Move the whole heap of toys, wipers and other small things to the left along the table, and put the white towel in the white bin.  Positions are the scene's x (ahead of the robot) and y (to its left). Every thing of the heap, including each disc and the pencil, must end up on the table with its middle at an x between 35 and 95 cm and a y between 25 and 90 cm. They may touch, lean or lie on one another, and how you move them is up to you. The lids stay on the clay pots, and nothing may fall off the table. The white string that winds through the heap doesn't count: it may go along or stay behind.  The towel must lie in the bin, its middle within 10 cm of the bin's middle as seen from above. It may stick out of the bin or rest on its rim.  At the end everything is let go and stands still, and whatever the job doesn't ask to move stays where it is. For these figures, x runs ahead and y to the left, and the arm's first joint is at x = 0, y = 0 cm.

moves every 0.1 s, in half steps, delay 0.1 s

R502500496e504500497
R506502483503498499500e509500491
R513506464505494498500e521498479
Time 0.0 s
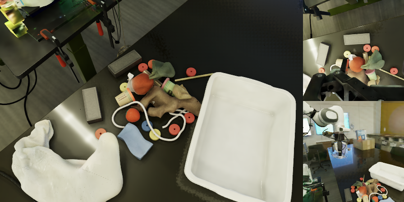C563 R487589391486599497583514554088e397476440

R521508437509488495500e535498463
R526514408510484494500e549498448
R528520380513482491500e560502429
R526530355513480491500e568506413
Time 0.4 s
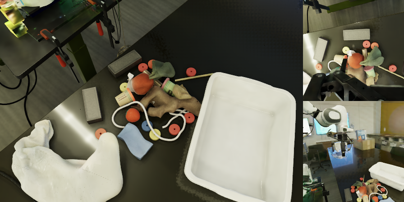C563 R489590383488599499581510558088e400476436

R519538334514476489500e571510396
R509548314512474488500e573518384
R493558295510474487500e569526373
R475568282508472488500e564536364
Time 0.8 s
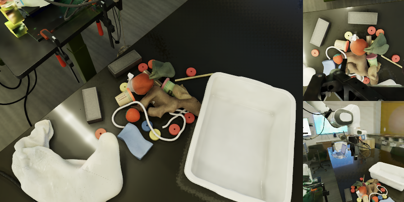C563 R489595355495600504574501567088e409477421

R458578276505472489500e556546358
R435588272503472488500e541556353
R414596276501472489500e528564352
R395602282500470491500e516570355
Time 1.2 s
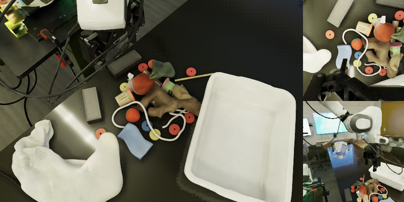C563 R480605326500600505566496575088e414482405

R377604293496470494500e503576362
R363604309495472496500e493580370
R354604327495474497500e485580382
R353598348494474499500e479580395
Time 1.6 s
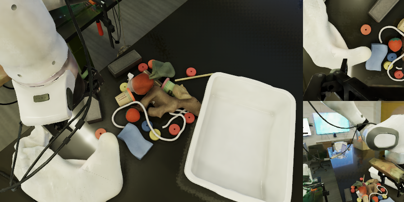C563 R456623294502600504555496584088e414493384

R359592369493476501500e475576408
R372580391495478502500e474568424
R391568413495480502500e476560438
R414552433495484502500e482548454
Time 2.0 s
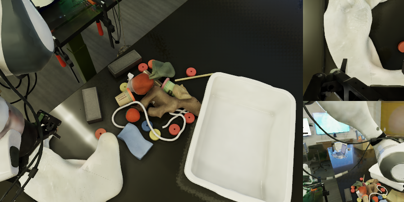C563 R436635279501600502547497588088e410501373

R444534454495488502500e488534470
R474516470497490501500e495520482
R492504481497494501500
R498498486
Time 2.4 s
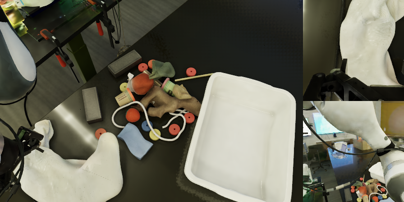C563 R427641274501600501543499590088e408507368

R498496490
R497498492
R498498495
R498498495
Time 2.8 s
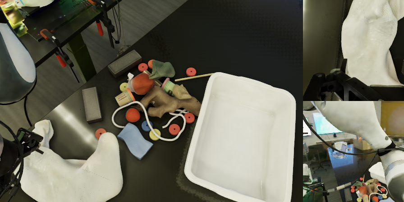C563 R428640273501600501543499590088e408507368

R497500496
R496500498
hold
hold
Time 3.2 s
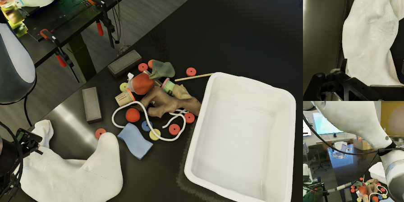C563 R427640272501600500542500591088e408507368

hold
hold
hold
hold
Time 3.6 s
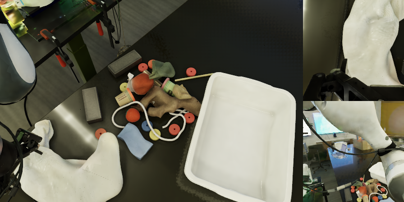C563 R427640272500600500542500591088e408507368

hold
R497530507
R493558514
R492566516
R491580518
R494580517
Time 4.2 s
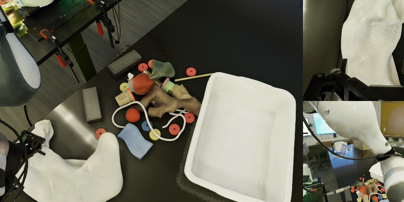C563 R426648273500600500542500591088e409511365

R495572515
R497550512
R497540507
R498532504
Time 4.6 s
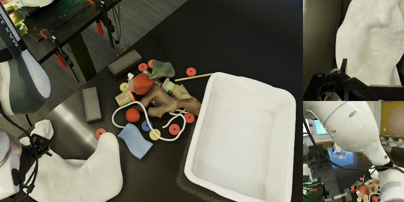C563 R426658275500600500542500591088e409515362

R499528502
R500528500
R501526498
R502524496
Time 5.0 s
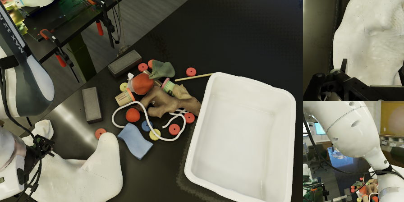C563 R426662276500600500542500591088e410518361

R502522496
R502520496
R501520498
R501514498
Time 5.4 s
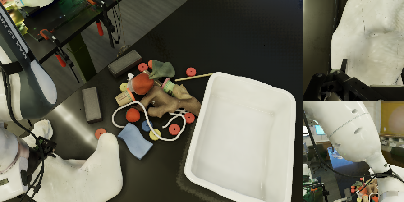C563 R426665276500600500542500591088e410520360

R501508498
R501504498
hold
hold
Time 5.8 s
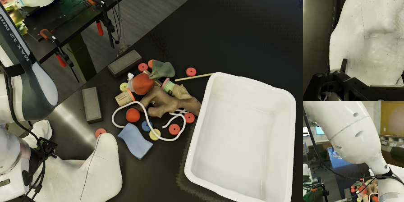C563 R426666276500600500542500591088e410521359

hold
hold
hold
R500500500500500500460
R500500500500500500460
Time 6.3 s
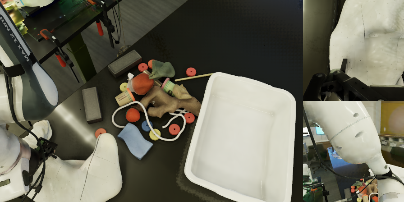C563 R426667276500600500542500591087e410521359

R500500500500500500460
R499500502500500500460
R499504506503500499460
R498506508503500499460
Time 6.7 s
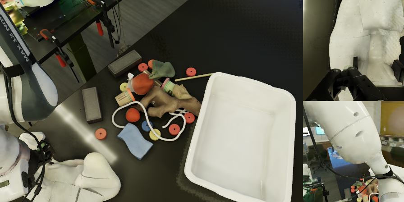C563 R426666274500600499542501591052e410521359

R498506510503500499460
R498506510503500499463
R498506510503500499471
R498506510503500499471
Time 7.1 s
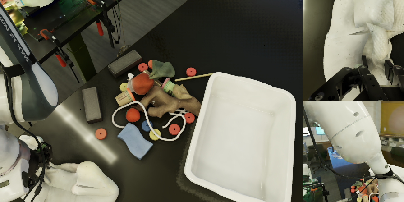C563 R426666274500600499541501591031e410521359

R498506510503500499471
R498504508
R498504508
R498504508
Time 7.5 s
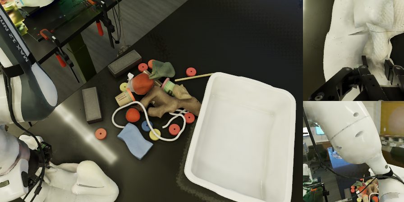C563 R426666275500600499541500591031e410521359

R498504508
R501456507
R502406505
R509360504
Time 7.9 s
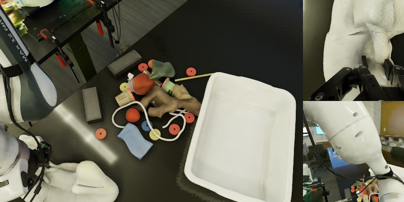C563 R426666275500600500541500591030e409520360

R516320499
R517344501
R525340503
R531342506
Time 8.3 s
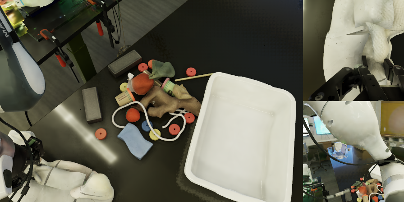C563 R427649273501600501541499591031e408511365

R539330501
R535364501
R538356498
R542348496
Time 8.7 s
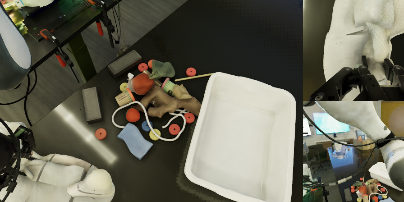C563 R431629273501600501540498592031e408502372

R546332491
R538362489496506503490
R528402493496506503490
R517442497496504503490
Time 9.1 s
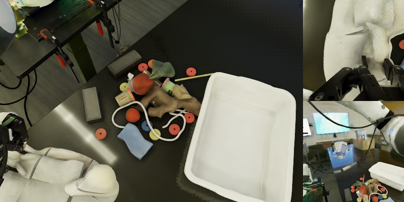C563 R436612272501600501540499592031e408497377

R510468498
R510474498
R510474498
R508476497
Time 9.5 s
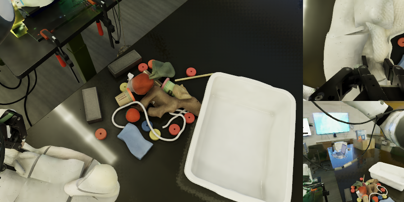C563 R436611272501600501540499591031e408496378

R503480499
R496488498
R494496499
R496504500
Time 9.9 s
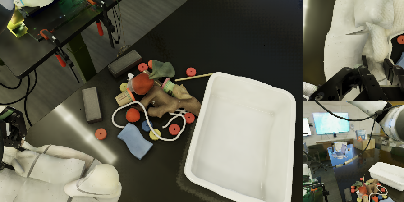C563 R437607272500600500541500591031e409495379

R499506502
R502506501
R502506501
R502506501
R500506500
R500506500
R500504500
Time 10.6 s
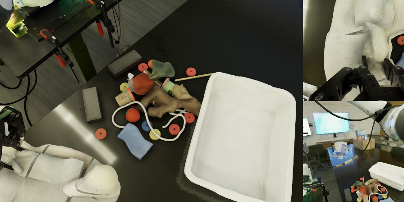C563 R437607272500600500541500591031e409495380

hold
hold
hold
hold
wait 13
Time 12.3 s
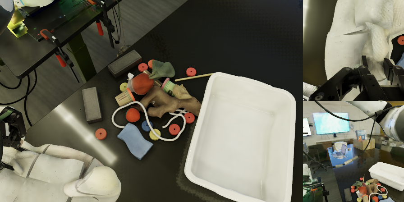C563 R437608272500600500541500591030e409495379

hold
hold
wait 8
R500500500500500500473
R500500500500502500478
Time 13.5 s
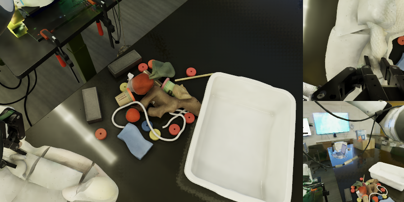C563 R437608272500600500541500591022e409495379

R500500500500502500480
R500500500500502500480
R500500500500502500480
hold
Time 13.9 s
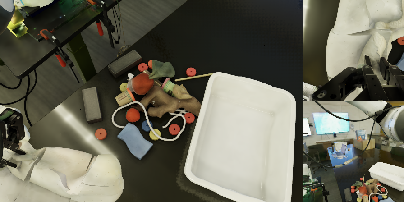C563 R437608272500600500541500591021e409495379

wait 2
R530500507501510498490
R559500517502520496490
R586500525503528495490
R579500524503524495490
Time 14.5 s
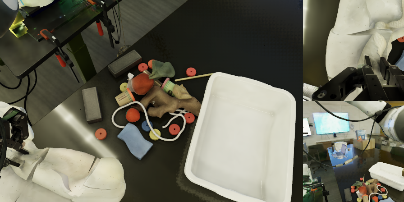C563 R440608273500600500546500589021e410495380

R583500526503526495490
R585500527503530495490
R593500528503534495490
R576500523503526495490
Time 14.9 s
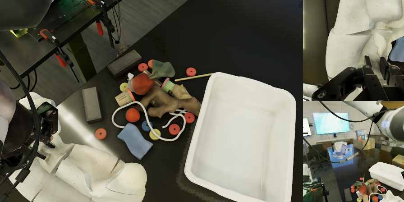C563 R453608277503600501560498580021e414495381

R579500524501526494490
R582500523501528494490
R591502528503532495490
R577502523503526495490
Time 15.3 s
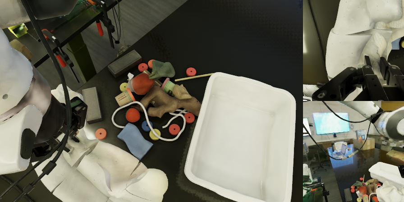C563 R465608281505600500570496571021e417495382

R582502523503526495490
R585502522503530495490
R593500524503532493490
R578500517503526495490
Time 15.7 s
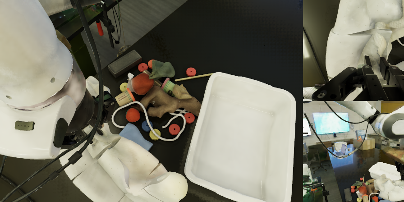C563 R474608284507600500578494563021e420495383

R583500517503526495490
R587500517503528495490
R597500519503532493490
R582502514503526495490
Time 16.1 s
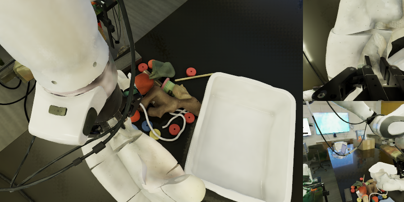C563 R485608288510600499586492551021e423496384

R585502516503526495490
R588502515503530495490
R598500518503532495490
R582500514503526495490
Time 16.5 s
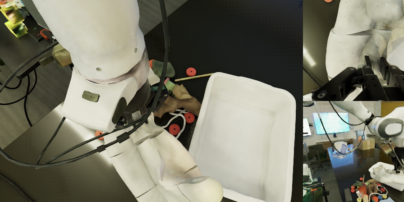C563 R499608292512599498592489537021e427497385

R584502515503526495490
R586502514503530495490
R596502517503532495490
R580502513502526496490
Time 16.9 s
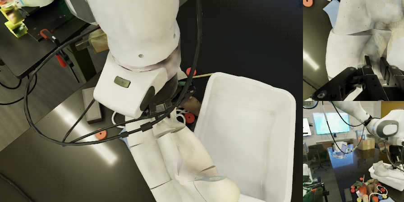C563 R510607296515599497596486524021e431499386

R582504514502526496490
R584506513503530495490
R594508516503532495490
R578508513504526497490
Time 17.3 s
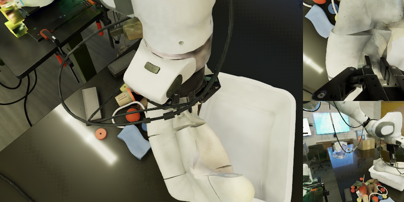C563 R522608299517598495598484510021e436502386

R582510514504526497490
R586512514504530497490
R594514516503534495490
R578512513502526496490
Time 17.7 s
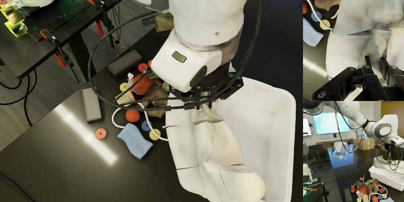C563 R533609302518598494598482496021e441505387

R582516514502526496490
R584518513502528496490
R591518514503532495490
R579518511502526496490
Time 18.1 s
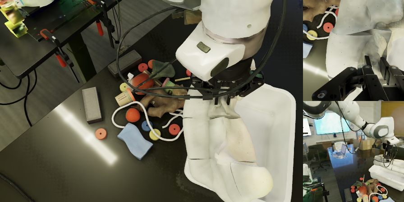C563 R542610305519598492597480484021e446509388

R573518510502522496490
R564518506502520496490
R557516505503520499490
R551514504503518499490
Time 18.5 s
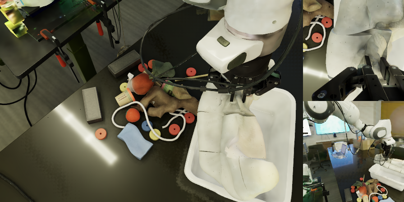C563 R552613308521597490594478474021e451514389

R544512505503514499490
R537512506502512501490
R530510507502510501490
R527508508504508502490
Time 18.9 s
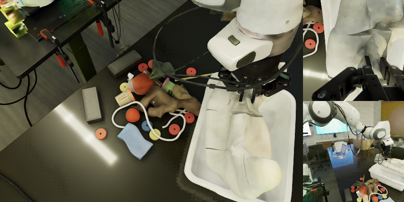C563 R558614308521597489591476467021e454518389

R525508508504508502490
R525508508504508502490
R519508507504506502490
R514508509503504504490
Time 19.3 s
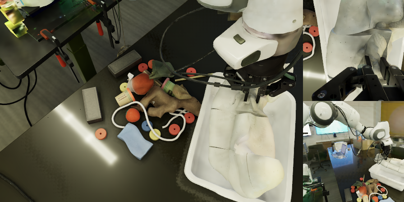C563 R561615309522597488590475464021e456520389

R507506508505504504490
R506504507505502504490
R504502506
R503504508505502504490
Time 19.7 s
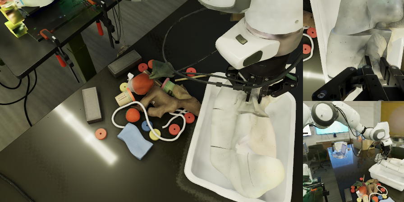C563 R561615309522597488590475463021e456521389

R504502506
R504502506
R503502504
hold
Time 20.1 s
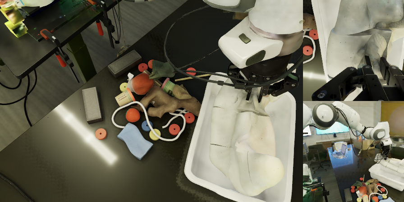C563 R562615310520597489590477462021e457522389

hold
hold
hold
hold
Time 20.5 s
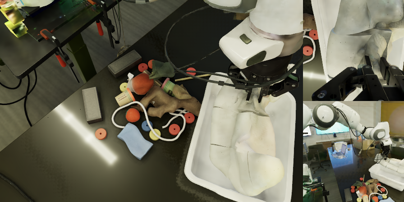C563 R562615310520597489590477462021e457523389

hold
R500530500499500497490
R505558498
R508578497498500495490
R512594494494500493490
R515600492495498491490
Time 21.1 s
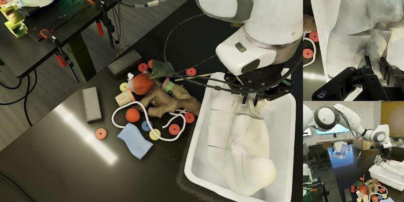C563 R562624310520597489589477461021e459527389

R516592494495498491490
R518590495495498491490
R519590492494496490490
R521584488494496490490
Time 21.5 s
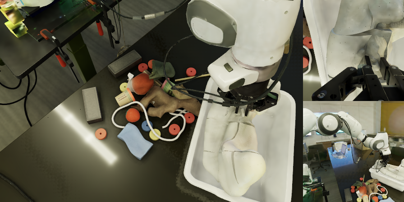C563 R563638310522597488589475461021e461534387

R517568488495496491490
R514552489494496493490
R511532490496496494540
R511516492498496495540
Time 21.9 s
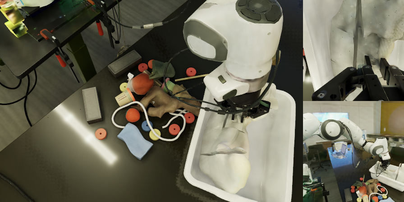C563 R564647310523596487588474461021e462540387

R508506493498496495540
R508502493498496495532
R507500494498496495523
R505502494498496495514
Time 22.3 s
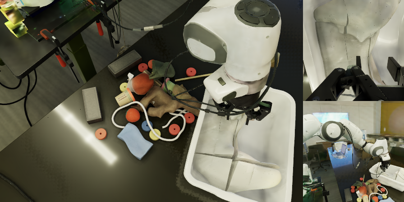C563 R564648309523596487588473461053e462541386

R504502495498496495506
R504504497
hold
hold
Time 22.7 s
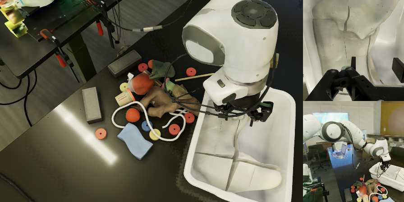C563 R565648308526596486588471463063e462541386

hold
R500498504
R498498504
hold
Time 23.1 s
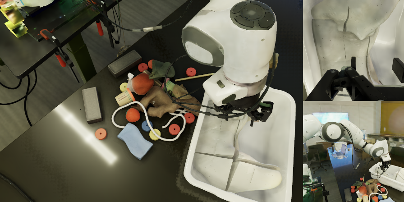C563 R565648309526596486588470463063e462541386

R488466506501500503508
R481434508501500503508
R473406514501500503515
R462386520501500503509
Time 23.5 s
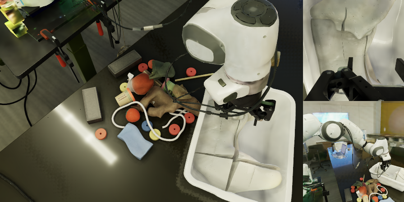C563 R566645308527595486588470463072e461539386

R453380524503500504515
R448382531504500506508
R451418530504500506506
R457454526505500509500
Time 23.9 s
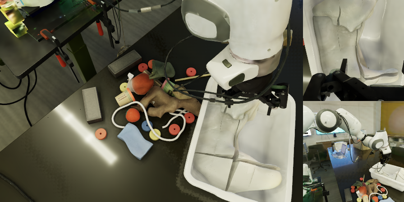C563 R564628309529594485587467464088e458527388

R463484522505500509500
R472500518503502508500
R476502513503502508500
R481498511502502505500
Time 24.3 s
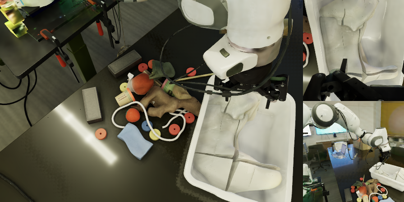C563 R561625310528595486588469464088e456521389

R485492508
R488490506
R494492504
R496496503
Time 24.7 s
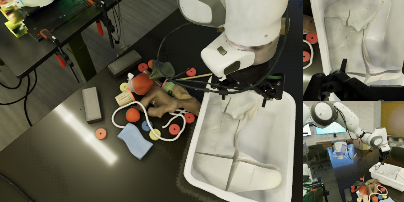C563 R559624312526596486588471463088e456520390

hold
R501504498
R504504497
R504504497
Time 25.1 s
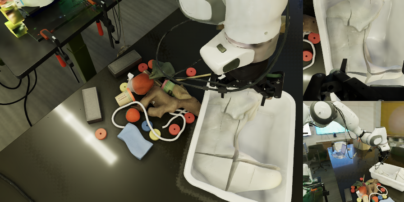C563 R559624312526596487588471463088e456519391

R504502497
R504502497
R504502497
R504502497
R504502497
R500506500499500502500e501504498
R488512507500504504500e499496502
R468524520501510507500e493486506
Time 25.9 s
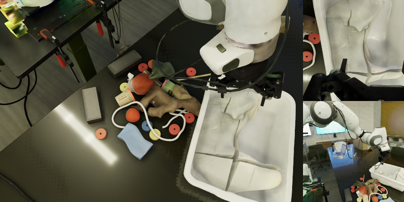C563 R558624312526596487588471462088e456519391

R442536534502516514500e489472510
R415544553502522519500e479454517
R392546573501526521500e471436524
R376544594501528521500e461422530
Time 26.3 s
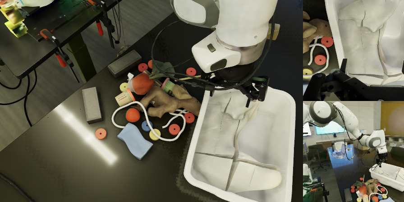C563 R551631316517598487586479453088e455517392

R359542615500530520500e452412537
R346540633500530520500e444406540
R334536649499528517500e437402543
R327532659499526515500e431404547
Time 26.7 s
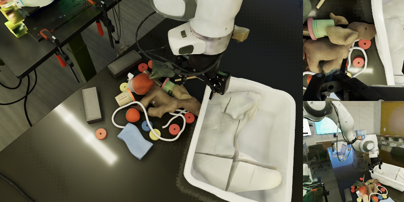C563 R531641330502599486579490439088e451509396

R322526666498524513500e429406548
R323518668497522512500e426412549
R329510665498518510500e426418549
R341504657499516506500e429426548
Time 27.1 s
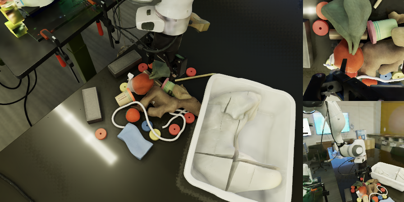C563 R502650355487598486568498427088e444498402

R357498643498512504500e433436543
R381492621500510500500e440446538
R408488596499506497500e447456532
R444484567e458466524
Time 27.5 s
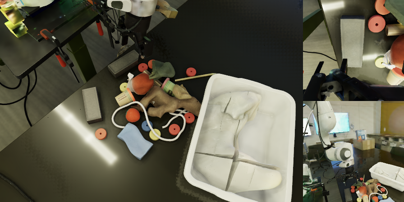C563 R483652372482597487563502422088e438491406

R477482540e470476517
R500482520499498493500
R513484510499496493500
R517488506499496493500
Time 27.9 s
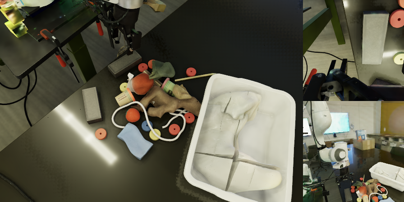C563 R476651378481597488561502421088e434489408

R517490506498494495500
R516490508498494495500
R513490506500496496500
R509492504
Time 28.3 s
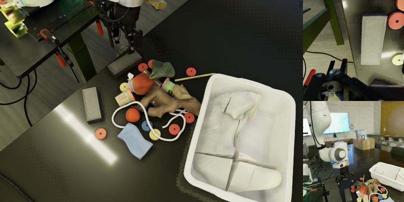C563 R477651378482598487562501421088e434488408

R503496499
hold
R497502496
R497502496
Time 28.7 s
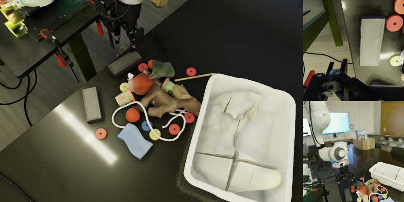C563 R478650379483598487562500422088e433488409

hold
hold
hold
hold
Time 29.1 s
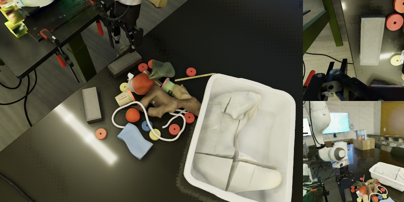C563 R478650379483598487562500421088e433488408

R498532495
R494560488
R491584482
R492584481
R500582482
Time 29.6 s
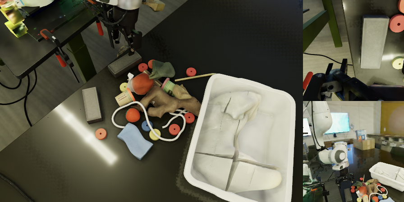C563 R475656378484598488564501423088e437491406

R509574486
R512566488e574556506
R511560490e570552515
R511552490495502502500
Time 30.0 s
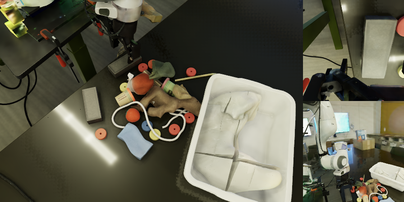C563 R475664377485598489563501423088e443497403

R509544491
R508538488
R507534486495504502500
R507532486495504502500
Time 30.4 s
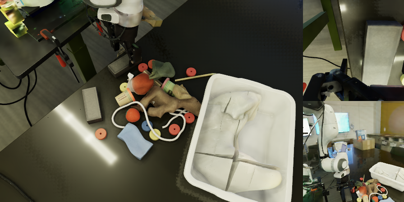C563 R475669378485598489564501423088e449501404

R506532487495504502500
R507528490495504502500
R507522490495504502500e532524522
R505518489495504502500e527518522
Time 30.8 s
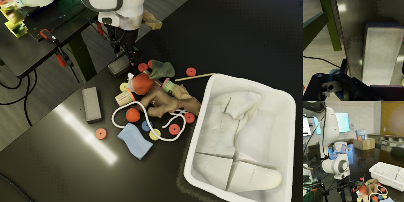C563 R476672377484598488564501423088e451503404

R505514489495504502500
R505512489
R504510486
R503510488
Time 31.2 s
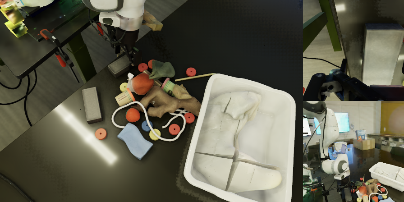C563 R476672377484598488563500422088e453504405

R503508493
R502504496
hold
hold
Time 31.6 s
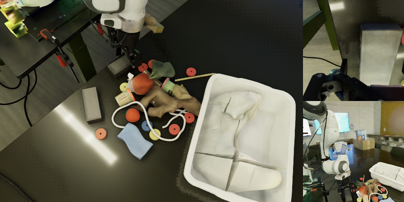C563 R476673376483598486563500422088e454506406

hold
hold
hold
R499498502503500499460
R499498502503500499460
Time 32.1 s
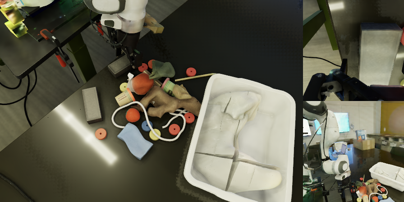C563 R476674376483598486563500422087e455506406

R499498502503500499460
R499498502501502498460
R499498502500502500460
R498498504502502501460
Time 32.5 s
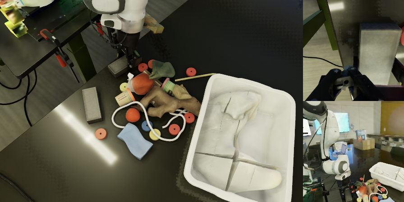C563 R477673376484598486563500422051e454506406

R498498504502500501460
R498498504502500501460
R498498504500500500460
R498498504
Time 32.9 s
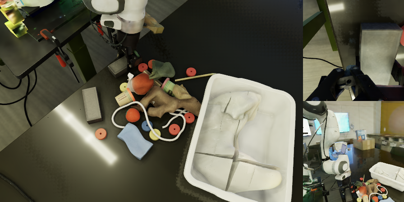C563 R477673376484598487563500422051e454505406

R498498504
R498498504
R496498503
R496452503
R498404504
R498380495
R495370487
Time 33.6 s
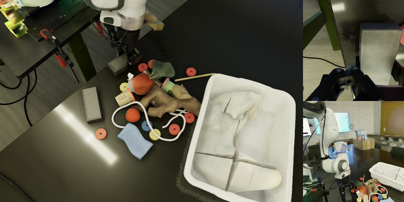C563 R477669377484598487563500422051e451502406

R489394466500488500490
R486422454501476503490
R483458432501464503490
R487484416501456503490
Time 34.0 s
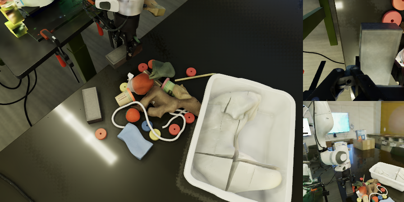C563 R477653371486598486570500429051e438491407

R489500402499450502490
R496506392497446501490
R503508413498462499490
R506514412498460499490
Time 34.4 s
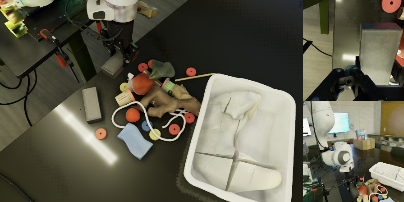C563 R474652359488598483585501447051e434491403

R511520408498456499490
R511520426498464499490
R507522415499462497490
R509522407499456497490
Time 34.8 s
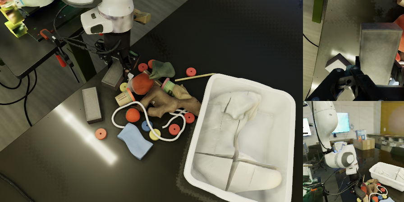C563 R474652351491598481592501462051e434492399

R510518423499466497490
R509520416498462499490
R510520409498456499490
R512520428499464497490
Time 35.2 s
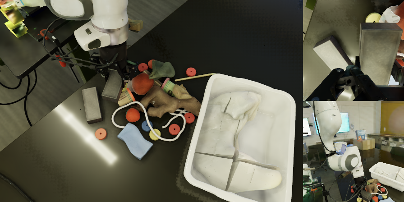C563 R473653340495598480598501479051e432494393

R510522418499462497490
R509522411501456498490
R512520428501466498490
R511522417499462497490
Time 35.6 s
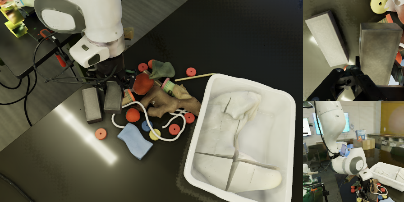C563 R473653330499598480600501499051e429497387

R509524411499458497490
R512522428499466497490
R510524418499462497490
R509524411501456498490
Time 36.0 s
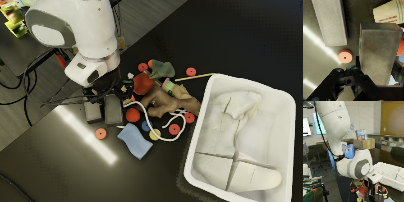C563 R473654320503598480599501517051e424500380

R510522427501466498490
R505524418500464500490
R504526411500460500490
R507524430500468500490
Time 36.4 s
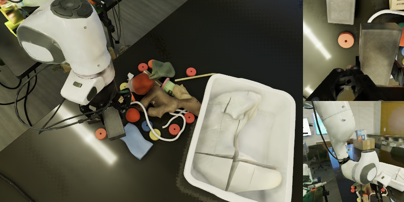C563 R473654310508598480593500536051e418504373

R505526418502466501490
R503528413502460501490
R507524430502470501490
R506528421503466499490
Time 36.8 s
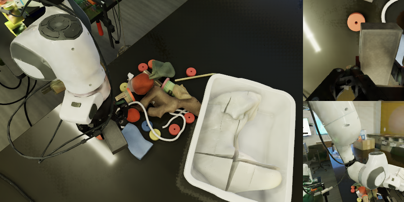C563 R472655299511598482583501555051e410510366

R504532416503460499490
R506544417503460499490
R505556418504464497490
R506554441504476497490
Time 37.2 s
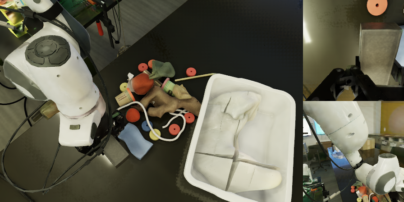C563 R472656290513598484572502570051e405516361

R508562460504488497490
R510564474
R509562482
R506556483
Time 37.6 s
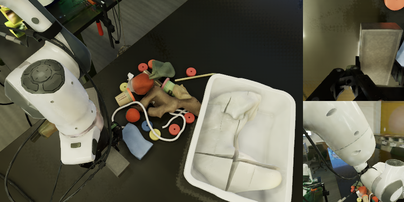C563 R472662286516598486566500575051e402523357

R506550483
R504544482
R502540481
R500540482
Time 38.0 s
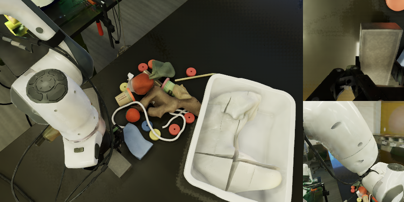C563 R473667285517598487566498575051e402528355

R497540483
R497542483
R497536483
R499530484
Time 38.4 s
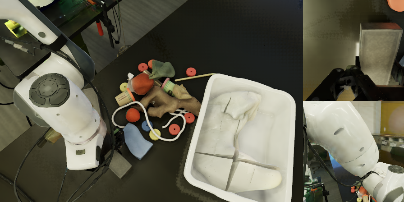C563 R473669285517598488566498575051e402530355

R499526484
R499524484
R496522485
R496522485
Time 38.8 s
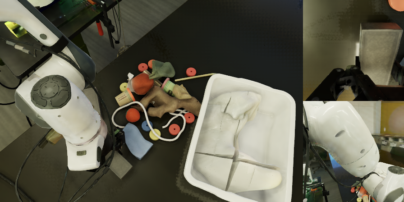C563 R473670285517598488566498575051e403531354

R497520488
R502514490
R503508495
R502502496
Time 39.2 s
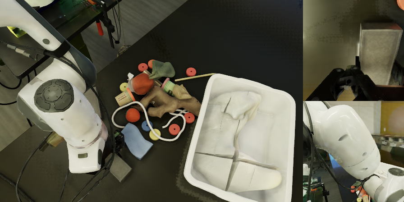C563 R473673283516598487566500575051e404532354

hold
R500496500
R499496502
R498496504
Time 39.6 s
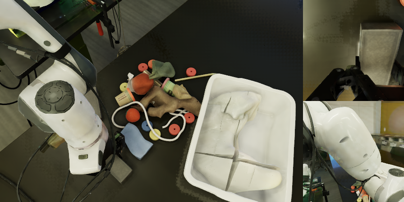C563 R473673283516598486566500575051e404533353

R498496504
R498496504
R498496504
R498496504
R498496504
R526502515
R554508526500496500490
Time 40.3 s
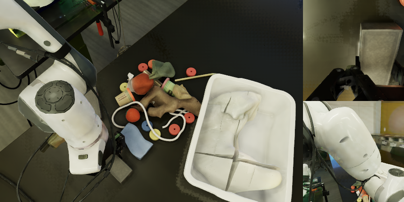C563 R473673283516598486566500575051e405533354

R579514535
R564514528
R565514526
R567512523499498502490
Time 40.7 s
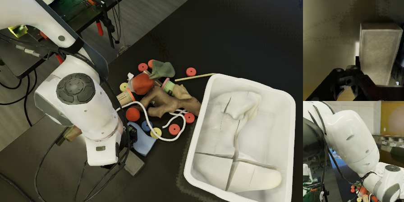C563 R484673289516598487565499576051e411533355

R575512524
R582512532
R586512538499502502490
R584514542499504502490
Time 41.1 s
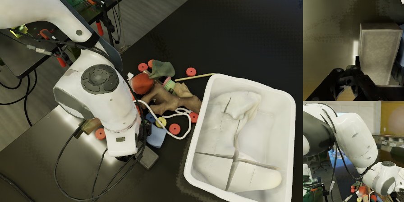C563 R494673294517598487564499577051e417534356

R580514547
R576514549
R574512550501500503490
R570510558501496503490
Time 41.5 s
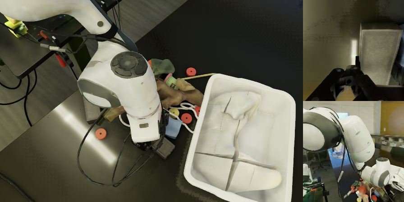C563 R507673302516598486565500576051e425534359

R566510562501492503490
R562510565501492503490
R554506572501486503490
R547504578501480503490
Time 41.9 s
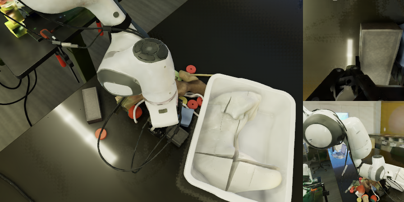C563 R519673313518598487561499579051e432534362

R541502586501474503490
R525500565501480503490
R521498572502482501490
R521496581502482501490
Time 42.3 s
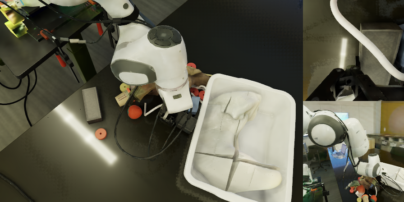C563 R525673322518598488553500585051e436533364

R524494589504482502490
R518494575503488504490
R516494569503490504490
R513492561501494503490
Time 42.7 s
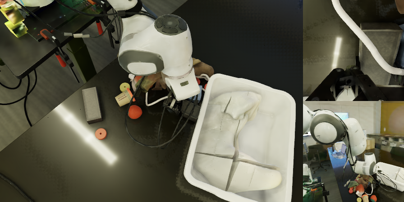C563 R530673333519598490547500589051e439532367

R509492555
R508492548502496501490
R505494540
R502494532499496502490
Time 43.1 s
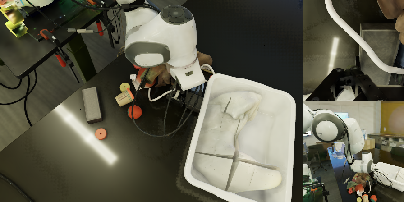C563 R532673340519598491545499590051e441531369

R500494529
R501494527
R499494521
R496502514
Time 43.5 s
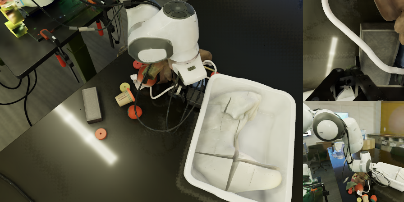C563 R534673343519598491544500590051e443530370

R494508508
R491508505
R493506506
R493506506
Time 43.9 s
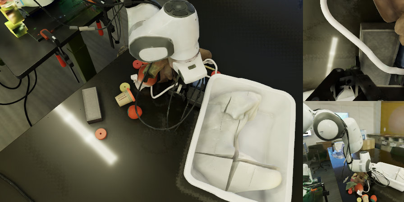C563 R534673343519598491544500590051e443530370

R495504506
R495504506
R496504505
R496504505
R496504505
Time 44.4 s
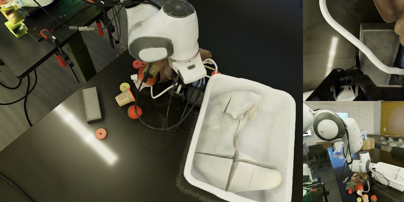C563 R534673344519598491544500590051e444530370

R496504505
R496504505
R494504504
R494504504
R495504502
R495504502
R497502501
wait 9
R515500525502508501490
R531498548502514501490
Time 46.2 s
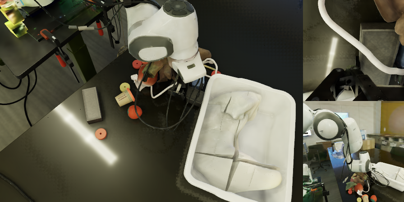C563 R533673344519598491544500590051e444530371

R547496573500522500490
R547494569500518500490
R556494573500518500490
R558494569500518500490
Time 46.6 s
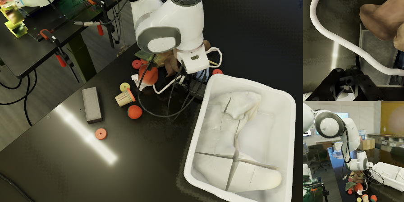C563 R539674355517598489551500586051e450529377

R563494568500520500490
R557494549498518499490
R565494549498516499490
R574496548499516497490
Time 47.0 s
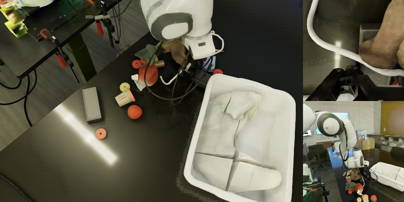C563 R544674364516598488557500582051e455528382

R585496554499518497490
R578496541499514497490
R584496542499514497490
R589498542500512496490
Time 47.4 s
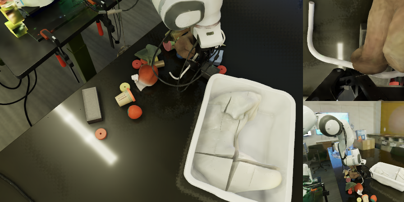C563 R551674373514598487563501578051e460530388

R594498544500512496490
R586498538500510496490
R580498536502510496490
R573500532502510496490
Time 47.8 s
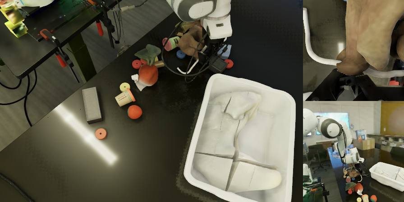C563 R559673380514598485566502575051e464533393

R569500528502508496490
R563500525503508495490
R558500523504508495490
R551502518504506497490
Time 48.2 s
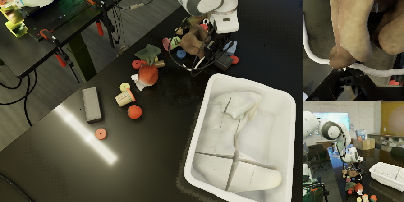C563 R565673385514598484567502574051e467535397

R546502515504506497490
R543502516504506497490
R542502518504506497490
R542502518504506497490
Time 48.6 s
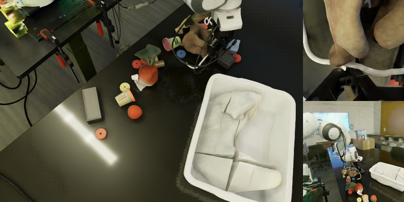C563 R568673387514598484568503573051e468537399

R539502516506506496490
R534502512506504496490
R530502507505504498490
R527502504505504498490
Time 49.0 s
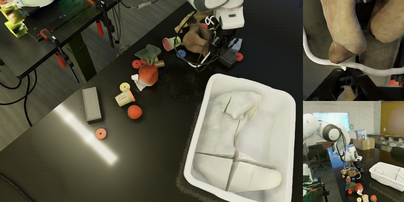C563 R570673388514598484569502572051e469538399

R525502503505504498490
R524502505504504497490
R521502503
R515502501
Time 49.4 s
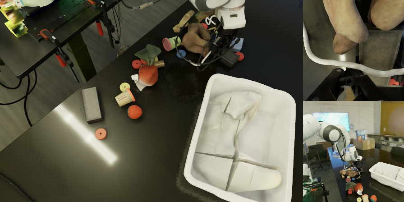C563 R572674389514598484570501571051e469539400

R509502500
hold
hold
hold
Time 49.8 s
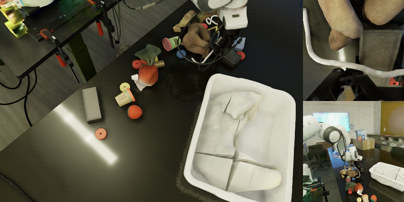C563 R573674389515598485571501571051e469541400

hold
R498502499502498501525
R498502499502498501525
R498502499502498501525
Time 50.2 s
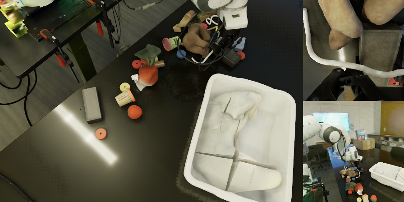C563 R573674389514598485571501571054e470541400

R499498497500498500517
R504490497501498498508
R504486497
R504486497
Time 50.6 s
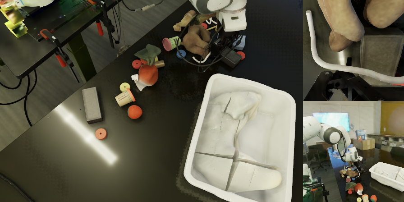C563 R573675389514598486570500571075e470542399

R501490498
R498492499
R497494501
R497494501
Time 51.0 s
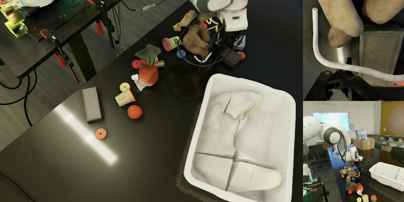C563 R574674389515598486570500571075e469542399

R496496500
R495454502
R495412502
R492374503499500502506
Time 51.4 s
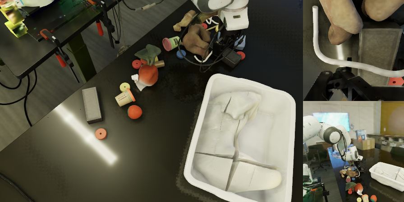C563 R575671389516598486570499572075e468538399

R487352500498502504506
R478346500499502506512
R473350501499502506507
R471398502499500506505
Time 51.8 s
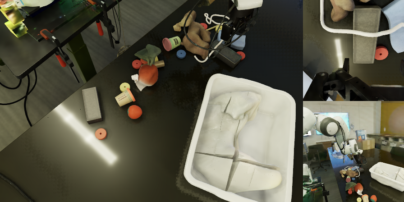C563 R577651389517597486570498571086e465527399

R469446501499500506500
R471486500499500506500
R478508500502502505500
R485510499
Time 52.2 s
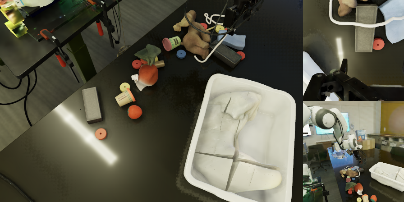C563 R574640389516598485570499572088e461519400

R490506498
R496502498
hold
hold
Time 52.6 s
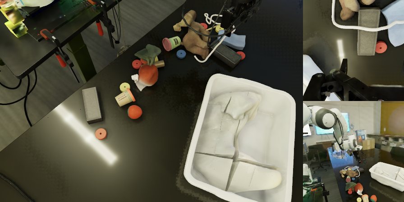C563 R573641389515598486570499571088e461519399

hold
R494500490e498498499
R467506462500502504500e487488490
R425516420503504508500e473474478
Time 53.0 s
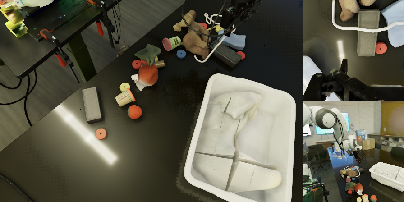C563 R572642388514598486571500571088e459518398

R371524375506508512500e452456466
R317528336507514512500e430438460
R269524315510520511500e411422458
R321510369506516505500e430434476
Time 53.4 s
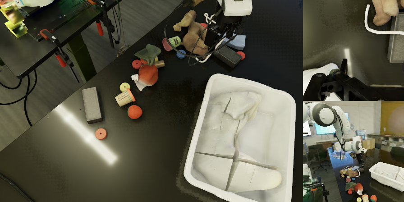C563 R554647370506599490574502567088e455515393

R293504376507520503500e419426484
R261500383508528502500e410420493
R313496418504522500500e430436502
R275492409503528499500e417430503
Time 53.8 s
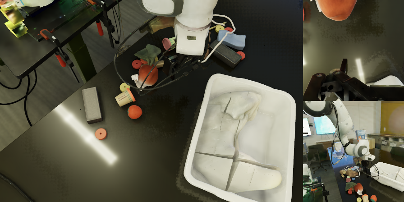C563 R522650348500600496582502557088e443507388

R249488419503534499500e410428508
R309486445502526496500e430442513
R289482451500528496500e423442517
R290480467498530495500e424444524
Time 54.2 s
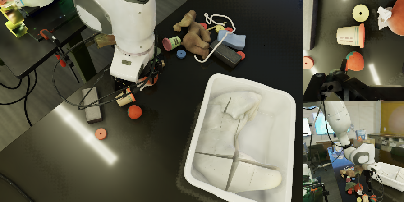C563 R484651335498600501591501542088e430498386

R285480478495532496500e425444528
R307478488495530497500e431452529
R365478496493522497500e450462527
R432478499493512497500e471474524
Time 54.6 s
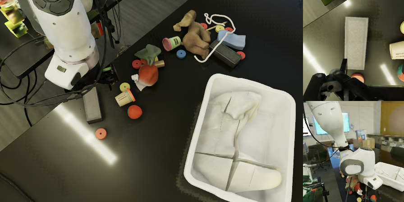C563 R456651333498600503596501528088e422493387

R481482498491504496500
R505484494491500496500
R510488489493500497500
R510490487493500497500
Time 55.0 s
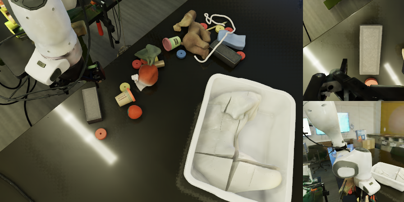C563 R449650334499600503597501525088e418490389

R511490485493498497500
R510492489495498497500
R505494494
R502496496
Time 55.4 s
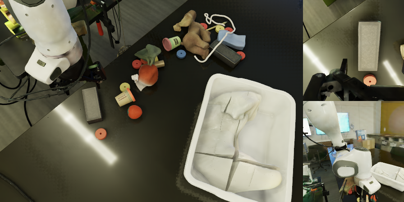C563 R451648333500600501597500525088e418490390

hold
hold
R496502498
R496502498
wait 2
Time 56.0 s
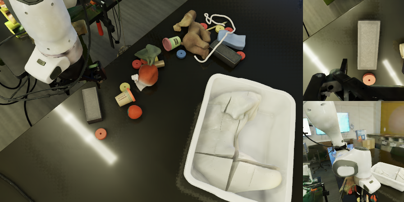C563 R451648332500600500597500525088e418490390

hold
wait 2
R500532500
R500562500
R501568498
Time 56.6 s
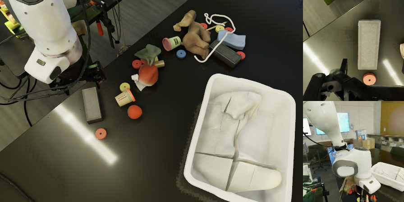C563 R450649332500600500597500525088e419491389

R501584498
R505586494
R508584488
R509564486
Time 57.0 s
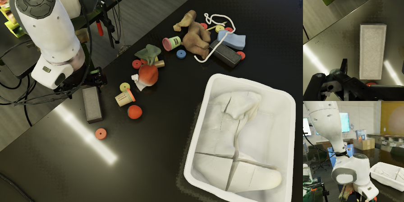C563 R450658334500600500597500525088e422496384

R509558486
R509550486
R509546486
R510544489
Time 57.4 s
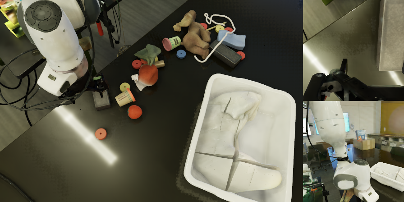C563 R450665334500600500597500525088e425501379

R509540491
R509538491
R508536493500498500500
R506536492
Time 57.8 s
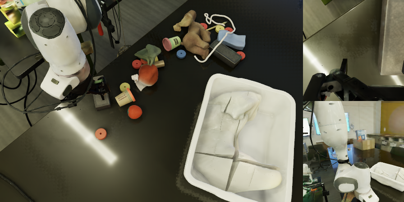C563 R450669333500600500597500525088e426504377

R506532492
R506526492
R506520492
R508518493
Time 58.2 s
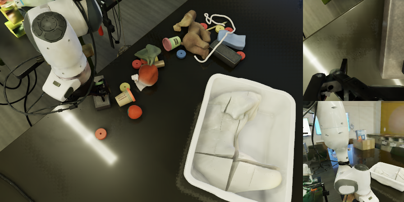C563 R450671333500600500597500526088e427506375

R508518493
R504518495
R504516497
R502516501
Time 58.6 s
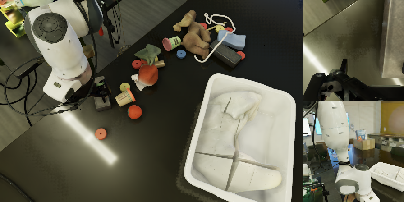C563 R451671332500600499596500526088e427506375

R502516501
R501516503
R501516503
R501516503
R501516503
R501516503
R501516503
R501516503
R502486505
R501454507
R507446519502498501500
R512438530
R519448558
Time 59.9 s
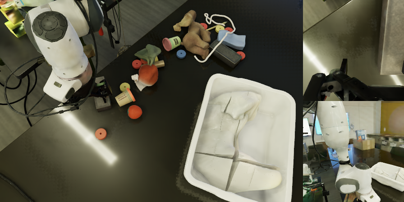C563 R452669331501600499596500527088e427505376

R524460576504498502500
R518470570
R514486560
R511496547
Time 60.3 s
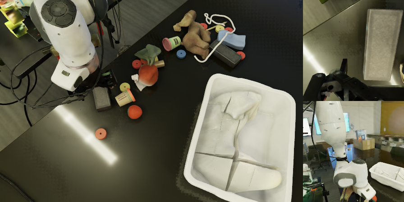C563 R456667339500600500595500530088e429502380

R504496533
R500506522
R498512514
R496518509
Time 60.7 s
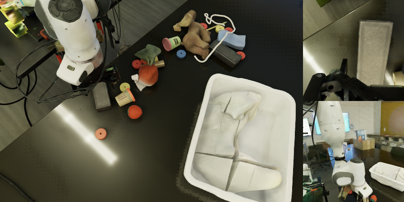C563 R458668343500600500595500531088e431502381

R497520507
R500518504
R502516501
R504516500
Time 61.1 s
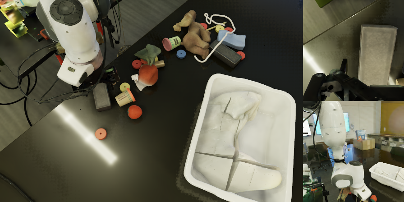C563 R457671344500600500595500530088e432505380

R504514500
R504510500
R504504500
R505498498
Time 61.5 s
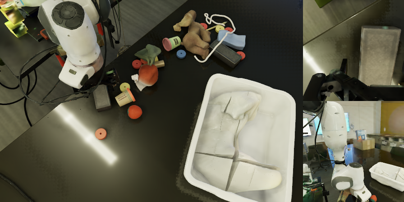C563 R457674344500600500595500530088e433507378

R505494498
R504494500
R504494502
R504494502
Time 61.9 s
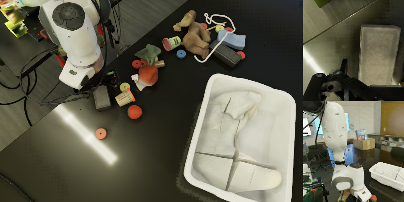C563 R457674344500600500596500529088e433507378

R501494503
R501494503
R499494502
R499494502
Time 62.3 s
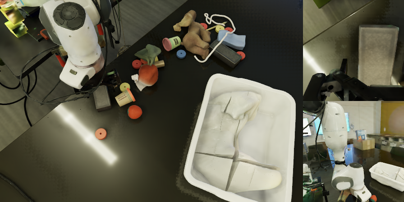C563 R457674344500600500596500528088e433507378

R499494502
R499496502
R498496504
R498498504
R497498505
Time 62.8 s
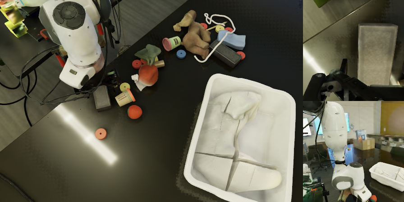C563 R457673344500600500596500528088e433507378

R498498504
R498500504
hold
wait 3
R500500500500500500460
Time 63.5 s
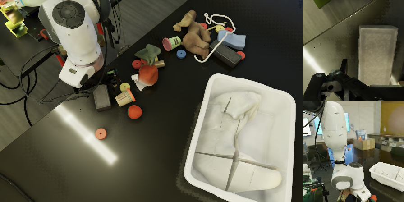C563 R457673344500600500596500528088e433507379

R500500500500500500460
R500500500500500500460
R500500500500500500460
R500500500500500500460
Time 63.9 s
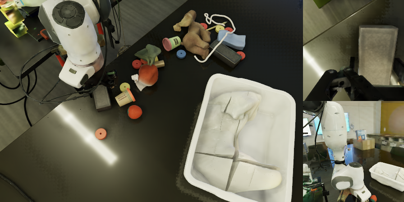C563 R457673344500600500596500528057e433507379

R500500500500498500460
R500500500500498500460
R500500500500498500460
R500500500500498500460
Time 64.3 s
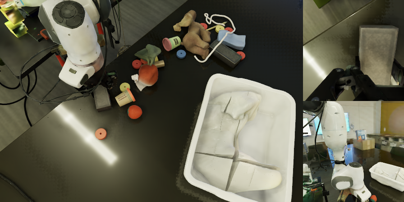C563 R457673344500600500596500528051e433507379

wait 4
R521500521500492500490
R542500542500486500490
R559498561500482500490
R569500570500480500490
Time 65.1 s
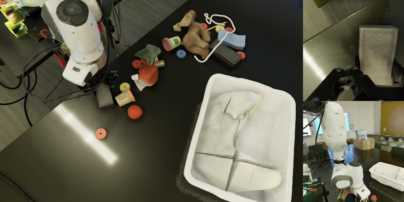C563 R460673347500600500595500532051e435507380

R573500570500482500490
R570500566500486500490
R569500564500488500490
R569502564500490500490
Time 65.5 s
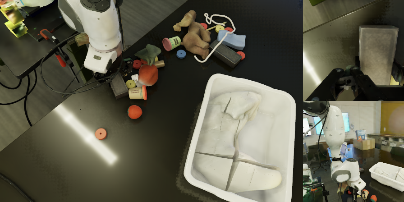C563 R472673359500600500589500545051e443506387

R568502561500490500490
R570504562
R573504561500498500490
R574506559
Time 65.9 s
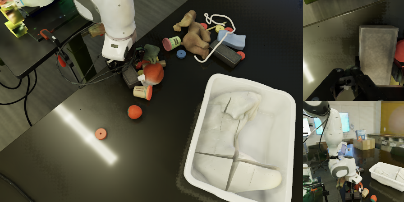C563 R481673368500600500586500550051e448506393

R576510558500502500490
R576512558
R577516556
R579520557
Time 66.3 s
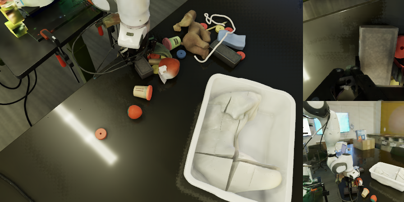C563 R491672378501600500585499552051e452506401

R580522556501506503490
R581524554501506503490
R581524554501508503490
R583524553498508504490
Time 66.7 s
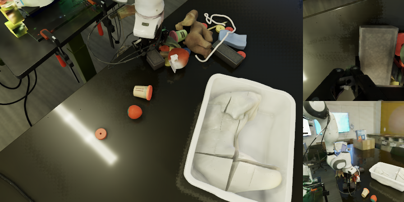C563 R504672389501600500585499552051e457508409

R582524552498508504490
R582524552498506504490
R583524553499506502490
R579526548499506502490
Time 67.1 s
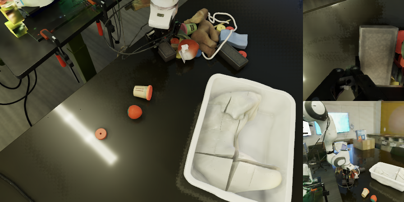C563 R515672399501600500586499552051e461510416

R559526530498506504490
R553526523498506504490
R549526519498508504490
R546524520498508504490
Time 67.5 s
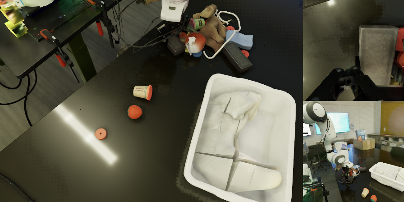C563 R522672405501600500586499552051e463512420

R542524518499506502490
R536524517499506502490
R532526513498506504490
R527526508500506504490
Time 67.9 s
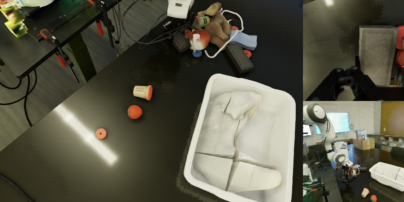C563 R527672409501600500586499551051e464513423

R525526508498506504490
R519524502499506502490
R513518500499506502490
R508510497498506504490
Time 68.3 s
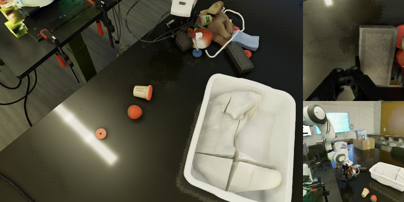C563 R530673410501600500586499551051e465514424

R506510496498506504490
R506510496498506504490
R506510496499506502490
R507510494499506502490
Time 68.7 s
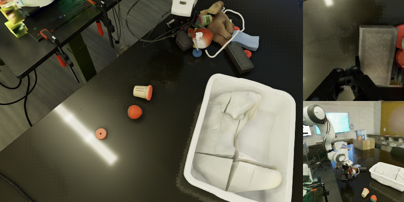C563 R530672410501600500586499551051e465514424

R507510494499506502490
R507510494499506502490
R504510495
R504512495
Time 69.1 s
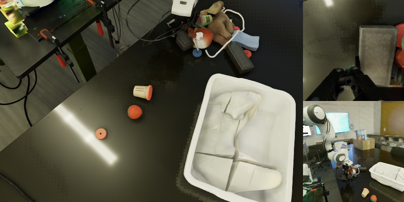C563 R531672410501600500587499550051e465514424

R504512497
R501510498
R500508500
R497506501
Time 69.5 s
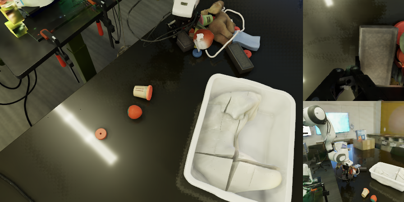C563 R531673410500600500587500549051e466515424

R497506501
R497506501
R497506501
R497506501
R497506501
R497506501
R497506501
R497506501
R497506501
R488460492
R480416482
R470394470
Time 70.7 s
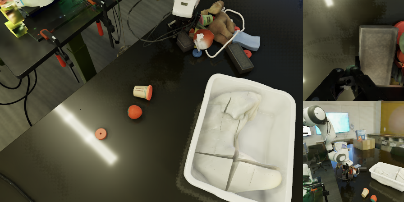C563 R531673409500600500587500549051e465514424

R460378463
R442394450502494501490
R427416439502490501490
R418442426502488501490
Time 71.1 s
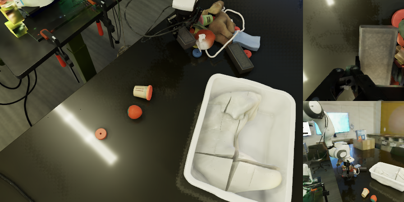C563 R529661403500600499588500548051e460506422

R414460420502488501490
R418468417502488501490
R438470440501488498490
R441470441500488496490
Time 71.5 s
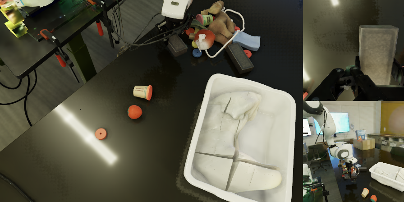C563 R520659391498600500587502549051e456503418

R441470441500486496490
R437470432500486496490
R449470445501488494490
R448470442499488493490
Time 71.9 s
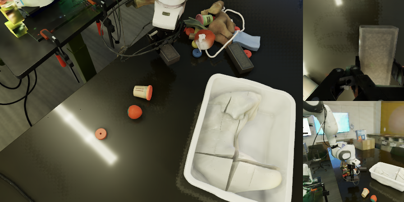C563 R512659382497600500586503551051e453502413

R447470439499486493490
R440470434499486493490
R451470448499488493490
R451470446499488493490
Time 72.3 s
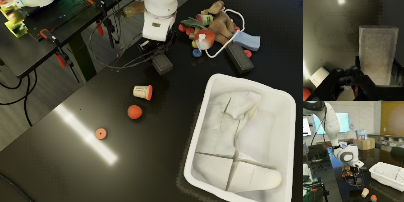C563 R504659370497600500585502553051e450501407

R450470443499486493490
R444472436499486493490
R451472448499486493490
R451472446499488493490
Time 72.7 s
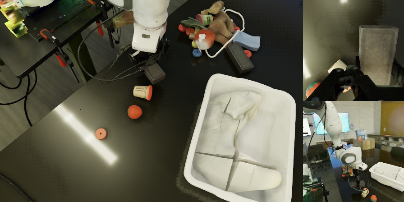C563 R497659360497600501583502555051e447500401

R450472443499486493490
R447470435499486493490
R456470448498488495490
R454470443496488494490
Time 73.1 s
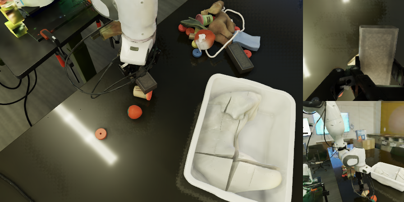C563 R491659352497600501582502557051e444500397

R455472441498486495490
R451472430498486495490
R459472441498486495490
R458474438498486495490
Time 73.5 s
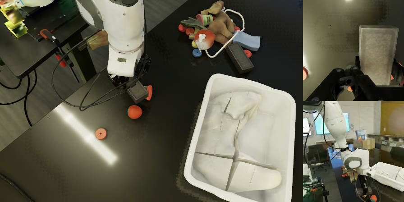C563 R483658342498600501581501559051e440500392

R457476437498486495490
R451478430500486496490
R460480444500488496490
R458484440501488498490
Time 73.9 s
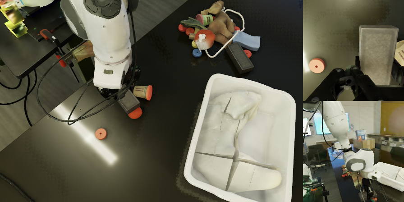C563 R477657333499600500579501561051e436500388

R457486437501486498490
R452488429501486498490
R462488440499488497490
R457488436499488497490
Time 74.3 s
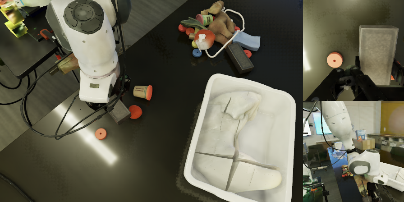C563 R470657324499600500578501563051e432501384

R456488435501486498490
R453486427501486498490
R460486439501488498490
R459486436501488498490
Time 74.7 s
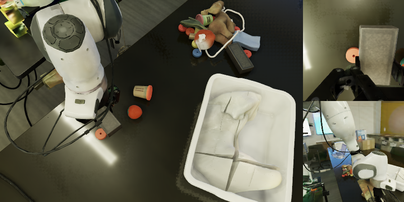C563 R463657314499600500576501565051e429503379

R457488433501486498490
R452488424499486497490
R461488437499488497490
R457492436499488497490
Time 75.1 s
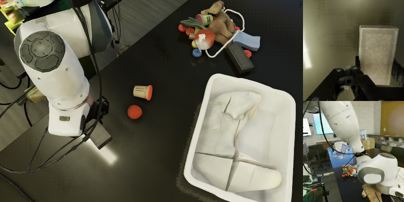C563 R457657305499600500575501567051e426505375

R457496433501486498490
R468496447501488498490
R473512454499490497490
R480526464499490497490
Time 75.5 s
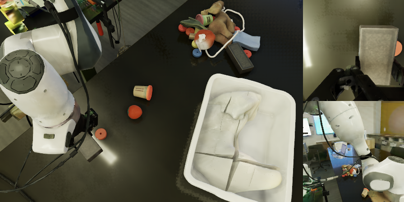C563 R451658296499600500573501568051e423509371

R488552474499490497490
R493570481499490497490
R497576483497492496490
R503560484495492496490
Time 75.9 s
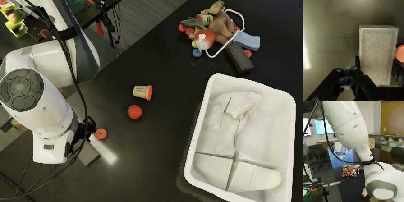C563 R448668295498600502572500569051e423515366

R509538486495492496490
R510518487494492495490
R513508491494494495490
R528504515495494496490
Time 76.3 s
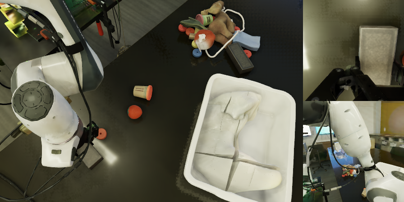C563 R449674295498600502572500569051e424520364

R546500539495494496490
R561496562495496496490
R554494563495496496490
R500500500500500500490
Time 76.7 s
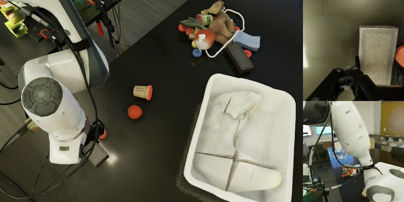C563 R454674296499600502571500571051e426520365

R500500500
R490500493
R489500495
R489500495
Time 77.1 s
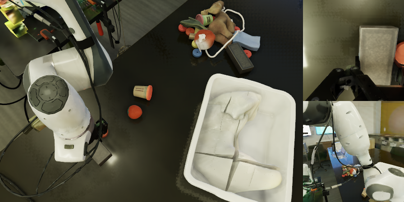C563 R455674297498600502571500571051e427520365

R489500495
R504496515
R520492538
R534488558
R545486577
R554484592
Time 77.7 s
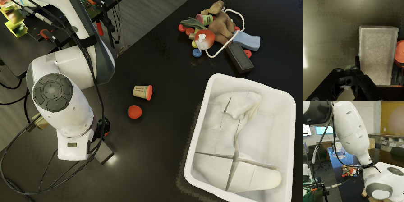C563 R458674299498600502572500570051e428520366

R558482598497498496490
R558480598
R542478580
R543478578
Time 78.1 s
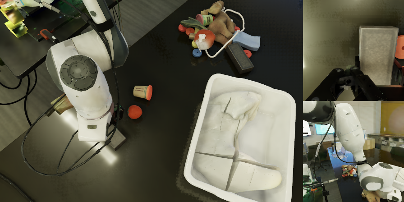C563 R467674311498600502571500570051e434518370

R547478578
R554478583
R544478570495500496490
R548478571495500496490
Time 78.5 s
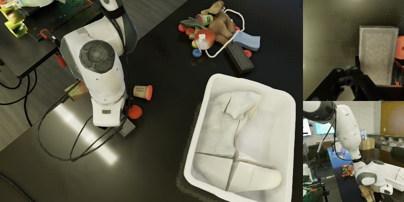C563 R476674321498600502571500570051e439516375

R549478574495500496490
R554478578495500496490
R543478564
R543480567
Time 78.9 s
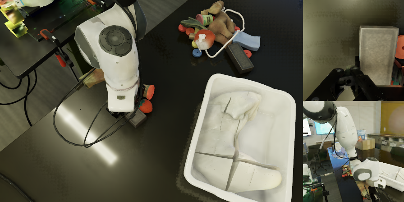C563 R483674329498600501571500570051e443515379

R547480569
R553480574
R542480562
R545480563
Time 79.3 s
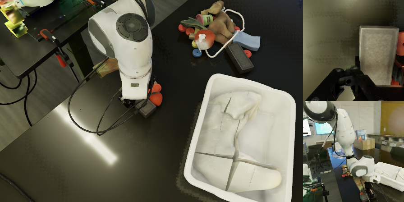C563 R492674340498600501571500570051e448515384

R547480564
R553482570
R542482555
R546484557
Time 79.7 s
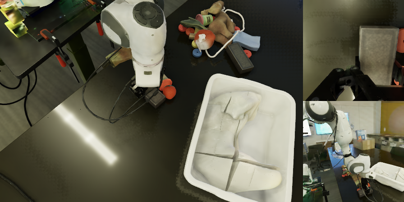C563 R501674349498600501571500570051e452514389

R549484554
R559486559
R549486545
R555488548
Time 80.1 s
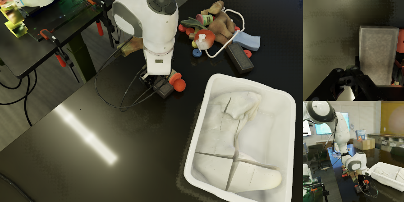C563 R507674357499600501571500570051e455515394

R559492548
R566494553
R555494544
R557496547
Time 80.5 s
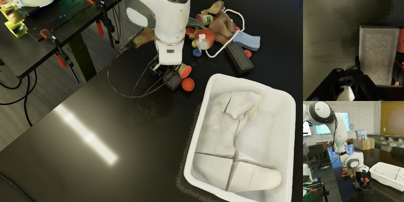C563 R516674365500600500571500570051e459516399

R558500550
R565502555
R555504548
R557504553
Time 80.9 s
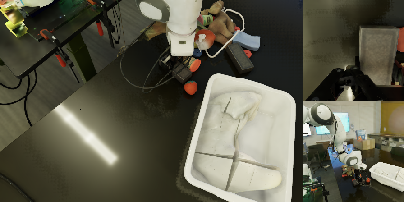C563 R525674373500600500571500570051e462518404

R559504559
R561506562
R552506553
R546504548
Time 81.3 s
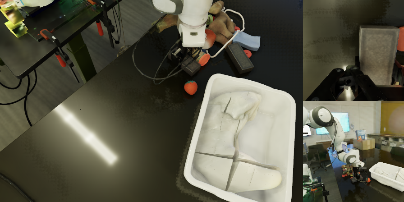C563 R534674381500600500571500570051e465520409

R538502540
R534500536
R529500532
R525500527
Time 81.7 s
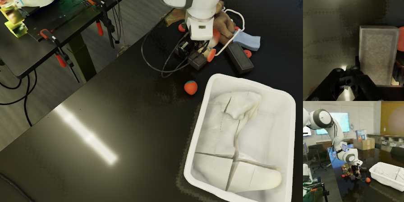C563 R540674387500600500571500570051e467522412

R520498523
R517498519
R516498518
R516498518
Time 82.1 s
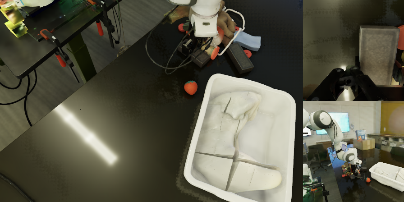C563 R543674390500600500571500570051e468523414

R516496518
R513496515
R508496511
R505496509
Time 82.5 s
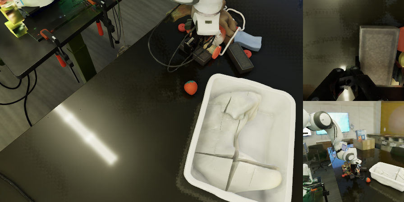C563 R544674392500600500571501570051e469524415

R504496506
R502496505
R502496505
R500496504
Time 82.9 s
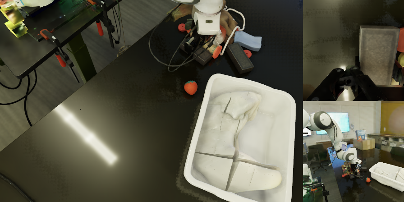C563 R545674392500600500571501570051e469524415

R501496503
hold
hold
hold
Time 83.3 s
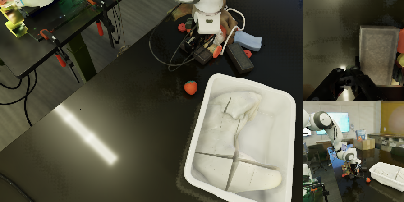C563 R545674393500600500571501571051e469523416

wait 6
R488458488
R479418475
R470400461
R458396453
R447420439503492499490
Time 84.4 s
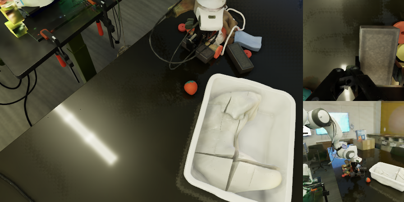C563 R545666390500600499572501569051e467519415

R440446425502484501490
R438472415502480501490
R443488411502480501490
R447494411502478501490
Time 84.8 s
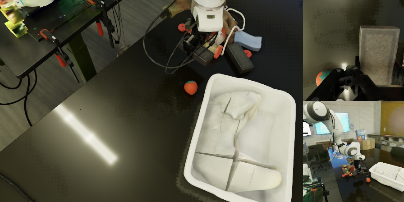C563 R540658378500600499569500572051e461512411

R461496442503482499490
R465496444503482499490
R466494440501480498490
R464494427500478500490
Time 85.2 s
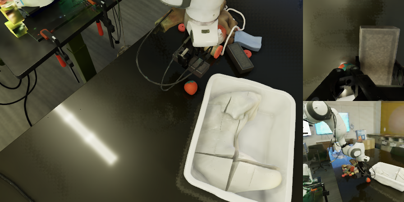C563 R534658366500600500565500576051e459512405

R472494442500482500490
R473494436501480498490
R475494431501480498490
R472496418501478498490
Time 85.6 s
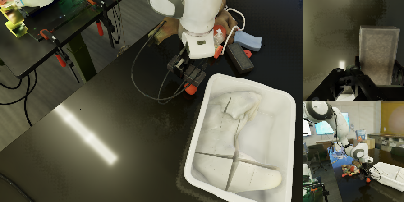C563 R530658357500600500560500580051e457512400

R478498434500482500490
R477504432500480500490
R479510428500478500490
R485512442501482498490
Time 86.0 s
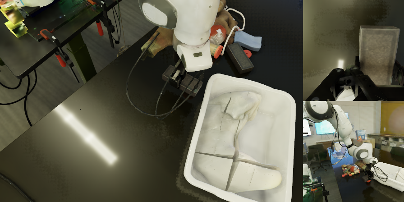C563 R526657346500600500554500584051e454512395

R487526447501484498490
R491540454501486498490
R495554469500488500490
R501560479500490500490
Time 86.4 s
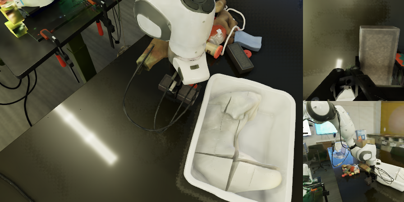C563 R523659339500600501550500586051e453515390

R504558486501492498490
R508550488499492497490
R509540486498492495490
R510534485498492495490
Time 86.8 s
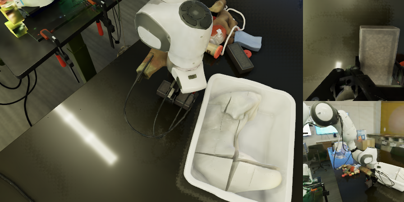C563 R522667338498600502549499587051e455520388

R510528485498492495490
R510526485496494494490
R509528486496494494490
R509528486496494494490
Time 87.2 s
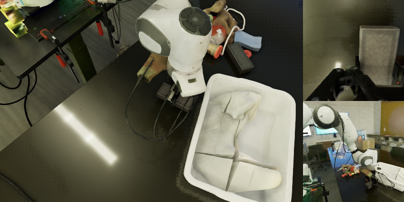C563 R522670338498600502549499587051e456523387

R508522488496494494490
R509516486496494494490
R508510488496494494490
R508508488498494495490
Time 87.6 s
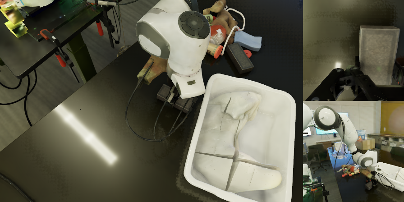C563 R522672338498600502549499587051e456524387

R508508488498494495490
R506508487498494495490
R505508489497494496490
R502506492
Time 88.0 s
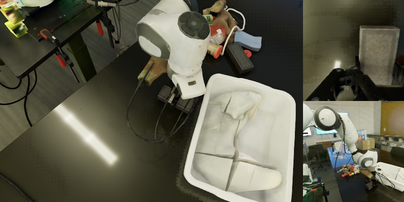C563 R523672337500600501547499588051e456525386

R501504498
hold
hold
hold
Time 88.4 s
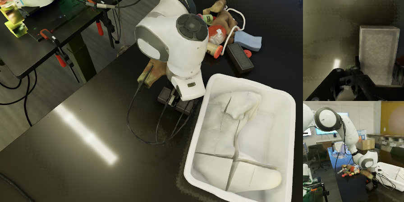C563 R523673336500600501546499589051e456526385

hold
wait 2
R516500523500504500490
R535502548500506500490
R551504570500508500490
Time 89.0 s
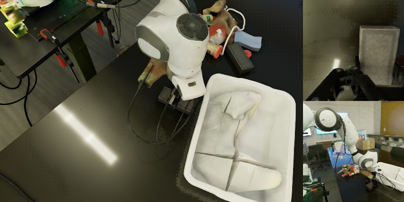C563 R524673337500600501546499589051e456526386

R544504561500508500490
R547506564499510502490
R548506562497512501490
R554506568497514501490
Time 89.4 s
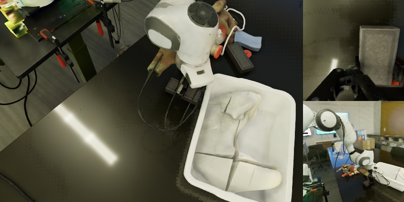C563 R532673348501600501548499588051e460526390

R542506551497512501490
R544504552499514502490
R547504551499516502490
R554504559499516502490
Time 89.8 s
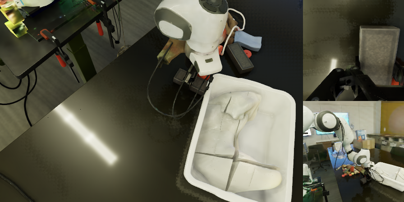C563 R538673357501600501550498586051e462527394

R541506548499514502490
R543506554500514504490
R547506555500516504490
R550504557500516504490
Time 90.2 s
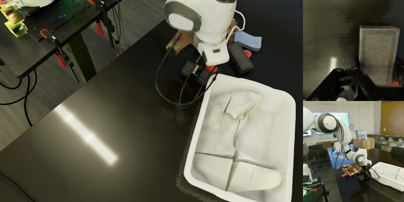C563 R547674366503600501554498584051e466529399

R541504548499514506490
R537504544499514506490
R531504537499512506490
R528504531502512505490
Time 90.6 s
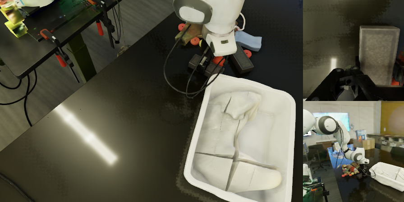C563 R553674373503600500557498582051e468531403

R522504528502512505490
R518504524502512505490
R513504519499510506490
R511504519499510506490
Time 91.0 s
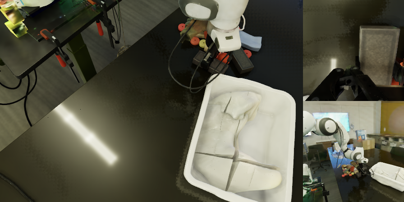C563 R557674377503600500559498581051e470533405

R510504520499508506490
R510502520502508505490
R510502520502508505490
R506502516502508505490
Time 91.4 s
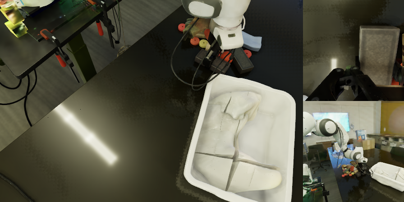C563 R559674379503600500560498580051e470534406

R500504513502508505490
R499504511502508505490
R498504510501508507490
R496502509501508507490
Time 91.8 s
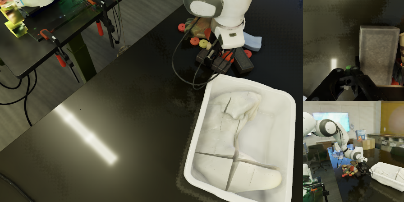C563 R560674379503600500560498580051e471534407

R496502509500506504490
R498502508500504504490
R497502505
hold
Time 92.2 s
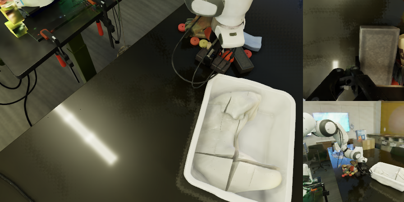C563 R560674380501600501562499578051e471535408

hold
hold
hold
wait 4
R498500499500500500516
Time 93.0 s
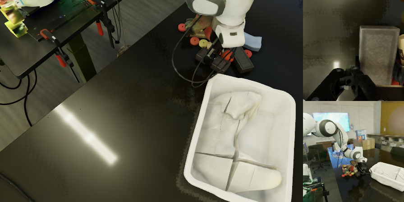C563 R560674381500600500562500578051e471535409

R498500499500500500516
R498500499500500500516
R500500500500500500510
hold
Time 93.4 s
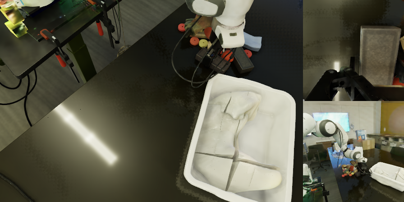C563 R559674380500600500563500578066e471535409

hold
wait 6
R501460503
R499424502
R497388501
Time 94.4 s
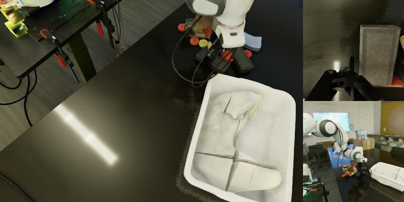C563 R560673380500600500563500578067e471534409

R488366501
R478356500501500503512
R467358500501500503513
R460364496501500503518
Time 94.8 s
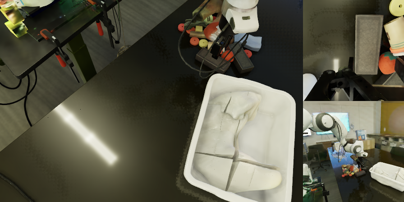C563 R563656379501600500563499578074e468525410

R457368493501500503509
R459410494501500503508
R462448495
R468482498
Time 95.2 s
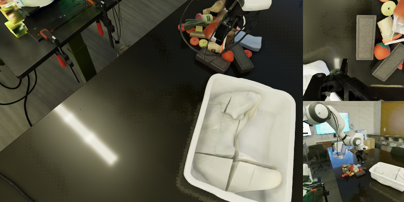C563 R562638379501600501563498577088e462514411

R471500500
R476504500
R484498497
R493492497
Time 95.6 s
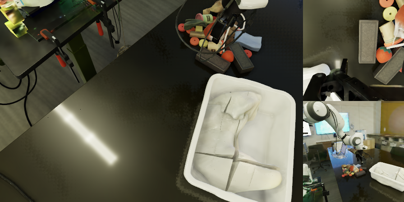C563 R558638379499600501564499577088e461511411

R500490496
R503492499
R504498500
R504502500
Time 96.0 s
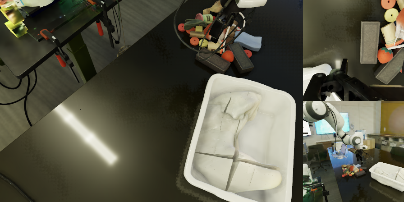C563 R558636379500600501563499578088e460510411

R504504500
R504504497
R504504497
R504504497
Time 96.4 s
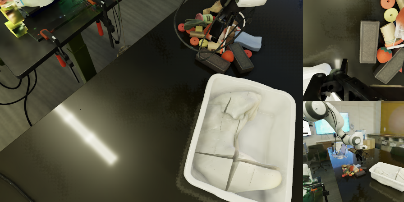C563 R558636379500600501563499578088e460510411

R503504499
R504504500
R504504500
R504504500
R503504499
R503502499
R503502499
R504500500
R504500500
R504500500
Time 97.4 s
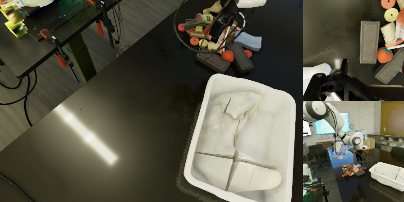C563 R558637379500600501563499578088e460510411

R503500499
hold
hold
hold
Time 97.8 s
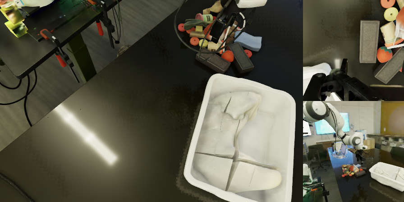C563 R558637379501600501563499578088e460510411

done
